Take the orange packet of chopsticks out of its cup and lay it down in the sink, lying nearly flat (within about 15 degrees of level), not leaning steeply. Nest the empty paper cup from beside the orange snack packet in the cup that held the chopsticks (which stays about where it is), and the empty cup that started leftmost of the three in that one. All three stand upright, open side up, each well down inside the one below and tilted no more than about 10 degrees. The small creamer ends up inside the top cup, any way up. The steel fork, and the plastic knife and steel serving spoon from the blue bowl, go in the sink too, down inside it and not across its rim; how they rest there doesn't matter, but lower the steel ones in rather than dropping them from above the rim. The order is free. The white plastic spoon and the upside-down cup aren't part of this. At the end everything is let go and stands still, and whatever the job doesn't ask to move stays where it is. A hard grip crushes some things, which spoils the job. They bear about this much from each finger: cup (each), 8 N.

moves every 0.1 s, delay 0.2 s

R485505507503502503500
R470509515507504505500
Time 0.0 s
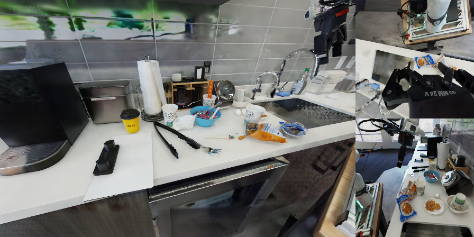C531 R645511375537590479414525455088e672419286

R449516525512507509500
R434521531515509511500
R425524535517510512500
R422526537518512512500
R422526539519513511500
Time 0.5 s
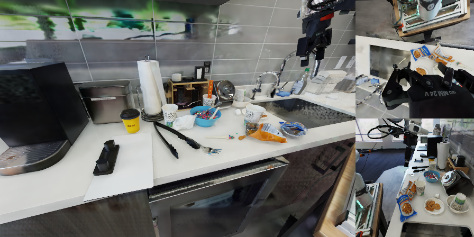C531 R629516384526596492409522464088e669418289

R422526539520513511500
R422526540521514511500
R423525542522514510500
R425525544523514508500
R424525546523514507500
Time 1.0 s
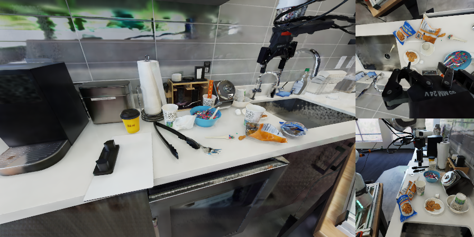C531 R601526398512598516402515484088e661418300

R423525548523515507500
R422526550524516507500
R422526553524516506500
R420527553524517505500
R423526550523516504500
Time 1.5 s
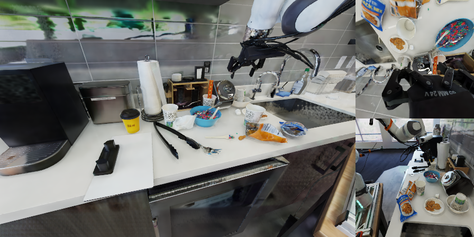C531 R575534412511589545401510506088e649422316

R427524547522516503500
R438519541519514501500
R448514537517512501500
R465507528512508500500
R479501521508505500500
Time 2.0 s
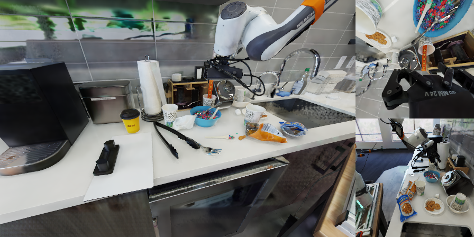C531 R552543424518575564403503524088e633432333

R490497515505503500500
R495494511503502500500
R497493508503502500500
R498494506503502499500
R498497504
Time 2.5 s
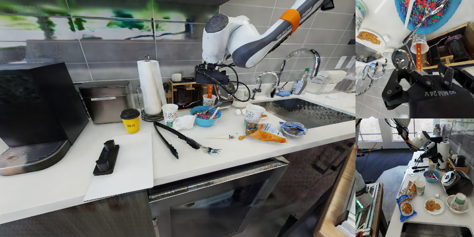C531 R547544428519572566404501527088e626438337

R498499502
R498501501
hold
hold
hold
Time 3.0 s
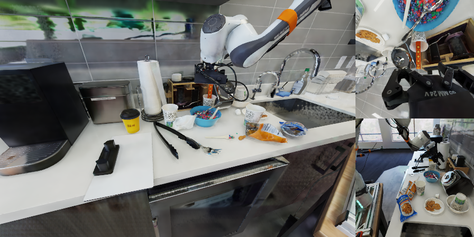C531 R546544429521570568404501529088e625439337

hold
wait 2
R504509511501499500460
R507518522502498500460
R511528529503497500460
R513536532504496501460
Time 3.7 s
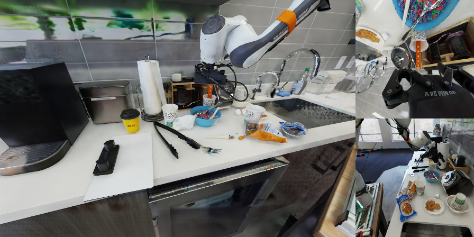C531 R547544431522569569404501529075e625440339

R512535529506494501465
R510532526508492501476
R506526521506493502486
R504523517502495502500
R502518513500497502500
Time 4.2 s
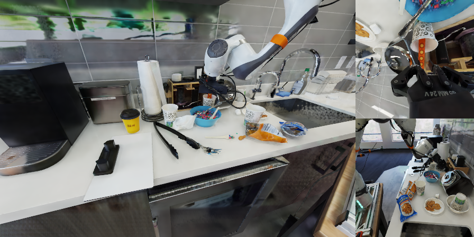C531 R553555443518561577403500523030e623445343

R500514513499498502500
R500513512498499502500
R500513511498499502500
R500511507498498503500
R499509504498498503500
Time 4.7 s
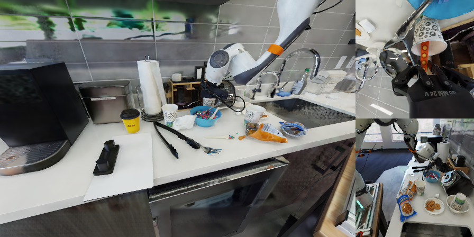C531 R555560448518560578402500522030e621448346

R500507503498499502500
R500505502498499502500
R500505502498499502500
R501505501497499502500
R501504501
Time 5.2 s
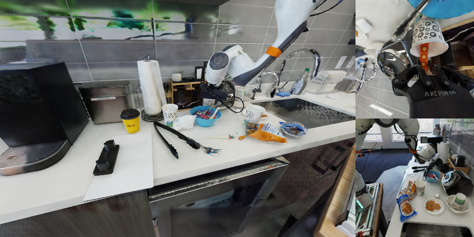C531 R554561448517560578402500521030e621449347

R501503501
R502502501
R502501500
R502501500
R502501500
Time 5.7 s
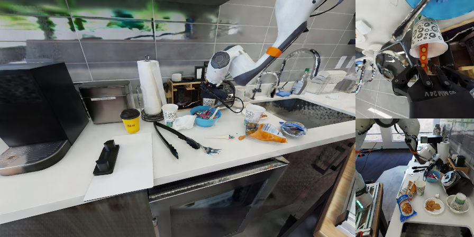C531 R554562449514562577402498520030e622449347

R502501500
hold
hold
hold
hold
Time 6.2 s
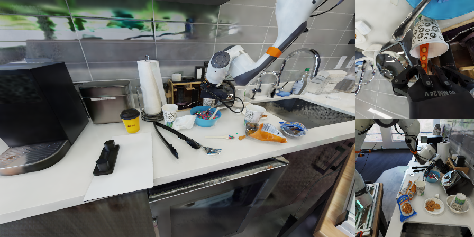C531 R554562449515562577402498520030e622449348

hold
R501500499500500500470
R501500499500500500470
R501499499500500500472
R498499498501500500481
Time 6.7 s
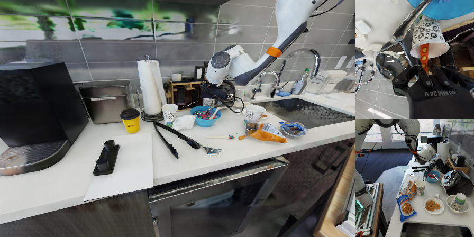C531 R555562449515562577402498520019e622449348

R498499497501500500481
R498499497501500500481
R498499497
R498499498
R498499498
R499499498
R499483499
R500467500
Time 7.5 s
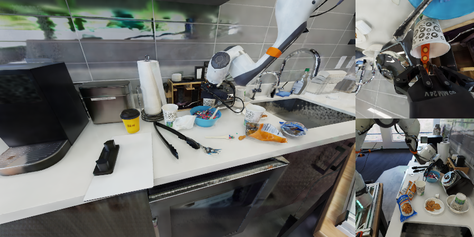C531 R554562449515562577402499520019e622449347

R501444500
R502425499
R504418498498500500490
R509419496496500500490
R527438500490502501490
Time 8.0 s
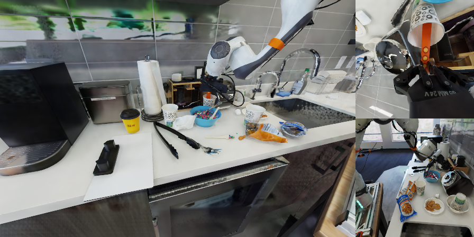C531 R552546450515561578402497521019e626444344

R543456505485504502490
R560478509481506503490
R567493510479506505490
R575508508479505507490
R580518506480504508490
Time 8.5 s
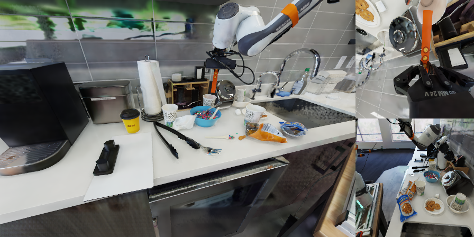C531 R566530453520573566404500529019e635435340

R583524503481504508490
R584526501483504508490
R582527499484504509490
R581527499486504509490
R581527500487504509490
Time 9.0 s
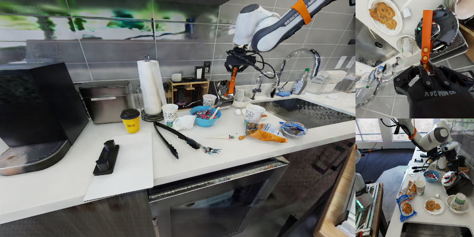C531 R598541457519588543407502538019e647432342

R581527501487504509490
R580528502488504509490
R579530504489504509490
R577534506489505510490
R576537507489505510490
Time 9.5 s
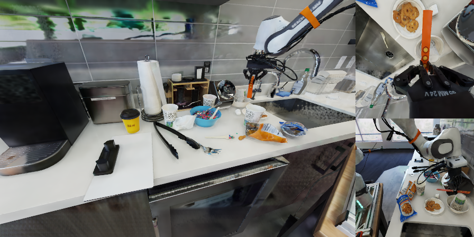C531 R631554457515596523410503544019e657433346

R575540509490505510490
R573542511490505510490
R571545512490505510490
R570548513490505510490
R567553512490505509490
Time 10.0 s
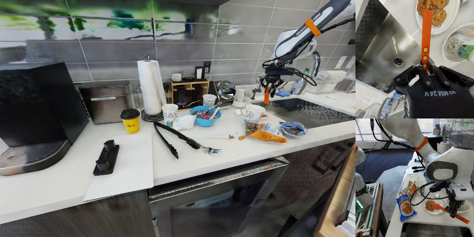C531 R661570455506600506414503551019e668439354

R564558511490505509490
R555566508491504509490
R547573506493504508490
R531580502495503507490
R518585498497503505490
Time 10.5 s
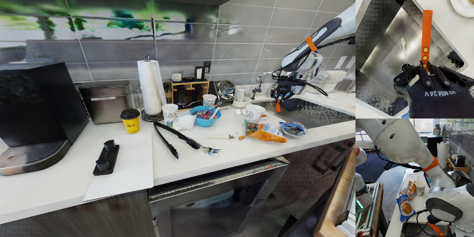C531 R684592453497600491417503555019e680453365

R508579499499502504490
R505572502501502503490
R506557507503502502490
R508545510503502501490
R509536512504501500490
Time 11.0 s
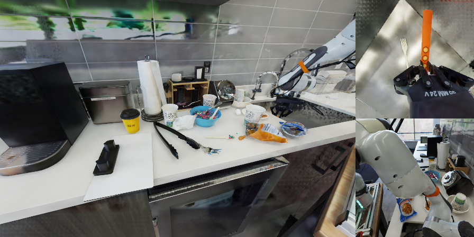C531 R686621446492598484418503557019e685471374

R509532514504501500490
R509521515504501500490
R509513515504501499490
R509505515504501499519
R509501514504500499519
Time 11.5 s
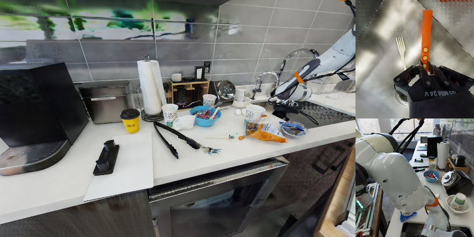C531 R686633445491598484418502557019e687480377

R508499513503500499519
R508499512503501499518
R507500510503501499509
R505501507
R502502503
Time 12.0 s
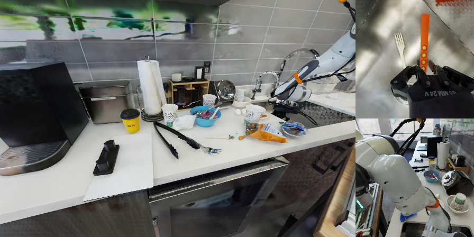C531 R688632448492599487418501558038e686482377

hold
hold
hold
hold
hold
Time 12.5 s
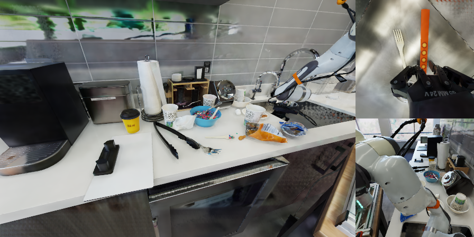C531 R689633449492599488418500558038e685480377

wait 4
R498483497
R497468496
R487447485502499498500
R477431472504499497500
R467421457505499495500
R462416446506500494500
R461415439506500493500
R463415435506500493500
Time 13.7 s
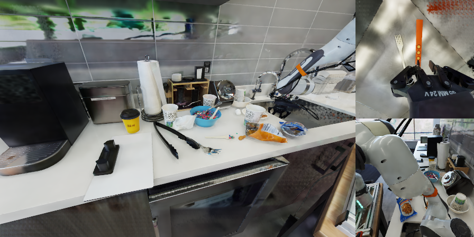C531 R681615448495600495417499556038e681464371

R464417434507500493500
R464419434508500492500
R461423434509500491500
R456427434510500491500
R450433434511499492540
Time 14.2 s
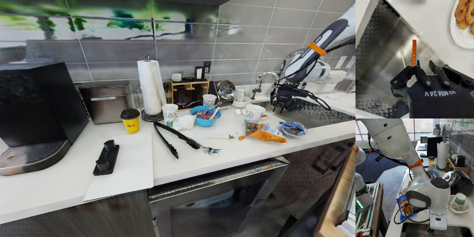C531 R667588432503600505416500555038e668438352

R446438435511499492540
R443446436512499492540
R442451438513500492538
R441458439513500492529
R442463441514500491519
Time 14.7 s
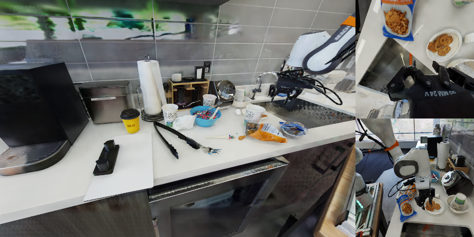C531 R644567415513597520415500552069e660423327

R440468444515500490509
R440472447516500489500
R440475451516500488500
R440476454517500488500
R444478461517499489500
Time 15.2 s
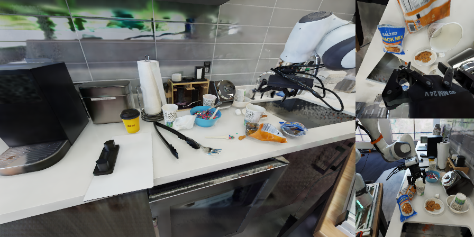C531 R616557395521591536414500551088e658418309

R447479468517499490500
R457482477515499491500
R464486483513500492500
R479493493509500494500
R490498501506501496500
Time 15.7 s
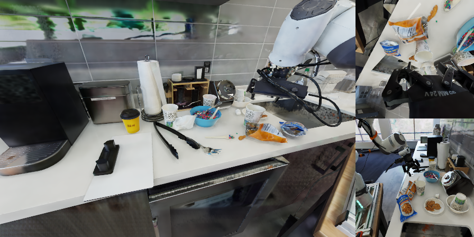C531 R595549380529581551413500549088e654418302

R499501506504501497500
R502501507503501497500
R503501506503500498500
R503500506503500498500
R503500504503500498500
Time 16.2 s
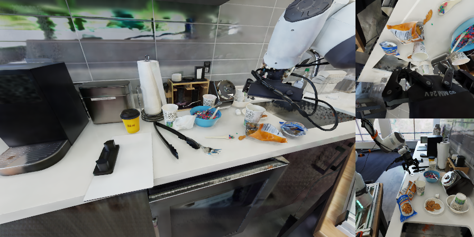C531 R592549379531579554413501549088e652419303

R502500503
hold
hold
hold
hold
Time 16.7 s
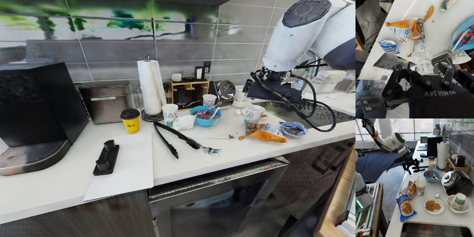C531 R593549380532577556413501549088e651419304

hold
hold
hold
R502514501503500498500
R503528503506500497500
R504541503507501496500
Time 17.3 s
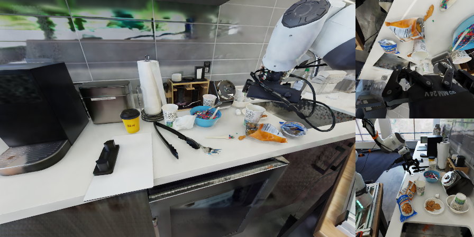C531 R593549380532576557413501549088e650420307

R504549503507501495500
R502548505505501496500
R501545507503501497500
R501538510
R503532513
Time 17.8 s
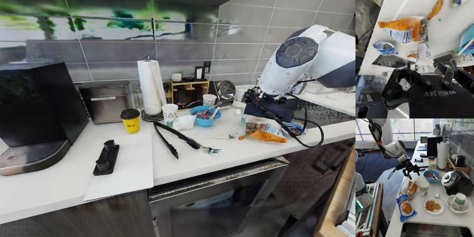C531 R595563382536568564413500548088e642423318

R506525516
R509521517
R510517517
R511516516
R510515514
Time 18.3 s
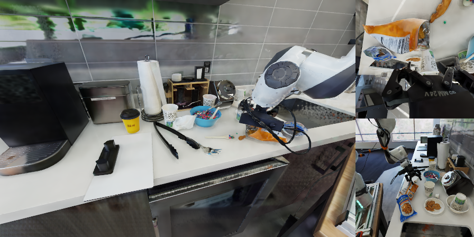C531 R597572388537567564413501549088e637428328

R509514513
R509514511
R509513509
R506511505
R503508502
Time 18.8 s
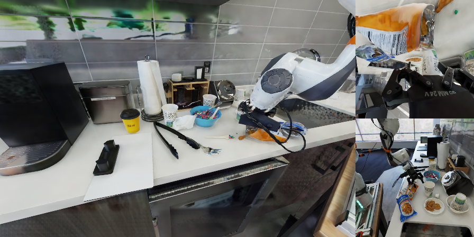C531 R601575393538566565413501549088e636431333

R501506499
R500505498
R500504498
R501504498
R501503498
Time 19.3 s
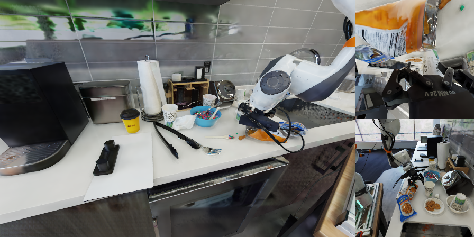C531 R601577394538566565413501550088e636431334

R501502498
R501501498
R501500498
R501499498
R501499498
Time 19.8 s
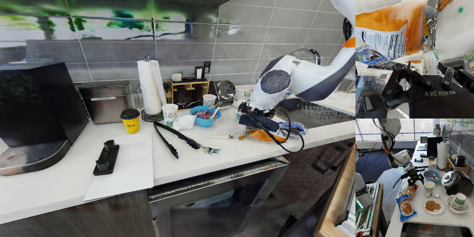C531 R601578394537568563413501550088e636431335

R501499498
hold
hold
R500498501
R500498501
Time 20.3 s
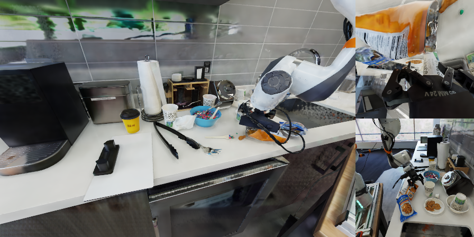C531 R601578394537568564413501549088e636431334

R500498501
R491491505
R482484510
R476476518
R473472523
R481480525
R490491524
R501504522
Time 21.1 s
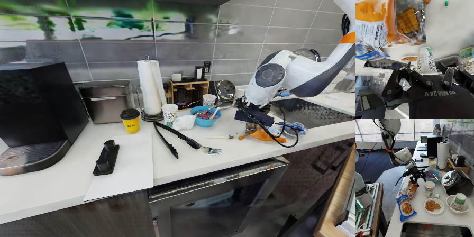C531 R594572400535567565412499548088e636431334

R507512520
R508517519
R507519519
R505519518
R504518518
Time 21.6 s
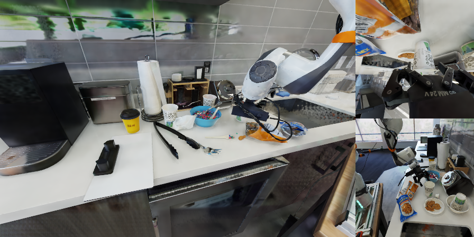C531 R597572406537566565413501549088e636432335

R504516516
R504516515
R502513511
R500511508
R498508506
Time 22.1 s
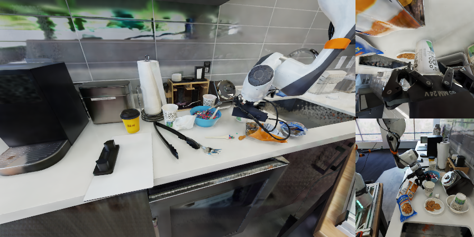C531 R600576410537567565412502548088e636434339

R497507505
R497507504
R497507504
R497506504
R498505502
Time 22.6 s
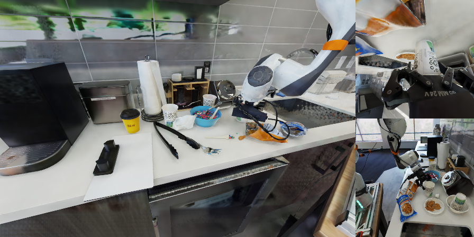C531 R600576411537567564413502549088e635435340

R498503501
R498501499
hold
R500498499
R501498500
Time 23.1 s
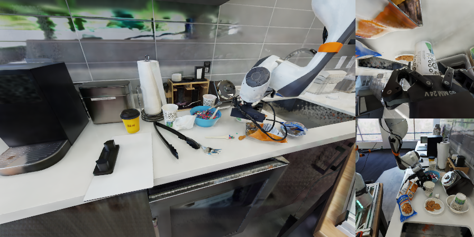C531 R599578412537568563413501549088e635436342

R501498500
R501498500
R501498500
R501498500
R501498500
R501498500
R501498500500500500491
R501498500500500500491
R501498500500500500493
R501498500
R501498500
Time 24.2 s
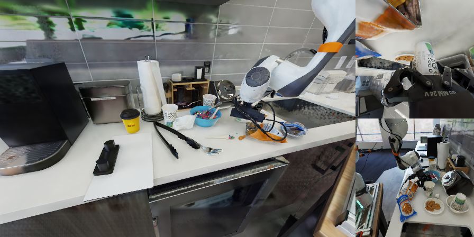C531 R599578412537568563413501549079e635436342

R501498500
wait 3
R501500498
R501495498
R501490498
R501483498
R501479497
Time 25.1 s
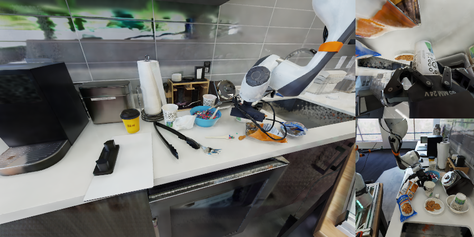C531 R599577412536568564413500549079e636435340

R499470496
R497463494
R485454490
R474448486
R463447489499498500500
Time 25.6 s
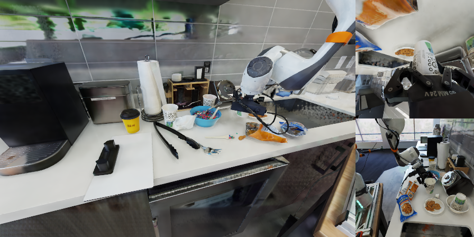C531 R597566413537567564413500549079e639431335

R456449494
R448454507
R441460518
R436468529499500498500
R433475536498500498500
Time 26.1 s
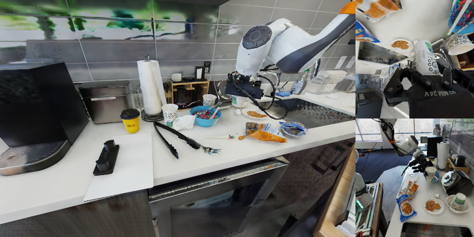C531 R581546412534567566412498547079e640427327

R433487541497500498500
R434495545496500498500
R443506545496501498500
R452513544496501498500
R467522539496501498500
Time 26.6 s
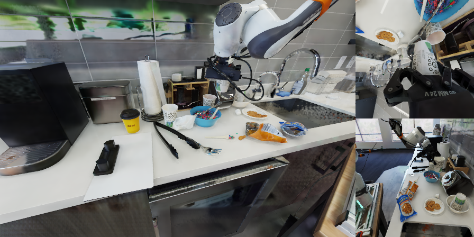C531 R560534426532566568410498544079e634432334

R478527534497501498500
R486523523498501498500
R489516514
R489510507
R490506504
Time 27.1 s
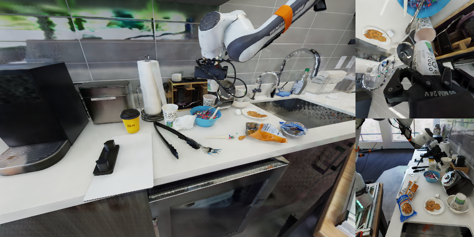C531 R554540436532569565411499545079e628440342

R491505503
R493505503
R495506503
R497505503
R498503502
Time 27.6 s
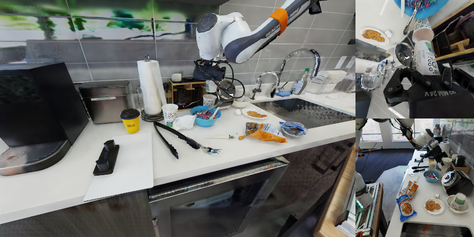C531 R552540437533568565411500545079e626442343

hold
hold
R501498500
R501498499
R501499499
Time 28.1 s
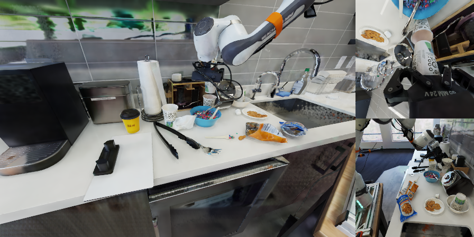C531 R552542437533568565411501545079e625444344

R502499499
R502499499
R502499499
R502499499
R502499499
R500508499
R499516500500500499500
R498525501
R496532503
R495535503
R493536503
R492532504
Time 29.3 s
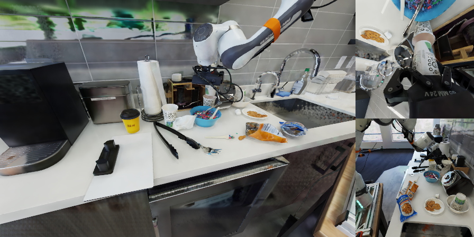C531 R553548437535567565410504544079e623446345

R491529504
R491526504500500503500
R491524504500500503500
R494523500500500503500
R497523496500500504500
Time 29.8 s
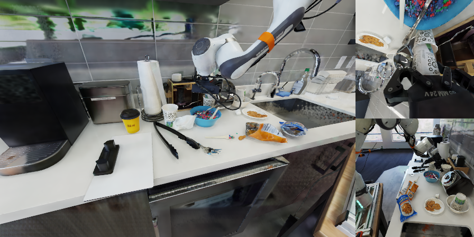C531 R553557437536567565411505544079e621450348

R497518496501500504500
R497513497501500503500
R497509498501500503509
R496507498500500503509
R497506498500501503507
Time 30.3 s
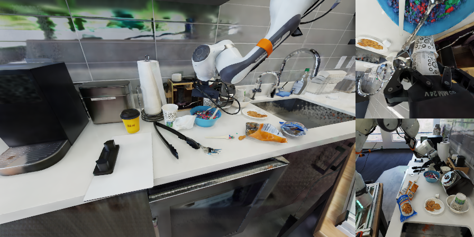C531 R553561437536567565410504544081e620452348

R497506498500501503500
R497506498
R498505499
R499503499
hold
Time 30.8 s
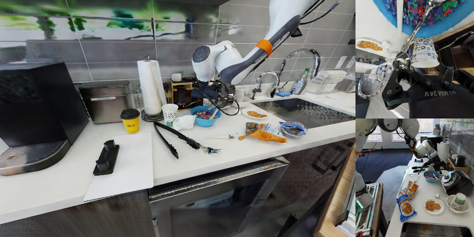C531 R552562436534567565411502545088e619452348

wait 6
R497492493
R493485486
R488479479
R487474474
R478475467
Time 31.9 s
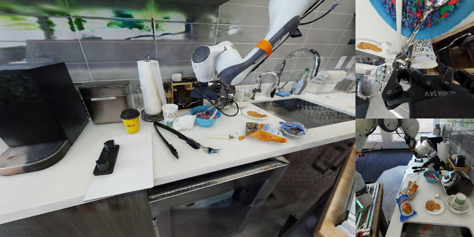C531 R550561435533568566410501544088e618452347

R470478462
R456483457499503498500
R444487454499503498500
R435491453499504498500
R431496454498504498500
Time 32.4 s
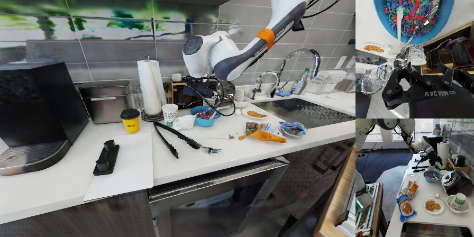C531 R536553421532567567410500544088e613452341

R430500456498505498500
R431502457497505497500
R431502458497506497500
R437503463496506497500
R452505472496506497500
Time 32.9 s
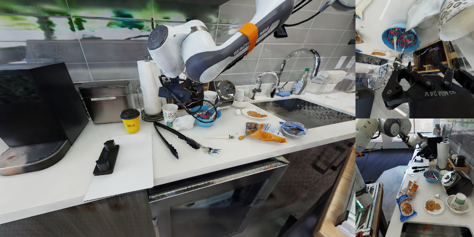C531 R511549401534566567411499545088e599466332

R457500481497505501500
R463488492498504506500
R472475505499505509500
R485470512498505507500e492551485
R499483510496504503500e495539491
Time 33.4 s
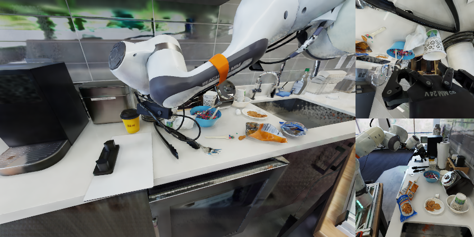C531 R495554388535565568411502545088e587489321

R506500508496504500500e497534494
R511510510495505499500e498529496
R514513512495505498500
R514511511495504498500
R513507508496503498500
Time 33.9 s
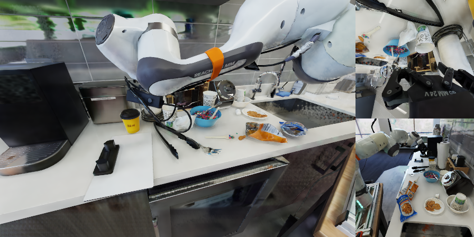C531 R491548388533566568411498545088e586496318

R511504506496503498500
R511502505497503498500
R508501505498502498500
R505502504
R502502502
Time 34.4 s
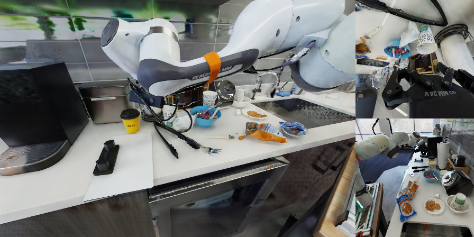C531 R494550390535567565412500548088e586499317

hold
hold
R499498498
R499498498
R499498499
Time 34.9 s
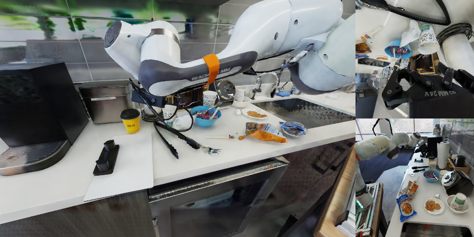C531 R494551390536568564412501548088e586500317

R499498499
R500498500
R500498500
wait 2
R496498501500497500500
R497498499501493500500
R500499498501492500500e521442551
R501499496502483501500e533421566
R503499496503477502500e545407574
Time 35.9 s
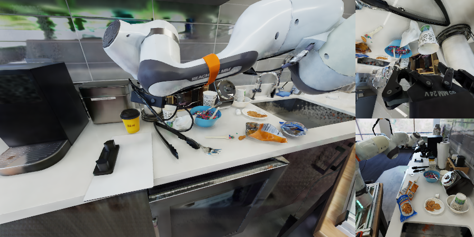C531 R493551390535567565411502546088e587496320

R508499493504471502500e553403571
R513509481504465499500e557406562
R517523466504460496500e559413551
R520533457505457495500e559420542
R525537454505457495500e559426534
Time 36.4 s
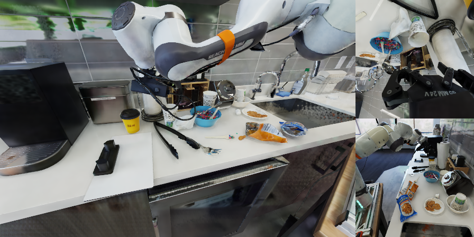C531 R488541397516567573404492528088e596478335

R531538455504458495500
R537538456503460495500
R539535460501467495500
R535521472501473498500
R528507484500483500500
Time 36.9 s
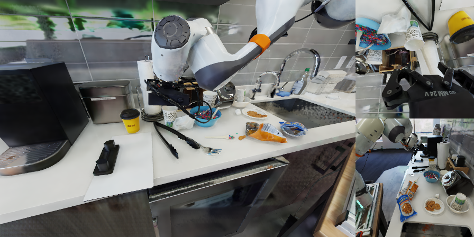C531 R487549387480562576402494480088e609462345

R523501490499491501500
R519500491499496501500
R514501491
R512503492
R512504493
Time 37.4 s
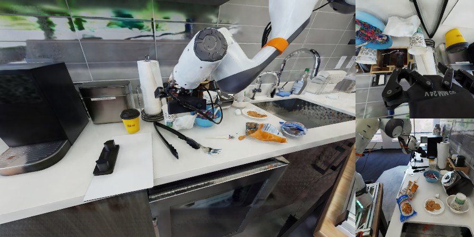C531 R491549385471561574406495467088e616455347

R511504495
R509503497
R505501499
hold
hold
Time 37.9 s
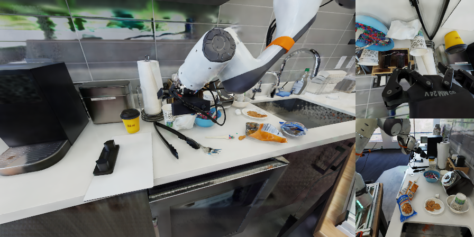C531 R494551383470561573406494466088e617453347

R498500499
R498501500
R498501500
R498501500
R498501500
R498501500
R498501500
R498501500
R495515501498501499500
R493529503497501497500
R490540505496502496500
R488547508495502495500
R487547511496503495500
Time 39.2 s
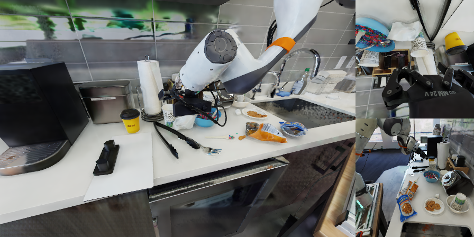C531 R494554383470563572406494467088e616455348

R488544513497502495500
R489536516498502495500
R489529518499502496500
R489523521500502496500
R489520522500502496500
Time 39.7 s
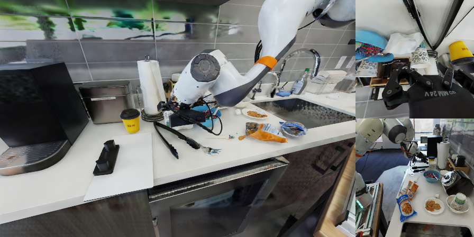C531 R492568386475567570405496470088e612464350

R490519521501502496500
R490519520501501496500
R491518518501501496500
R491517517501501496500
R496516515501501497500
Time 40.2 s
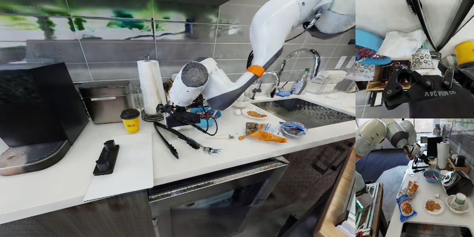C531 R490573393478568570404497472088e609470352

R501516512501501497500
R502513509501501497500
R500510506501500497500
R498506504
R498505504
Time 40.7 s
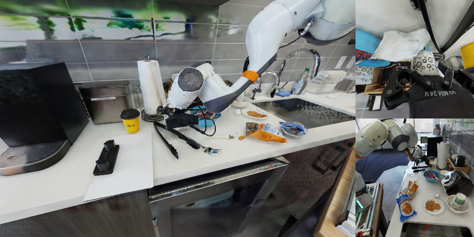C531 R491576396480568570404499473088e608474352

R498505503
R498505503
R498505503
R499504502
R500502502
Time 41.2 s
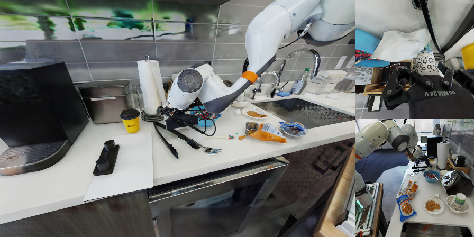C531 R490577396480568570404500473088e608475352

hold
hold
hold
hold
hold
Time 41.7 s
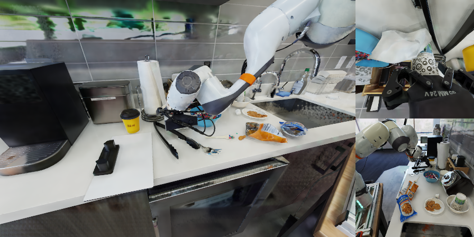C531 R490578397481568571404501473088e607476352

hold
R501499499500501500492
R501499499500501500492
R500499499500500500493
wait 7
R500495499
R500490499
R501485499
R502482500
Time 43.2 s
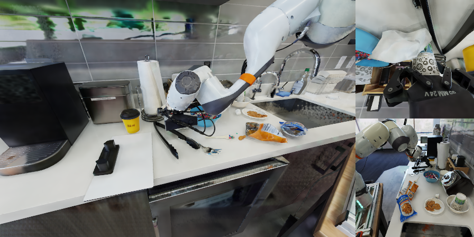C531 R490577397481568571404501473079e607475352

R503479500
R505478500
R506484500
R508490499
R509497499
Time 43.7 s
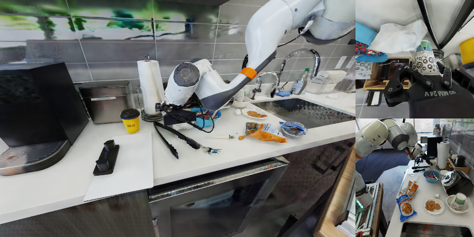C531 R488571397480567571404500473079e607473351

R510500499
R510500499
R509500499
R508499499
R506498499
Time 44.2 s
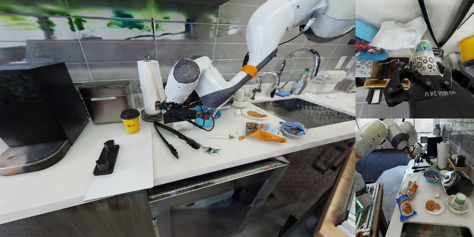C531 R489570397480567571404500473079e608472351

R503498499
R501498499
hold
hold
hold
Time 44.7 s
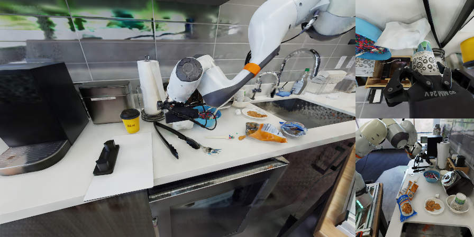C531 R490569397481568571404501473079e609470352

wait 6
R499490501
R499479501
R499464501
R500452502
R507451508500502500500
R515454513500504500500
R528461525500508500500
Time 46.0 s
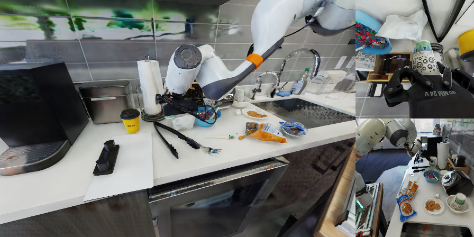C531 R489558398481568571403500474079e611466351

R537466534500511499500
R548470542500514499500
R554471545500517499500
R561473543500518500500e524471497
R565475539501519500500e524470494
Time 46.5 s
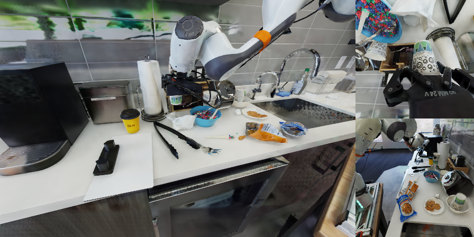C531 R502545411493568573401501490079e618457351

R570478535502520501500
R573480533502522501500
R576483530502523501500
R576485529502523501500
R570489526502521501500
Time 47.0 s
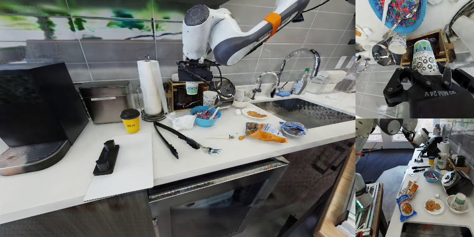C531 R526537426513569571401503516079e626450352

R563492523502520502500
R549498517502518502500
R538502513502516502500e502495496
R522503506502511501500e498497495
R510501502503506501500
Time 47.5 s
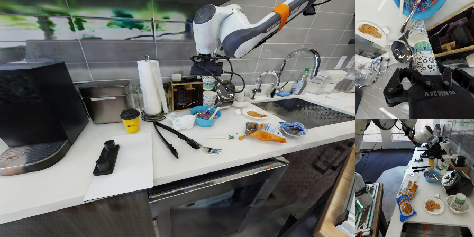C531 R549536436531569566408503540079e632445351

R502498500503503501500
R499496499503502501500
R499496499503502501500
R500496500502502501500
R500497500
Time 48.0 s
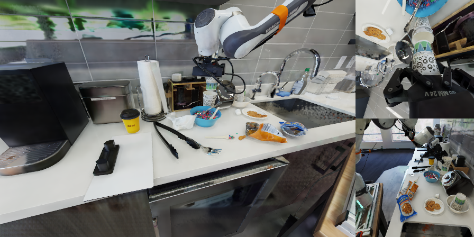C531 R552537437533568565410502544079e632445351

R500498500
hold
hold
hold
hold
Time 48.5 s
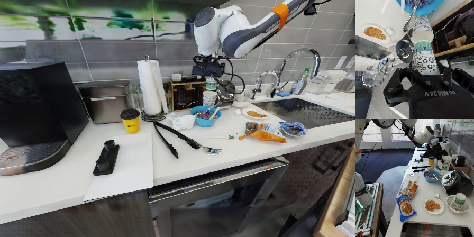C531 R552535436534568565411501545079e632444350

R498510503501500502500
R497519505502499503500
R495527507502499503500
R491533509501498503500
R490536509501498502500
R489537508500498502500
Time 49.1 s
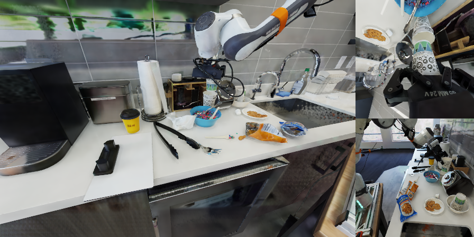C531 R553540437534567566412499547079e631445351

R489534507500498502500
R489530507501497502500
R488526508501497502500
R488524508501497502500
R491524504500498502500
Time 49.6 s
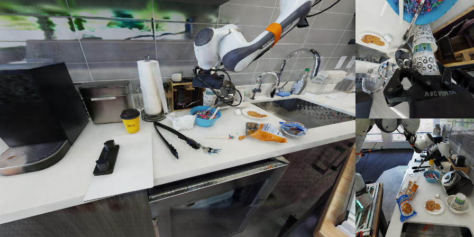C531 R553550437534567566411499546079e629449354

R494523500500498502500
R494518501500498502500
R493513502501497502500
R493509504501497502509
R492507504501497502509
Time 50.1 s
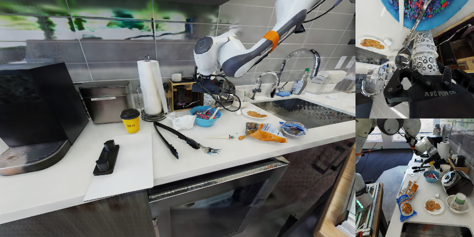C531 R553556436534568565412500547079e628451355

R492507504501497502507
R492507504500497502500
R494507503
R496506502
R498503502
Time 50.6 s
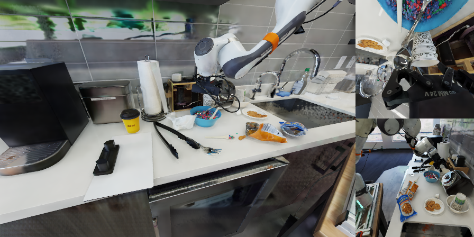C531 R552557436532567567411498545088e628452355

R499501502
R500499502
R500499502
hold
hold
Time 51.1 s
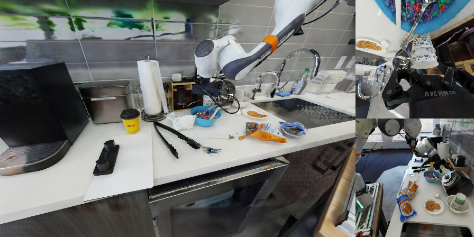C531 R552558437531568567410498545088e628453356

hold
hold
hold
hold
hold
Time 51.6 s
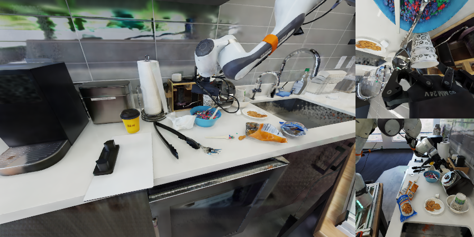C531 R552557437531568567411497545088e628452356

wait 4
R496492492
R493484485
R494478478498494500500
R498473475497488500500
R509475476493477501500
R520480479490468501500
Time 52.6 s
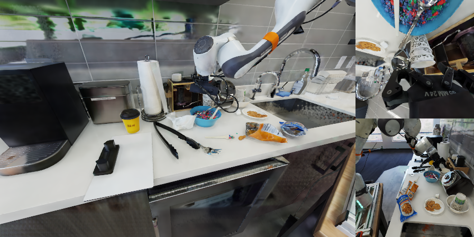C531 R547554433527569567408497540088e631450355

R535487483488462500500
R546493484488459499500
R558502484488457497462
R565509483488455495462
R570516483488457493464
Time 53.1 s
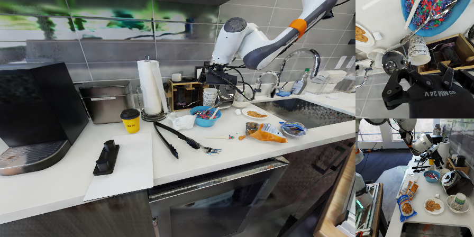C531 R551550431494580559400496495086e647440352

R556513483491469494475
R550514484492473494485e528490490
R536510483494478496500e520492491
R539513484493476494500
R539513487494479495500
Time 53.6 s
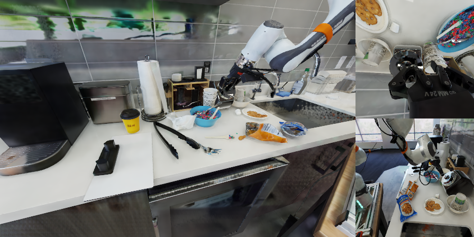C531 R571556430475588542412498452050e664436351

R547518489493476494500
R541518490493478496500
R545523490491473494500
R533520490492478495500
R537523490491472494500
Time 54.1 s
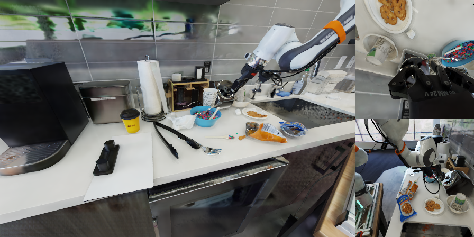C531 R587560430473592529430502428050e677438352

R535524490491466491500
R535525492490459489500
R523520495491460489500
R511515496492461490500e512526518
R501511495494474494500
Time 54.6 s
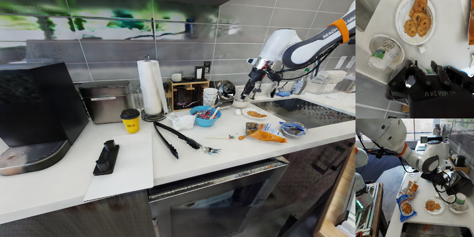C531 R603567430479597511467504406050e693446356

R496507493495485496500
R495506492497493498500
R496505492497497498500
R498505492497499498500
R499505492497500498500
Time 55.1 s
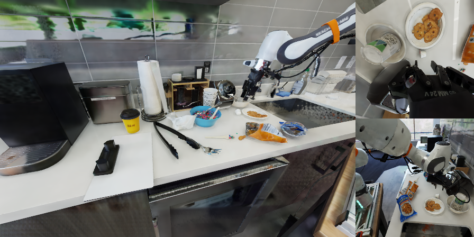C531 R603568431481598504490503401050e696452359

R499505494
R500504497
R501503499
R503502501
R503500501
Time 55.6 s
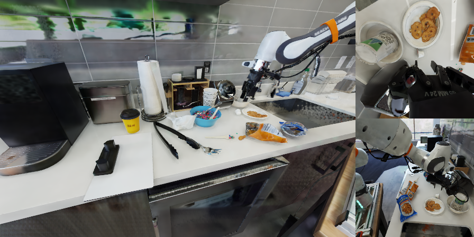C531 R602569429482598501490500400050e695452360

R502499501
hold
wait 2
R498511503
R495524507
R494531507
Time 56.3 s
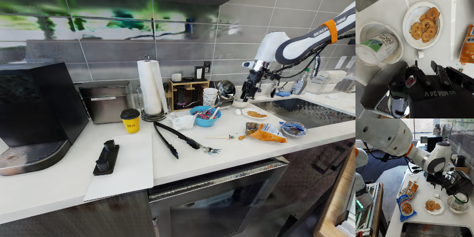C531 R603570429483598501490500401050e694453361

R491534506
R490533505
R489532503501500503500
R489529503501501503500
R489527502501501503500
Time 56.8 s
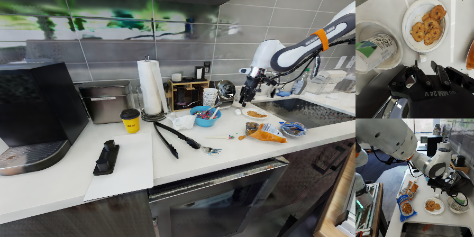C531 R603580430486599501491500400050e690455364

R490524499501502503500
R491523497501502504500
R492517497501502504500
R492512498501502503500e502510505
R492508498501502503500
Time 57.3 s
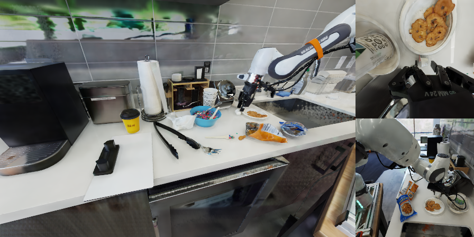C531 R602587429486599501491500400050e689459367

R492506499501501503500
R493506499501501503500
R493505499501501503500
R494506498
R495505498
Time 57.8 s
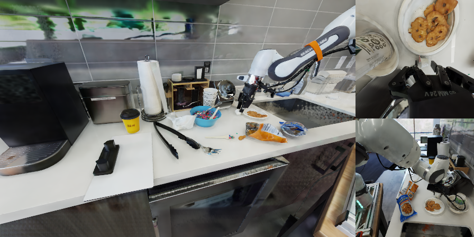C531 R602588430485599502491500400050e689460368

R497503498
hold
hold
R502498501
R502498501
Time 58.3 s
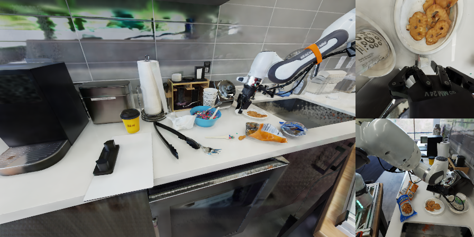C531 R600589429482598502490500400050e690462368

R502498501
R502498501
R502498501
R502498500
hold
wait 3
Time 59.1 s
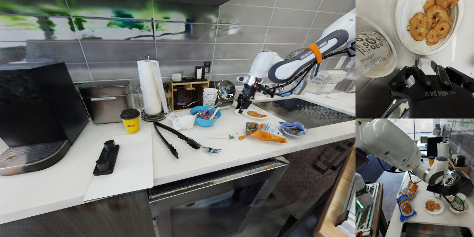C531 R600589429482598502490500401050e690462368

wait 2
R501500498
R501500498
R501500498500500499460
R501500498500500499460
R501500498500500499460
R501500499500500499463
R501500499500500499473
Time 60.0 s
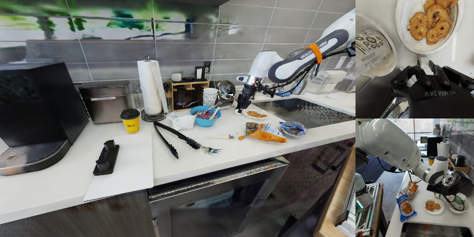C531 R600589429482598502490500400027e690462368

R501500499500500499474
R501500500500500499474
hold
hold
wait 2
R499484499500502500490
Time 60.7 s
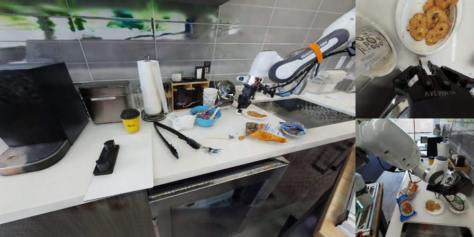C531 R600589429483599502490500400026e690460367

R498468498500504500490
R494445491499513500490
R492428484499522500490
R489419477499530500490
R488416472500534499490
R478424472500539498490e460430440
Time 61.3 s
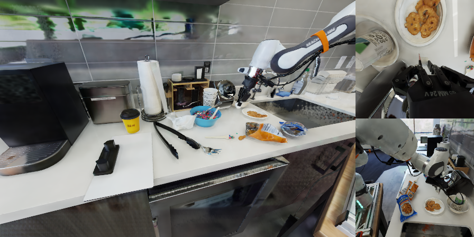C531 R595570427481598505474500404026e688451361

R469432473500543497490e447436442
R452449480500546496490
R438462487501547497490
R427476500502547498490
R421483513502547499490
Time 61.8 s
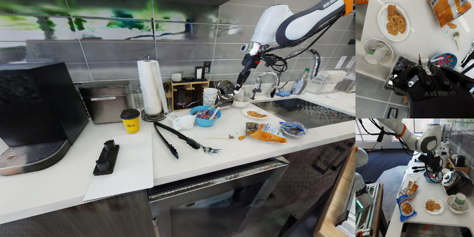C531 R580548417487598512429499430026e674434347

R432489528501543501490
R444495539500539501490
R461503549499534502490
R471511554497531503490
R479517553496526503490
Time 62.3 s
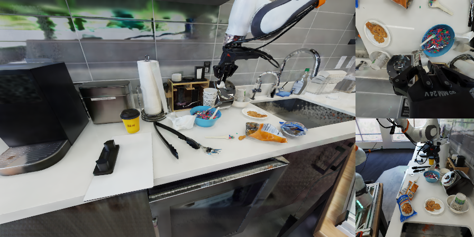C531 R557540421498598522403503476026e654434347

R483519550496522502490e474541536
R486518536496514502490e480532528
R488516522497508501490
R490513511497504501490
R493511506497502500490
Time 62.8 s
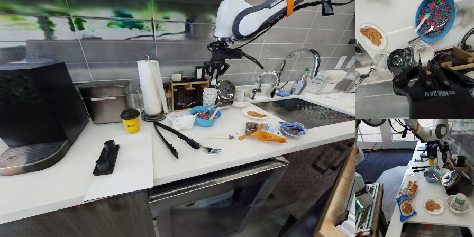C531 R553542436501598521400501500026e647442355

R495510504497502500490
R496511504497501500490
R495511504497501501490
R496509503
R497505501
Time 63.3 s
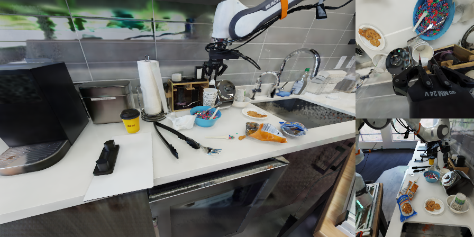C531 R552543437502598520400501502026e645444357

hold
R500498499
R501496498
R501497498
R502498498
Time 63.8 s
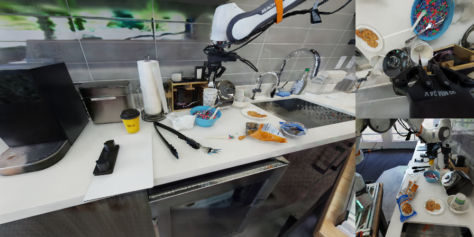C531 R551545438501598519400500503026e644446358

R502498498
R502498498
R502498498
R502498498
R503498499
R502499499
R502500499
R502500499
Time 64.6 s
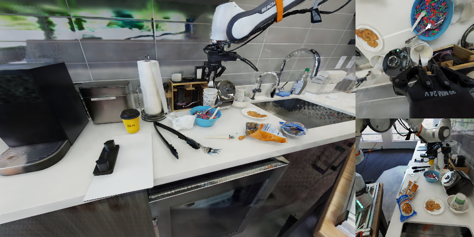C531 R551545437501598519400500503026e644446358

R502501498
R502501498
R502501499
hold
hold
hold
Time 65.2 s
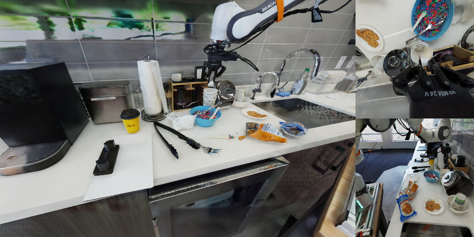C531 R551545437501598518400501502026e644446358

hold
hold
hold
hold
hold
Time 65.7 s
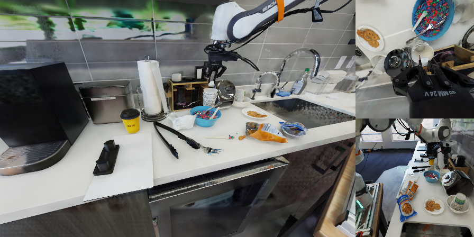C531 R552545437501598518400501502026e645446358

R498509501
R498518503
R497527505
R495533507
R493535507
R492536507
R491532506
R491529506
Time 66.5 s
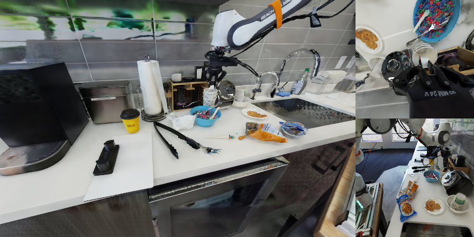C531 R553553437501599517400501502026e644448360

R494525502
R497524499
R497518500
R496513501
R495509503503501500514
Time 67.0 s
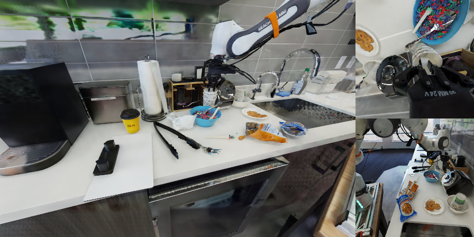C531 R553561436501599517400500502026e644451362

R494507504503501500507
R495506505502500499507
R495506505
R495506504
R495505504
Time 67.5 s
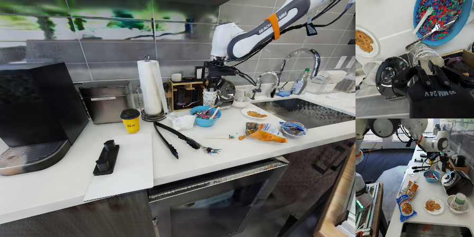C531 R553562436501598518400501502032e643451362

R495503504
R496501504
R498500503
R499499502
hold
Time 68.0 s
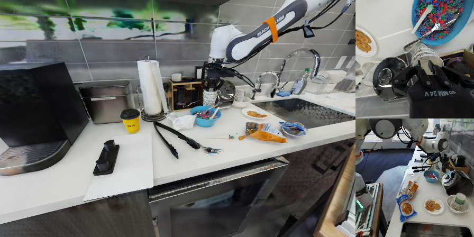C531 R552563437501598519400501502032e642452363

hold
R502500498
R502500498
R502500498
R502500498
R502500499
hold
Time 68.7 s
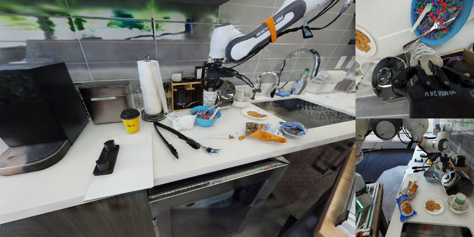C531 R552563437501598519400501502032e642453363

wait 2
R500486499
R500473499
R500462497
R501455494500499501500
R499460477498494501500
R498469462497489501500
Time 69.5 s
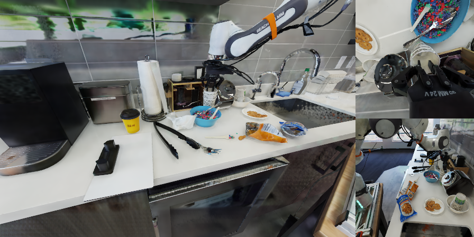C531 R551556438502598520400501502032e643450361

R496481438496481500500
R494488421496476499500
R492499411496474499525
R491507408496473499525
R491516409497474499523e501475471
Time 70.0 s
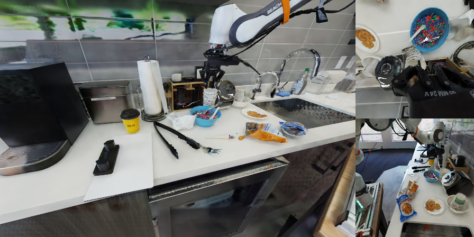C531 R544549419498599516402501479035e644443356

R490521412497474500513e497480475
R489525415497475500500
R487526416497475500500
R485527418498475500500
R483528420498475500500
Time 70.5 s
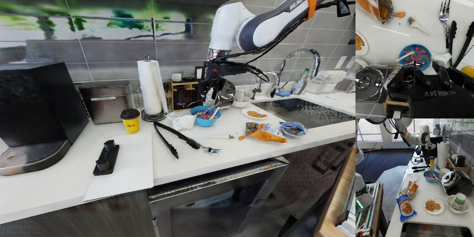C531 R537557385496599509414501448058e642439350

R482528424499476500500
R480528427498477500500
R482525439497480501500
R484522450497483501500
R490515471498489502500e488507500
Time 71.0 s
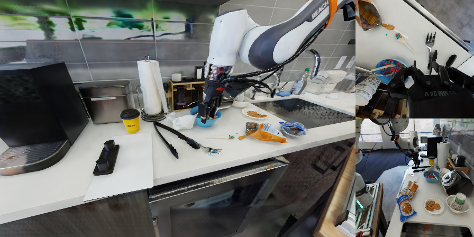C531 R531567356497600507434503425058e636440348

R494509486498494502500e494503500
R496504496499497502500
R497501500499499502500
R497500500
R496500499499499503500
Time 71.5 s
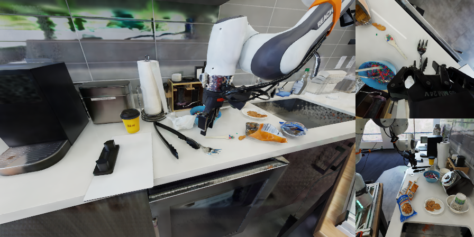C531 R530571349497600505440503420058e632442348

R497500498
R499501498
R501501497
R502501497
R502500498
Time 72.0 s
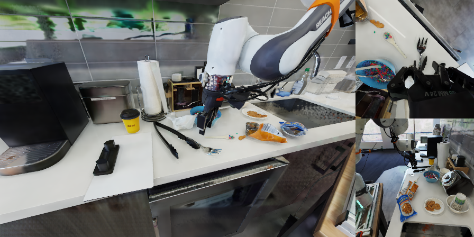C531 R528571349495600505441501419058e632443348

hold
hold
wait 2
R504508498499501498500
R507518495498502497500
R511527491497502496500
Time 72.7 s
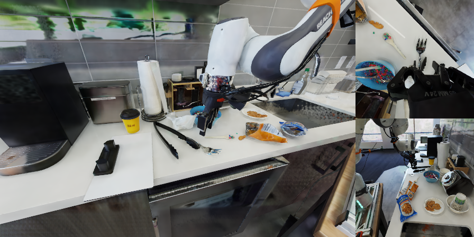C531 R529571349495600504441500419058e631443349

R512533488496503496500
R509532488497503497500
R506530489497503498500
R502528493499503499500
R498527497
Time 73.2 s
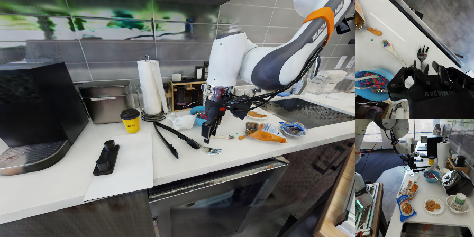C531 R534581346500600500440500420058e629446350

R497525499
R495523499
R497521499
R498520499
R497515500
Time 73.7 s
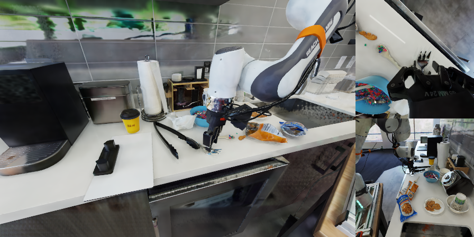C531 R536588344501600500439500421058e627449352

R496510500
R495506500
R494504500
R494504500
R494504500
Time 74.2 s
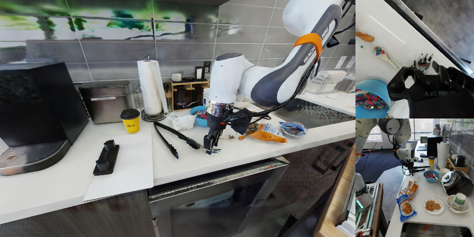C531 R536591344501600499439500421058e626451352

R495504500
R495504500
R497502501
R498501501
hold
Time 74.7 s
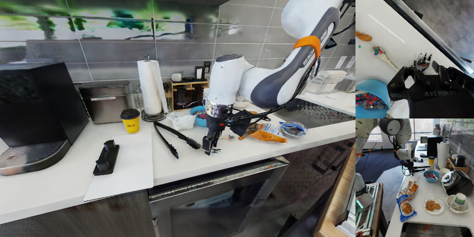C531 R535592344500600500438500421058e625452353

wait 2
R502499500
R502499500
R502499500
R502499500
R502499500
R502499500
R501501500
R501503501
R500505501
R500506500
R500508500
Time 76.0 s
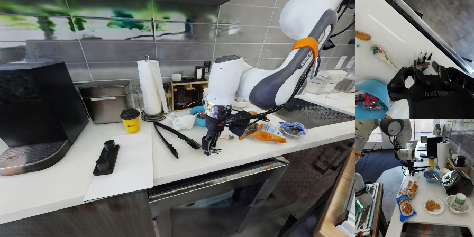C531 R535592344500600501438501421058e625453353

R500508500
R499507500
R499505500
R498504500499500500460
R498503500499500500460
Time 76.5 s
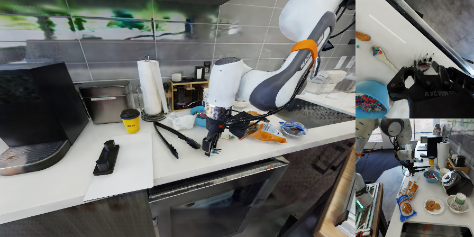C531 R536594344501600501439501421058e625453354

R498503500499500500460
R498503500499500500460
R498503500499500500460
R499503500499500500460
R500503499
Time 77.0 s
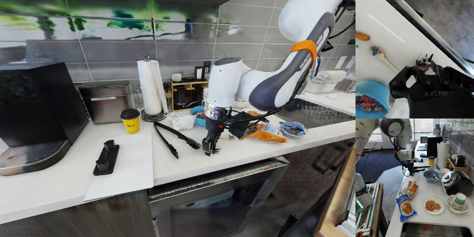C531 R535594345501600501438501421046e624453354

R501503499
R501503499
R501503499
R501503499
R501503499
R502503499
R502503499
R502503499
R502503499
R502503499
R502503499
R502503499
R502503499
R502503499
R502503499
R502503499
R505500500
R508496501498500498490
R514496502
R520496504
R526496505
R531496505
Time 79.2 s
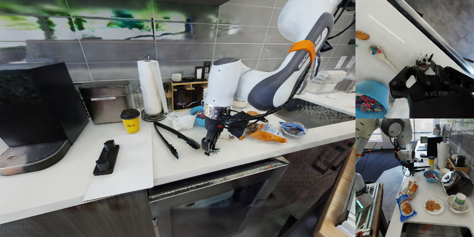C531 R535594345501600500438500421046e625453354

R535495504
R536494503
R532485500500499500490
R527476499
R522468498
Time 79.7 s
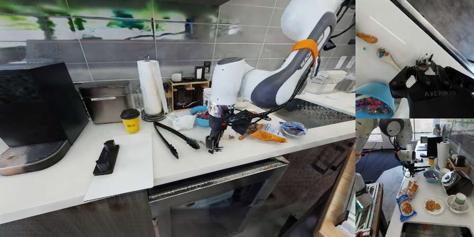C531 R541594348502600499438501422046e628451355

R516461499
R513466500
R513474500
R514482500
R513487499
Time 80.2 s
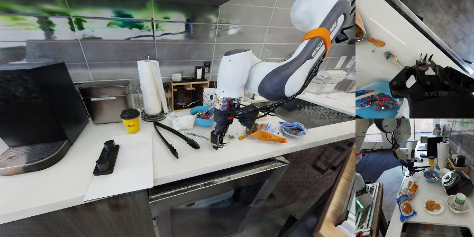C531 R543587348501600498438499422046e633447354

R511489501
R507491502
R503494502
R500497501
R498499500
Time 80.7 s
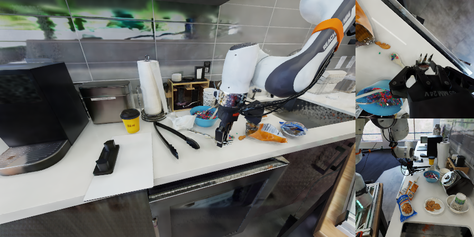C531 R547584347502600500439501421046e635443351

R497501500
R497502500
R497502500
R497502500
R497502500
R497502500
R497502500
R497502500
R499486501500501501490
R500471501
R514457509500507501490
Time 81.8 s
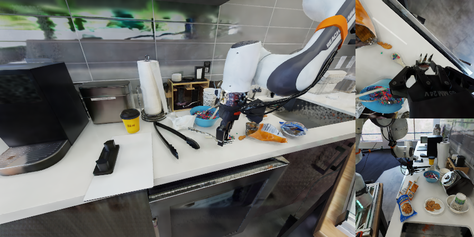C531 R547583347502600500438501421046e638441349

R530448519502512500490
R555449530503519498490
R574453536505523496490
R586465541505524494490e529448409
R571482531506517494490e513461421
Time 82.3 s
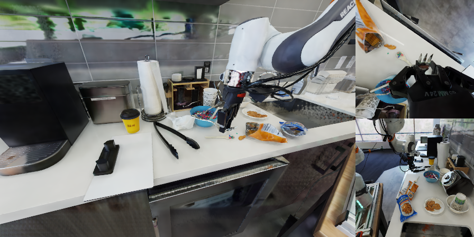C531 R552566353496600494426493434046e647433342

R559492527508513494490
R552499522507512494490
R559501529506515494490e516490474
R551504527505512495490
R558504533502516497490
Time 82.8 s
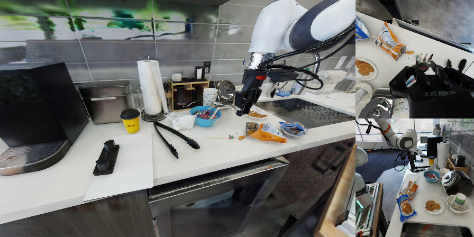C531 R572559364498600497413497450046e657422325

R562504534501519499490
R570506536500522500490
R574509535499523501490
R574511534499523502490
R572513534499523502490
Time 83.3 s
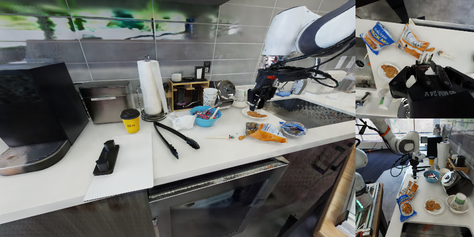C531 R597561381503600500404503471046e666421324

R572515534500523502490
R572517535500522501490e518504506
R573518537501521500490e513505510
R574521538501520500490
R572521540501520499490
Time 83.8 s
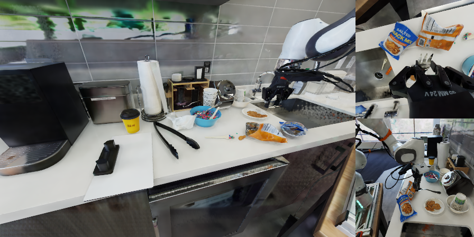C531 R626566396500600498400500502046e676423326

R570524541501519499490
R567527541500520499490
R565533540500521500490
R563538539499522501490e540533539
R562547538499522502490e540540543
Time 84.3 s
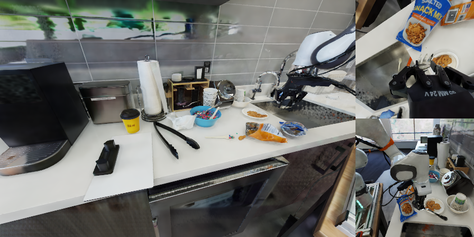C531 R657574411501600500404501527046e685428334

R561555537499523501490
R556566535499522501490
R551575533499522500490
R540584530499520500490
R532590528499519500490
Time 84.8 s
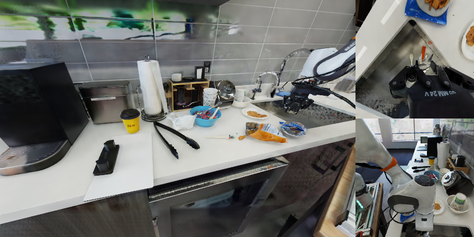C531 R682592422500600499415500553046e697442347

R522584524500515500490
R516577522500513499490
R512563519500510499490e500554533
R509551517501507498490
R506542514501505498490
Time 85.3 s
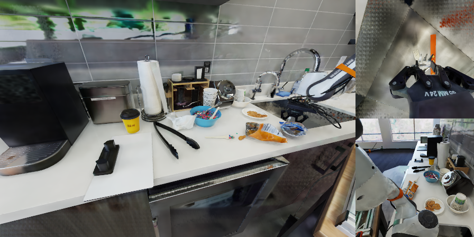C531 R692620428498600498427500569046e705462361

R504537511501504498490
R502526509500503498490
R501517507
R500509506500502499520
R500504504500502498520
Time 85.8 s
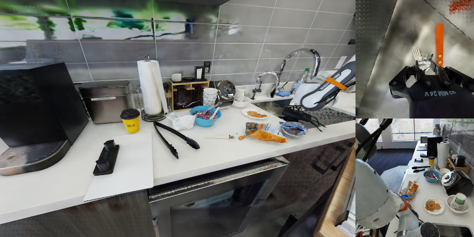C531 R694632430498600498430500571046e704473367

R500503502500502498520
R499502501500501499513
R499502500
hold
R501502499
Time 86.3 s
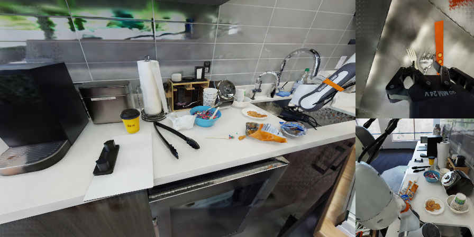C531 R694632432499600498431500572066e704475368

R501501499
hold
hold
hold
hold
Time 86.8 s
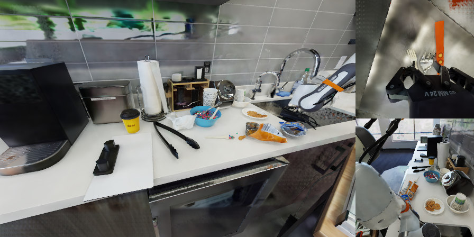C531 R694633431499600498431501572065e704474368

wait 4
R497483500
R495465500
R482442499502502500500
R471422494502503500500
R461410488501503499500
R455405482501504499500
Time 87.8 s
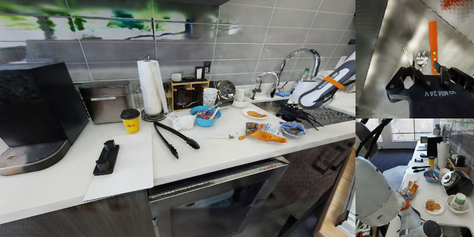C531 R690624436498600503432497573065e702468365

R449410476500504498500
R445416470499504498500e453425458
R439428465499504498500e448433460
R434437464499505497500
R428446462499505496467
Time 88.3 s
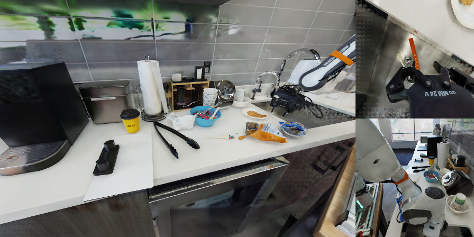C531 R669594436496600509435491575065e691447356

R425453463499504496467
R424459463500504496469
R425464464500504496480
R425469464500505496490
R425473465500505496500
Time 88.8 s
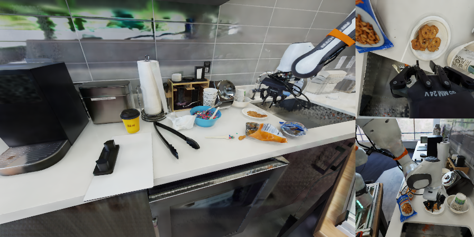C531 R637578429497599512437489577032e675434348

R425476466500505497500
R425478467501504497500
R424480469501504497500
R424480473501504496500
R422480477501504496500e464499491
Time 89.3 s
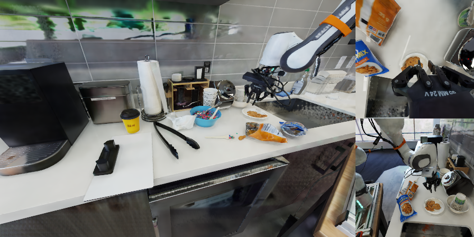C531 R604570418497599514440487579031e661430342

R421481481502504496500e464503496
R424483484502504496500
R426486487502505497500
R433490492502505497500
R439494497501504497500
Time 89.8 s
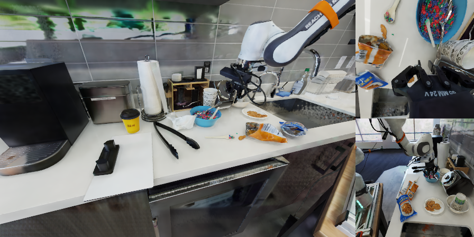C531 R572562409499598518444484581031e649430340

R448498503501504497500
R454499509502505497500
R471502509501504497500
R485504507500502497500
R496505504499501497500
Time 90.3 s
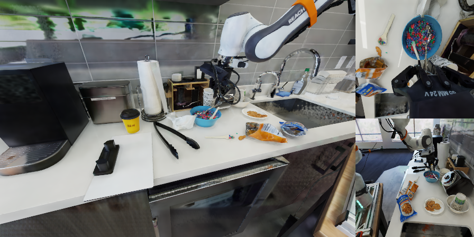C531 R552558409501597523448481583031e641435343

R501504502499501497500
R502502500
R501501498
R500500498
hold
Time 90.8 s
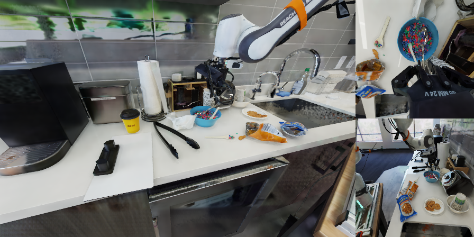C531 R550559410503597522448482584031e638437345

hold
hold
hold
hold
hold
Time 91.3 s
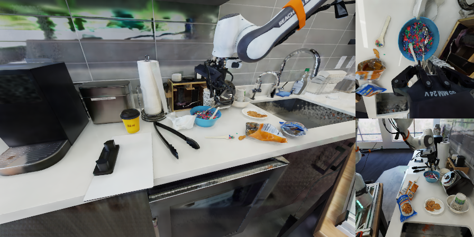C531 R550560410504597522448483584031e637438346

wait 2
R494512505
R488524511
R486533514
R486537515
R488536514
R490532514
R492527512502499502500
R493523511502498502500
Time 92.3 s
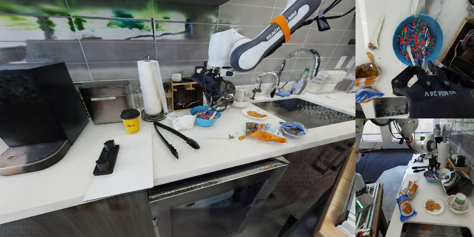C531 R548572413506598520449486585031e633445352

R497519508502498502500
R499517505502499502500
R499511504502499502500
R498505503502499502500
R496501503503499502500
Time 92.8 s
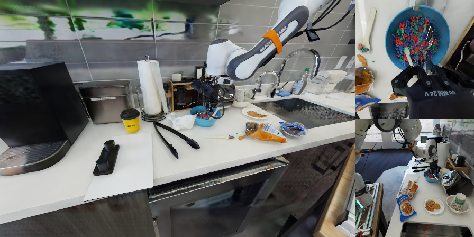C531 R548580415506598519448486585031e631450355

R496499503503499502500
R496499503503499502500
R497499503502498502500
R498499502
hold
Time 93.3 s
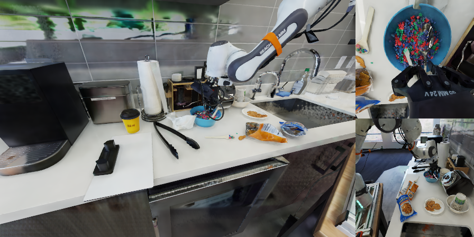C531 R548580415505598521448485584031e631450355

hold
hold
R502501498
R502501498
R502501499
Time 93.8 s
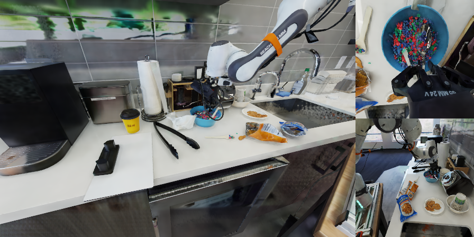C531 R547580416504598522447484583031e631450356

hold
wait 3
R500499500500500500468
R500499499500500500468
R500499499500500500471
R500499499500500500482
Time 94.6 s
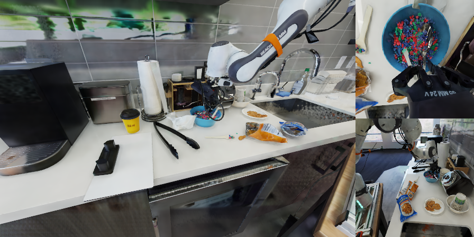C531 R547580416504598521447484584019e631450356

R500499499500500500491
R500499499500500500491
R500499499500500500491
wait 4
R501491498
R502484497
R506473491
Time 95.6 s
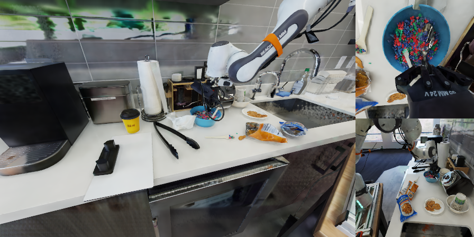C531 R547580415503598521447484583009e632449355

R511464486
R520456477
R528451469
R542453467
R554457468
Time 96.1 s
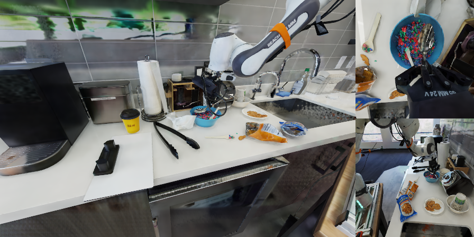C531 R548570411501598522448482584009e636442350

R572469479498499498491
R585479488497498500491
R594487497496498501491
R596492501496498501491
R594492502497497501491
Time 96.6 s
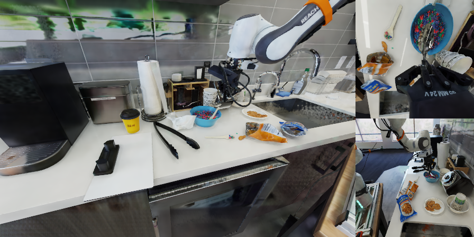C531 R572560405502598519448485584009e647429336

R590492501497497502491
R588491501498497502491
R587490503498496502491
R587491506498496501491
R586493509498496501491
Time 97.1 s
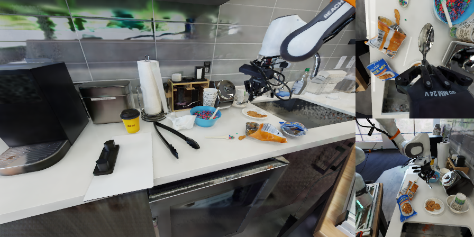C531 R607561407500599512447490584009e655422325

R585496513498496502491
R583499516498496503491
R581502520497496503491
R579505523497497503491
R577508525496497503491
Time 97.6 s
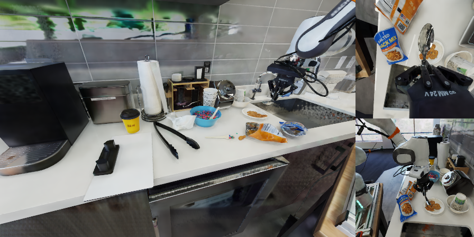C531 R641561411499600508445493583009e660420320

R575512528495496504491
R575515531494496505491
R575517534493496505491
R570528533493497505491
R565539533493497505491e533530559
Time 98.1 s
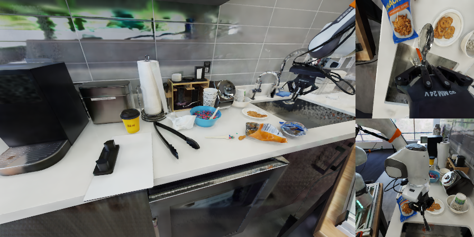C531 R673564417498600505444495583009e668423327

R548558528493496505491e531538565
R533573524494496504491
R513585520495496504491
R501591518497497503491
R496593516497497502491
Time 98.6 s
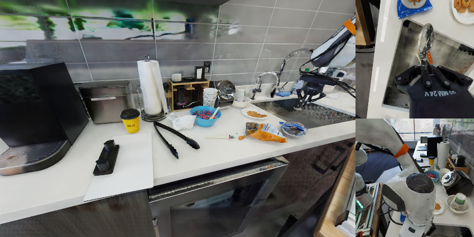C531 R693582422494600497443499582009e679433344

R497593515498497501491
R500582515498497500491
R502571515499497500491
R504558515499497499491
R505549514500497499491
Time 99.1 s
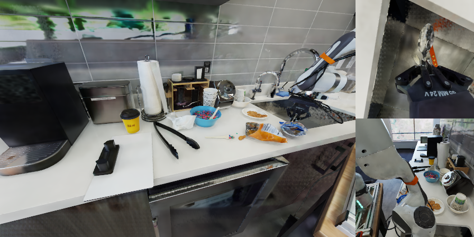C531 R690612422491599494443500582009e685451362

R506542514500497499491
R506540512500497498491
R506529511500497498491
R506520511500496498491
R505512510500496498519
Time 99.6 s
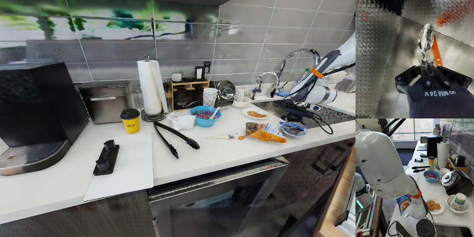C531 R690626423491599493443500582009e687462369

R506507510501497498519
R505506509501497498519
R505506507500497498509
R504506506500497499500
R502505503
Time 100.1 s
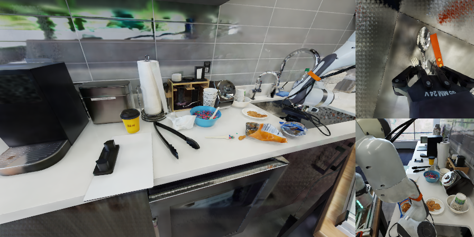C531 R691628425491599494442500582029e687465371

R501504501
hold
hold
hold
R499498499
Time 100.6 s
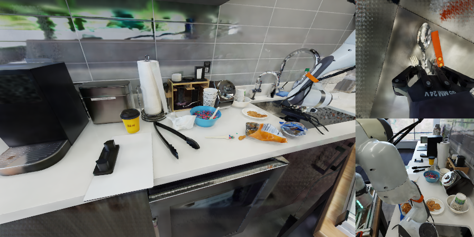C531 R691630426492600494440500580028e687467372

R499498499
R499498499
R499498499
R499498499
R499498499
R499498500
R499498500
R499498500
R499498500
R499498500
R499498500
R499498500
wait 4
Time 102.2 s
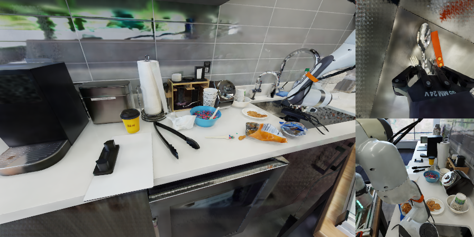C531 R691629426492599494441500580028e686465371

hold
R498484498
R495468498
R483447498502499500500
R471431498503498500500
R460422495504497500500
R454418493505496499500
R447422490505497499500
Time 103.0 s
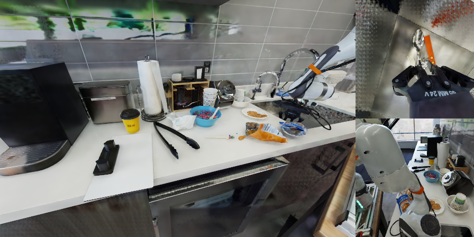C531 R685614428491600497438497579028e683455365

R443427487505497499500
R436437485505498499500
R432444484505498499500
R428452483505499499500
R426457483505499500500
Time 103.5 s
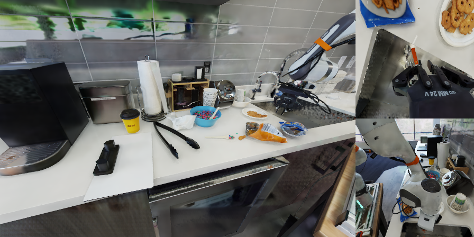C531 R662588427490599503433491574028e672437351

R424462484505499500500
R423466485505499500500
R422470486505500500500
R422472487506500500500
R421475487506500500500
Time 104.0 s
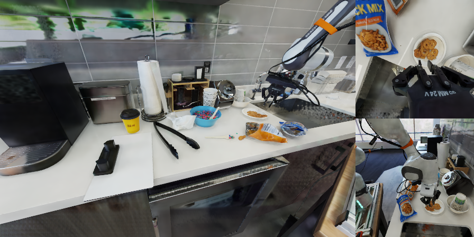C531 R632574422489599508430487570028e661428340

R421477488506499500500
R421478489506499500500
R420478492507499501500
R418478495507499501500
R417479496507498501500
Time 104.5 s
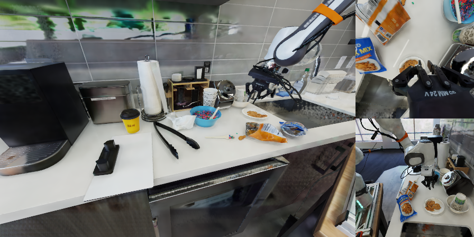C531 R601566415488598513427482566028e653426333

R424482498507498502500
R431485499506499502500
R443490502506499502500
R451495505507498502500
R467501508505499501500
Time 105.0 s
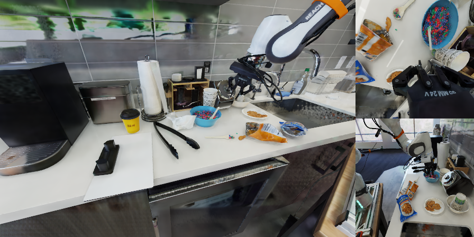C531 R574557410485597520425475561028e647426330

R479504509503500501500
R488506510
R491506510
R492505510
R491505509
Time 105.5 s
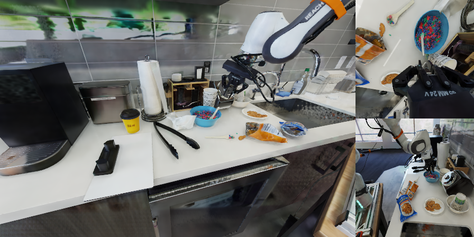C531 R568556409484596523424474559028e645426330

R491505507
R492504505
R495502502
R498500501
hold
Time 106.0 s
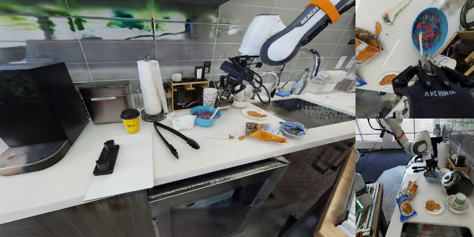C531 R565558411484596524424472559028e643428332

R501498500
R502498499
R502498499
R502498499
R502498499
R502498499
R502498499
R502498499
R496509502501500500500
R490519505502500500500
R487526506
R486532506
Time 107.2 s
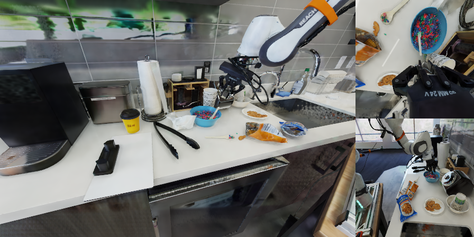C531 R565558412484595526424471559028e642429334

R486533508
R488531509
R489528510
R491525509
R492523507
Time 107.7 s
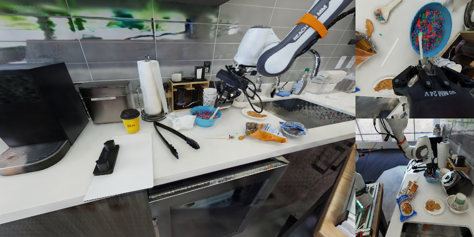C531 R563567413484595526424471559028e638432338

R494521505
R495516504
R495512503
R495508503
R495506503
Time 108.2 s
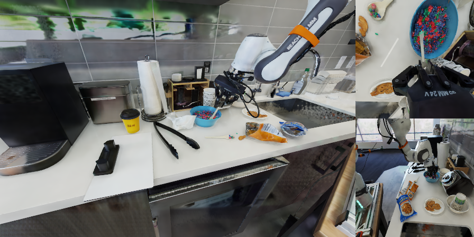C531 R562572414484595526424471559028e636435341

R495506503
R495506502
R495506502
R497505502
R498503501
hold
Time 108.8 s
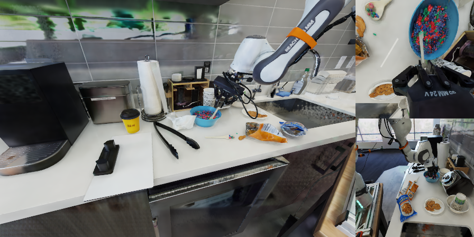C531 R561573415484595526425471559028e635436342

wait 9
R500501500
R500503501
R500504501
R499506501
R499507501
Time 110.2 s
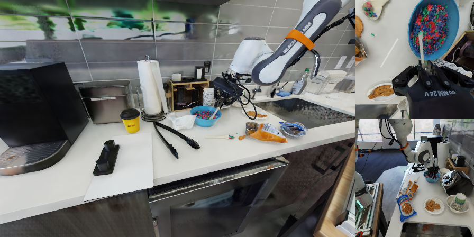C531 R561574415484595526425471559028e634437343

R499509500
R499508500
R499507500
R499505500500500500472
R499504501500500500472
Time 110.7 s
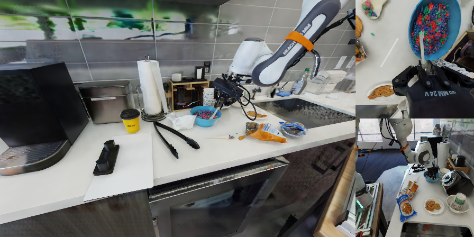C531 R561575415484595526425471559028e633438343

R499504501500500500475
R499503501500500500486
R499502501500500500490
R499502501500500500490
R499502501500500500490
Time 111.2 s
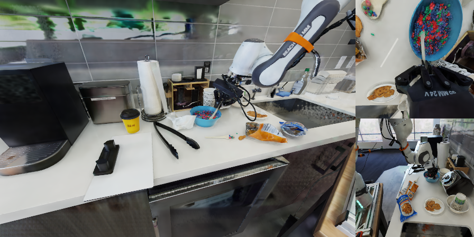C531 R561576415484595526424471559010e633438343

R499502501
R499502501
R499502501
R500502500
R500502500
R500502499
R501502499
R501502499
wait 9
R506497504
R512492509
R516488515
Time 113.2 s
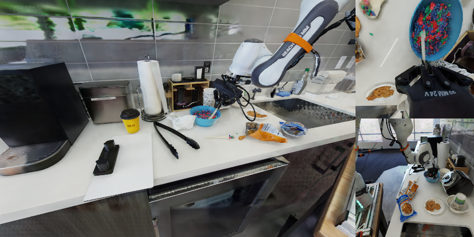C531 R561576415484595526424471559010e633438344

R521484520
R520476518
R518469514
R517458505
R517449497
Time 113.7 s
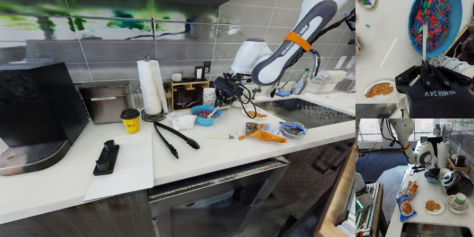C531 R565574421483595527426470559009e636437344

R528441489
R540437482
R561444477498498497491
R577452474497498497491
R592468472495498496491
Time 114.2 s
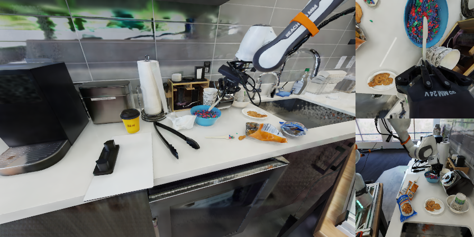C531 R570558424482595527426469560009e644431338

R601481470493498496491
R604491470492498496491
R602495470491497497491
R600497472491497497491
R598498475492497498491
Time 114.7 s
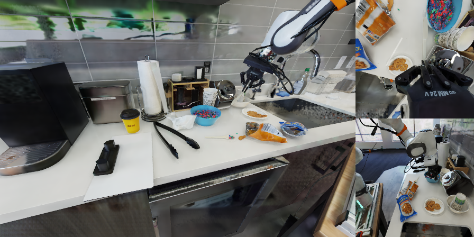C531 R603554421484597518427476564009e654423326

R596499481492498499491
R593501485492498499491
R590504492492498500491
R586506498491498501491
R583509504491498502491
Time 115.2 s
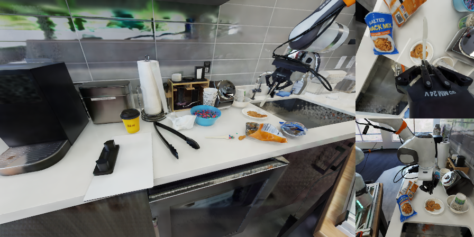C531 R640557420487599509427485566009e661421324

R581511511491498502491
R580514515491498502491
R580516518491498502491
R576525518491498502491
R571533518491498502491
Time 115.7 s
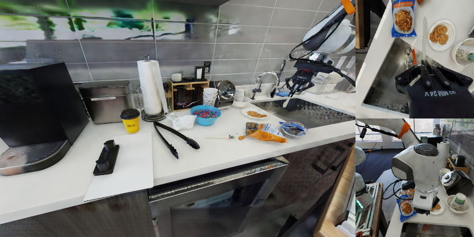C531 R673562424487599499428491569009e668425333

R554550515491497503491e521536556
R539563512492497503491e518543558
R519575509493497503491
R503581508495498504491
R494583509497498503491
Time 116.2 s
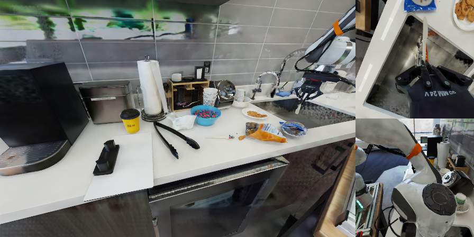C531 R696582427488599489429499570009e676438351

R491582509498499503491
R491570509499499504491
R492559510500499504491
R493544511501499504491
R494534511502500504491
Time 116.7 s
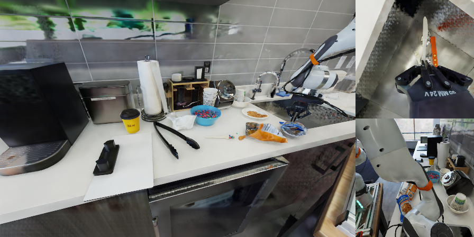C531 R696614427489598483429504570009e679457368

R494527511502500504491
R494523510502500504491
R493513509503499504491
R493503509503499504491
R493495508503500505521
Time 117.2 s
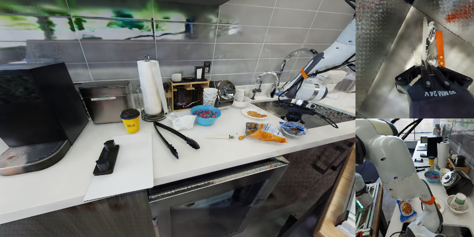C531 R696628427489598482429505570009e680469374

R493490508502500505521
R493488508502500505521
R493489506502500505512
R494490503502500504500
R496490500501500503500
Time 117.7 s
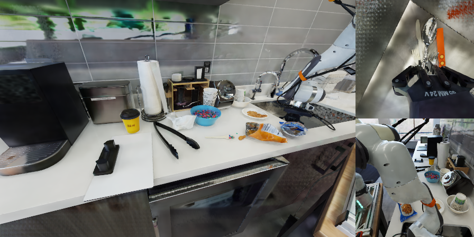C531 R695629430488598483428503570030e681471375

R498491498
R498493497
R498495495
R498497495
R498499495
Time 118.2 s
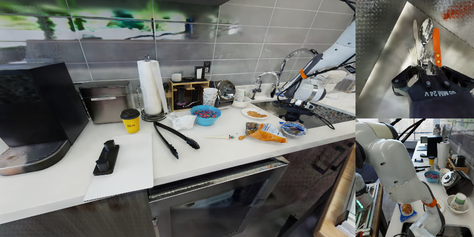C531 R694627431485598485428500570030e682470374

R499500497
hold
hold
hold
hold
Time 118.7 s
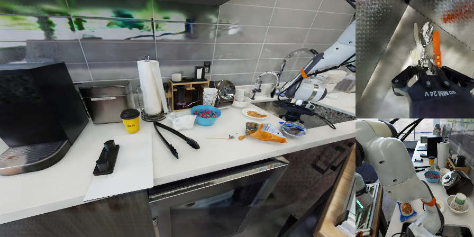C531 R694627429485598484428500570030e681468374

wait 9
R502485501500500499540
R502469500500500499540
R503447497502500497540
R501430490503500496540
R500419483503500495536
R499414478504500494526
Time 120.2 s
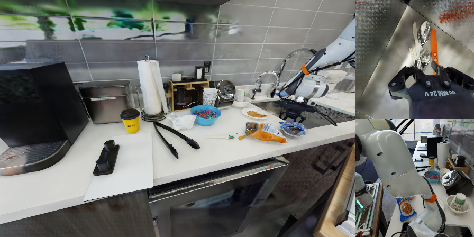C531 R695617432487598488428499569062e679461370

R499418475504500494517
R500424474503500494507
R500443476502501495500
R500460479501501496500
R500479483
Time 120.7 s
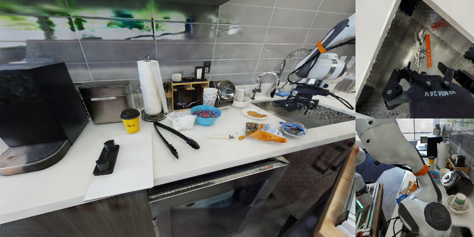C531 R696589430494600495428499569088e674442357

R500491487
R501498490
R502501493
R502501494
R503500496
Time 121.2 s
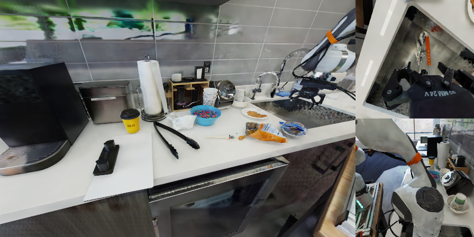C531 R695583426494600496429499570088e672435350

R502499497
R501499498
hold
hold
hold
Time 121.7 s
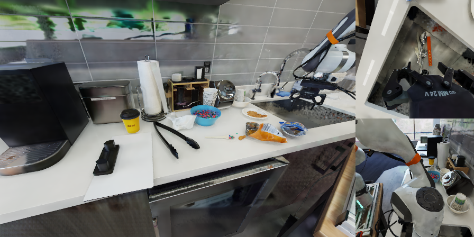C531 R696584425496600495428501570088e672435350

hold
hold
hold
hold
hold
hold
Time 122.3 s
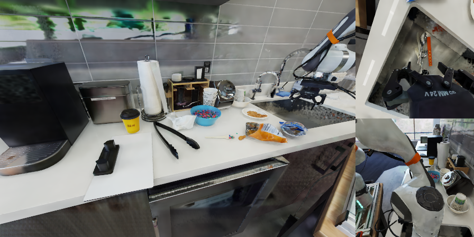C531 R696583425496600495428501570088e672435350

hold
hold
hold
hold
hold
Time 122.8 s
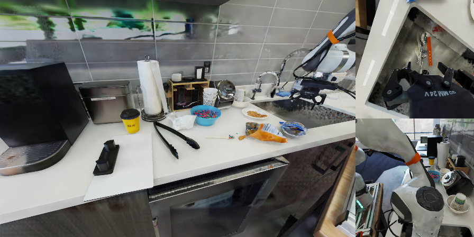C531 R696583425496600495428501570088e672435350

done
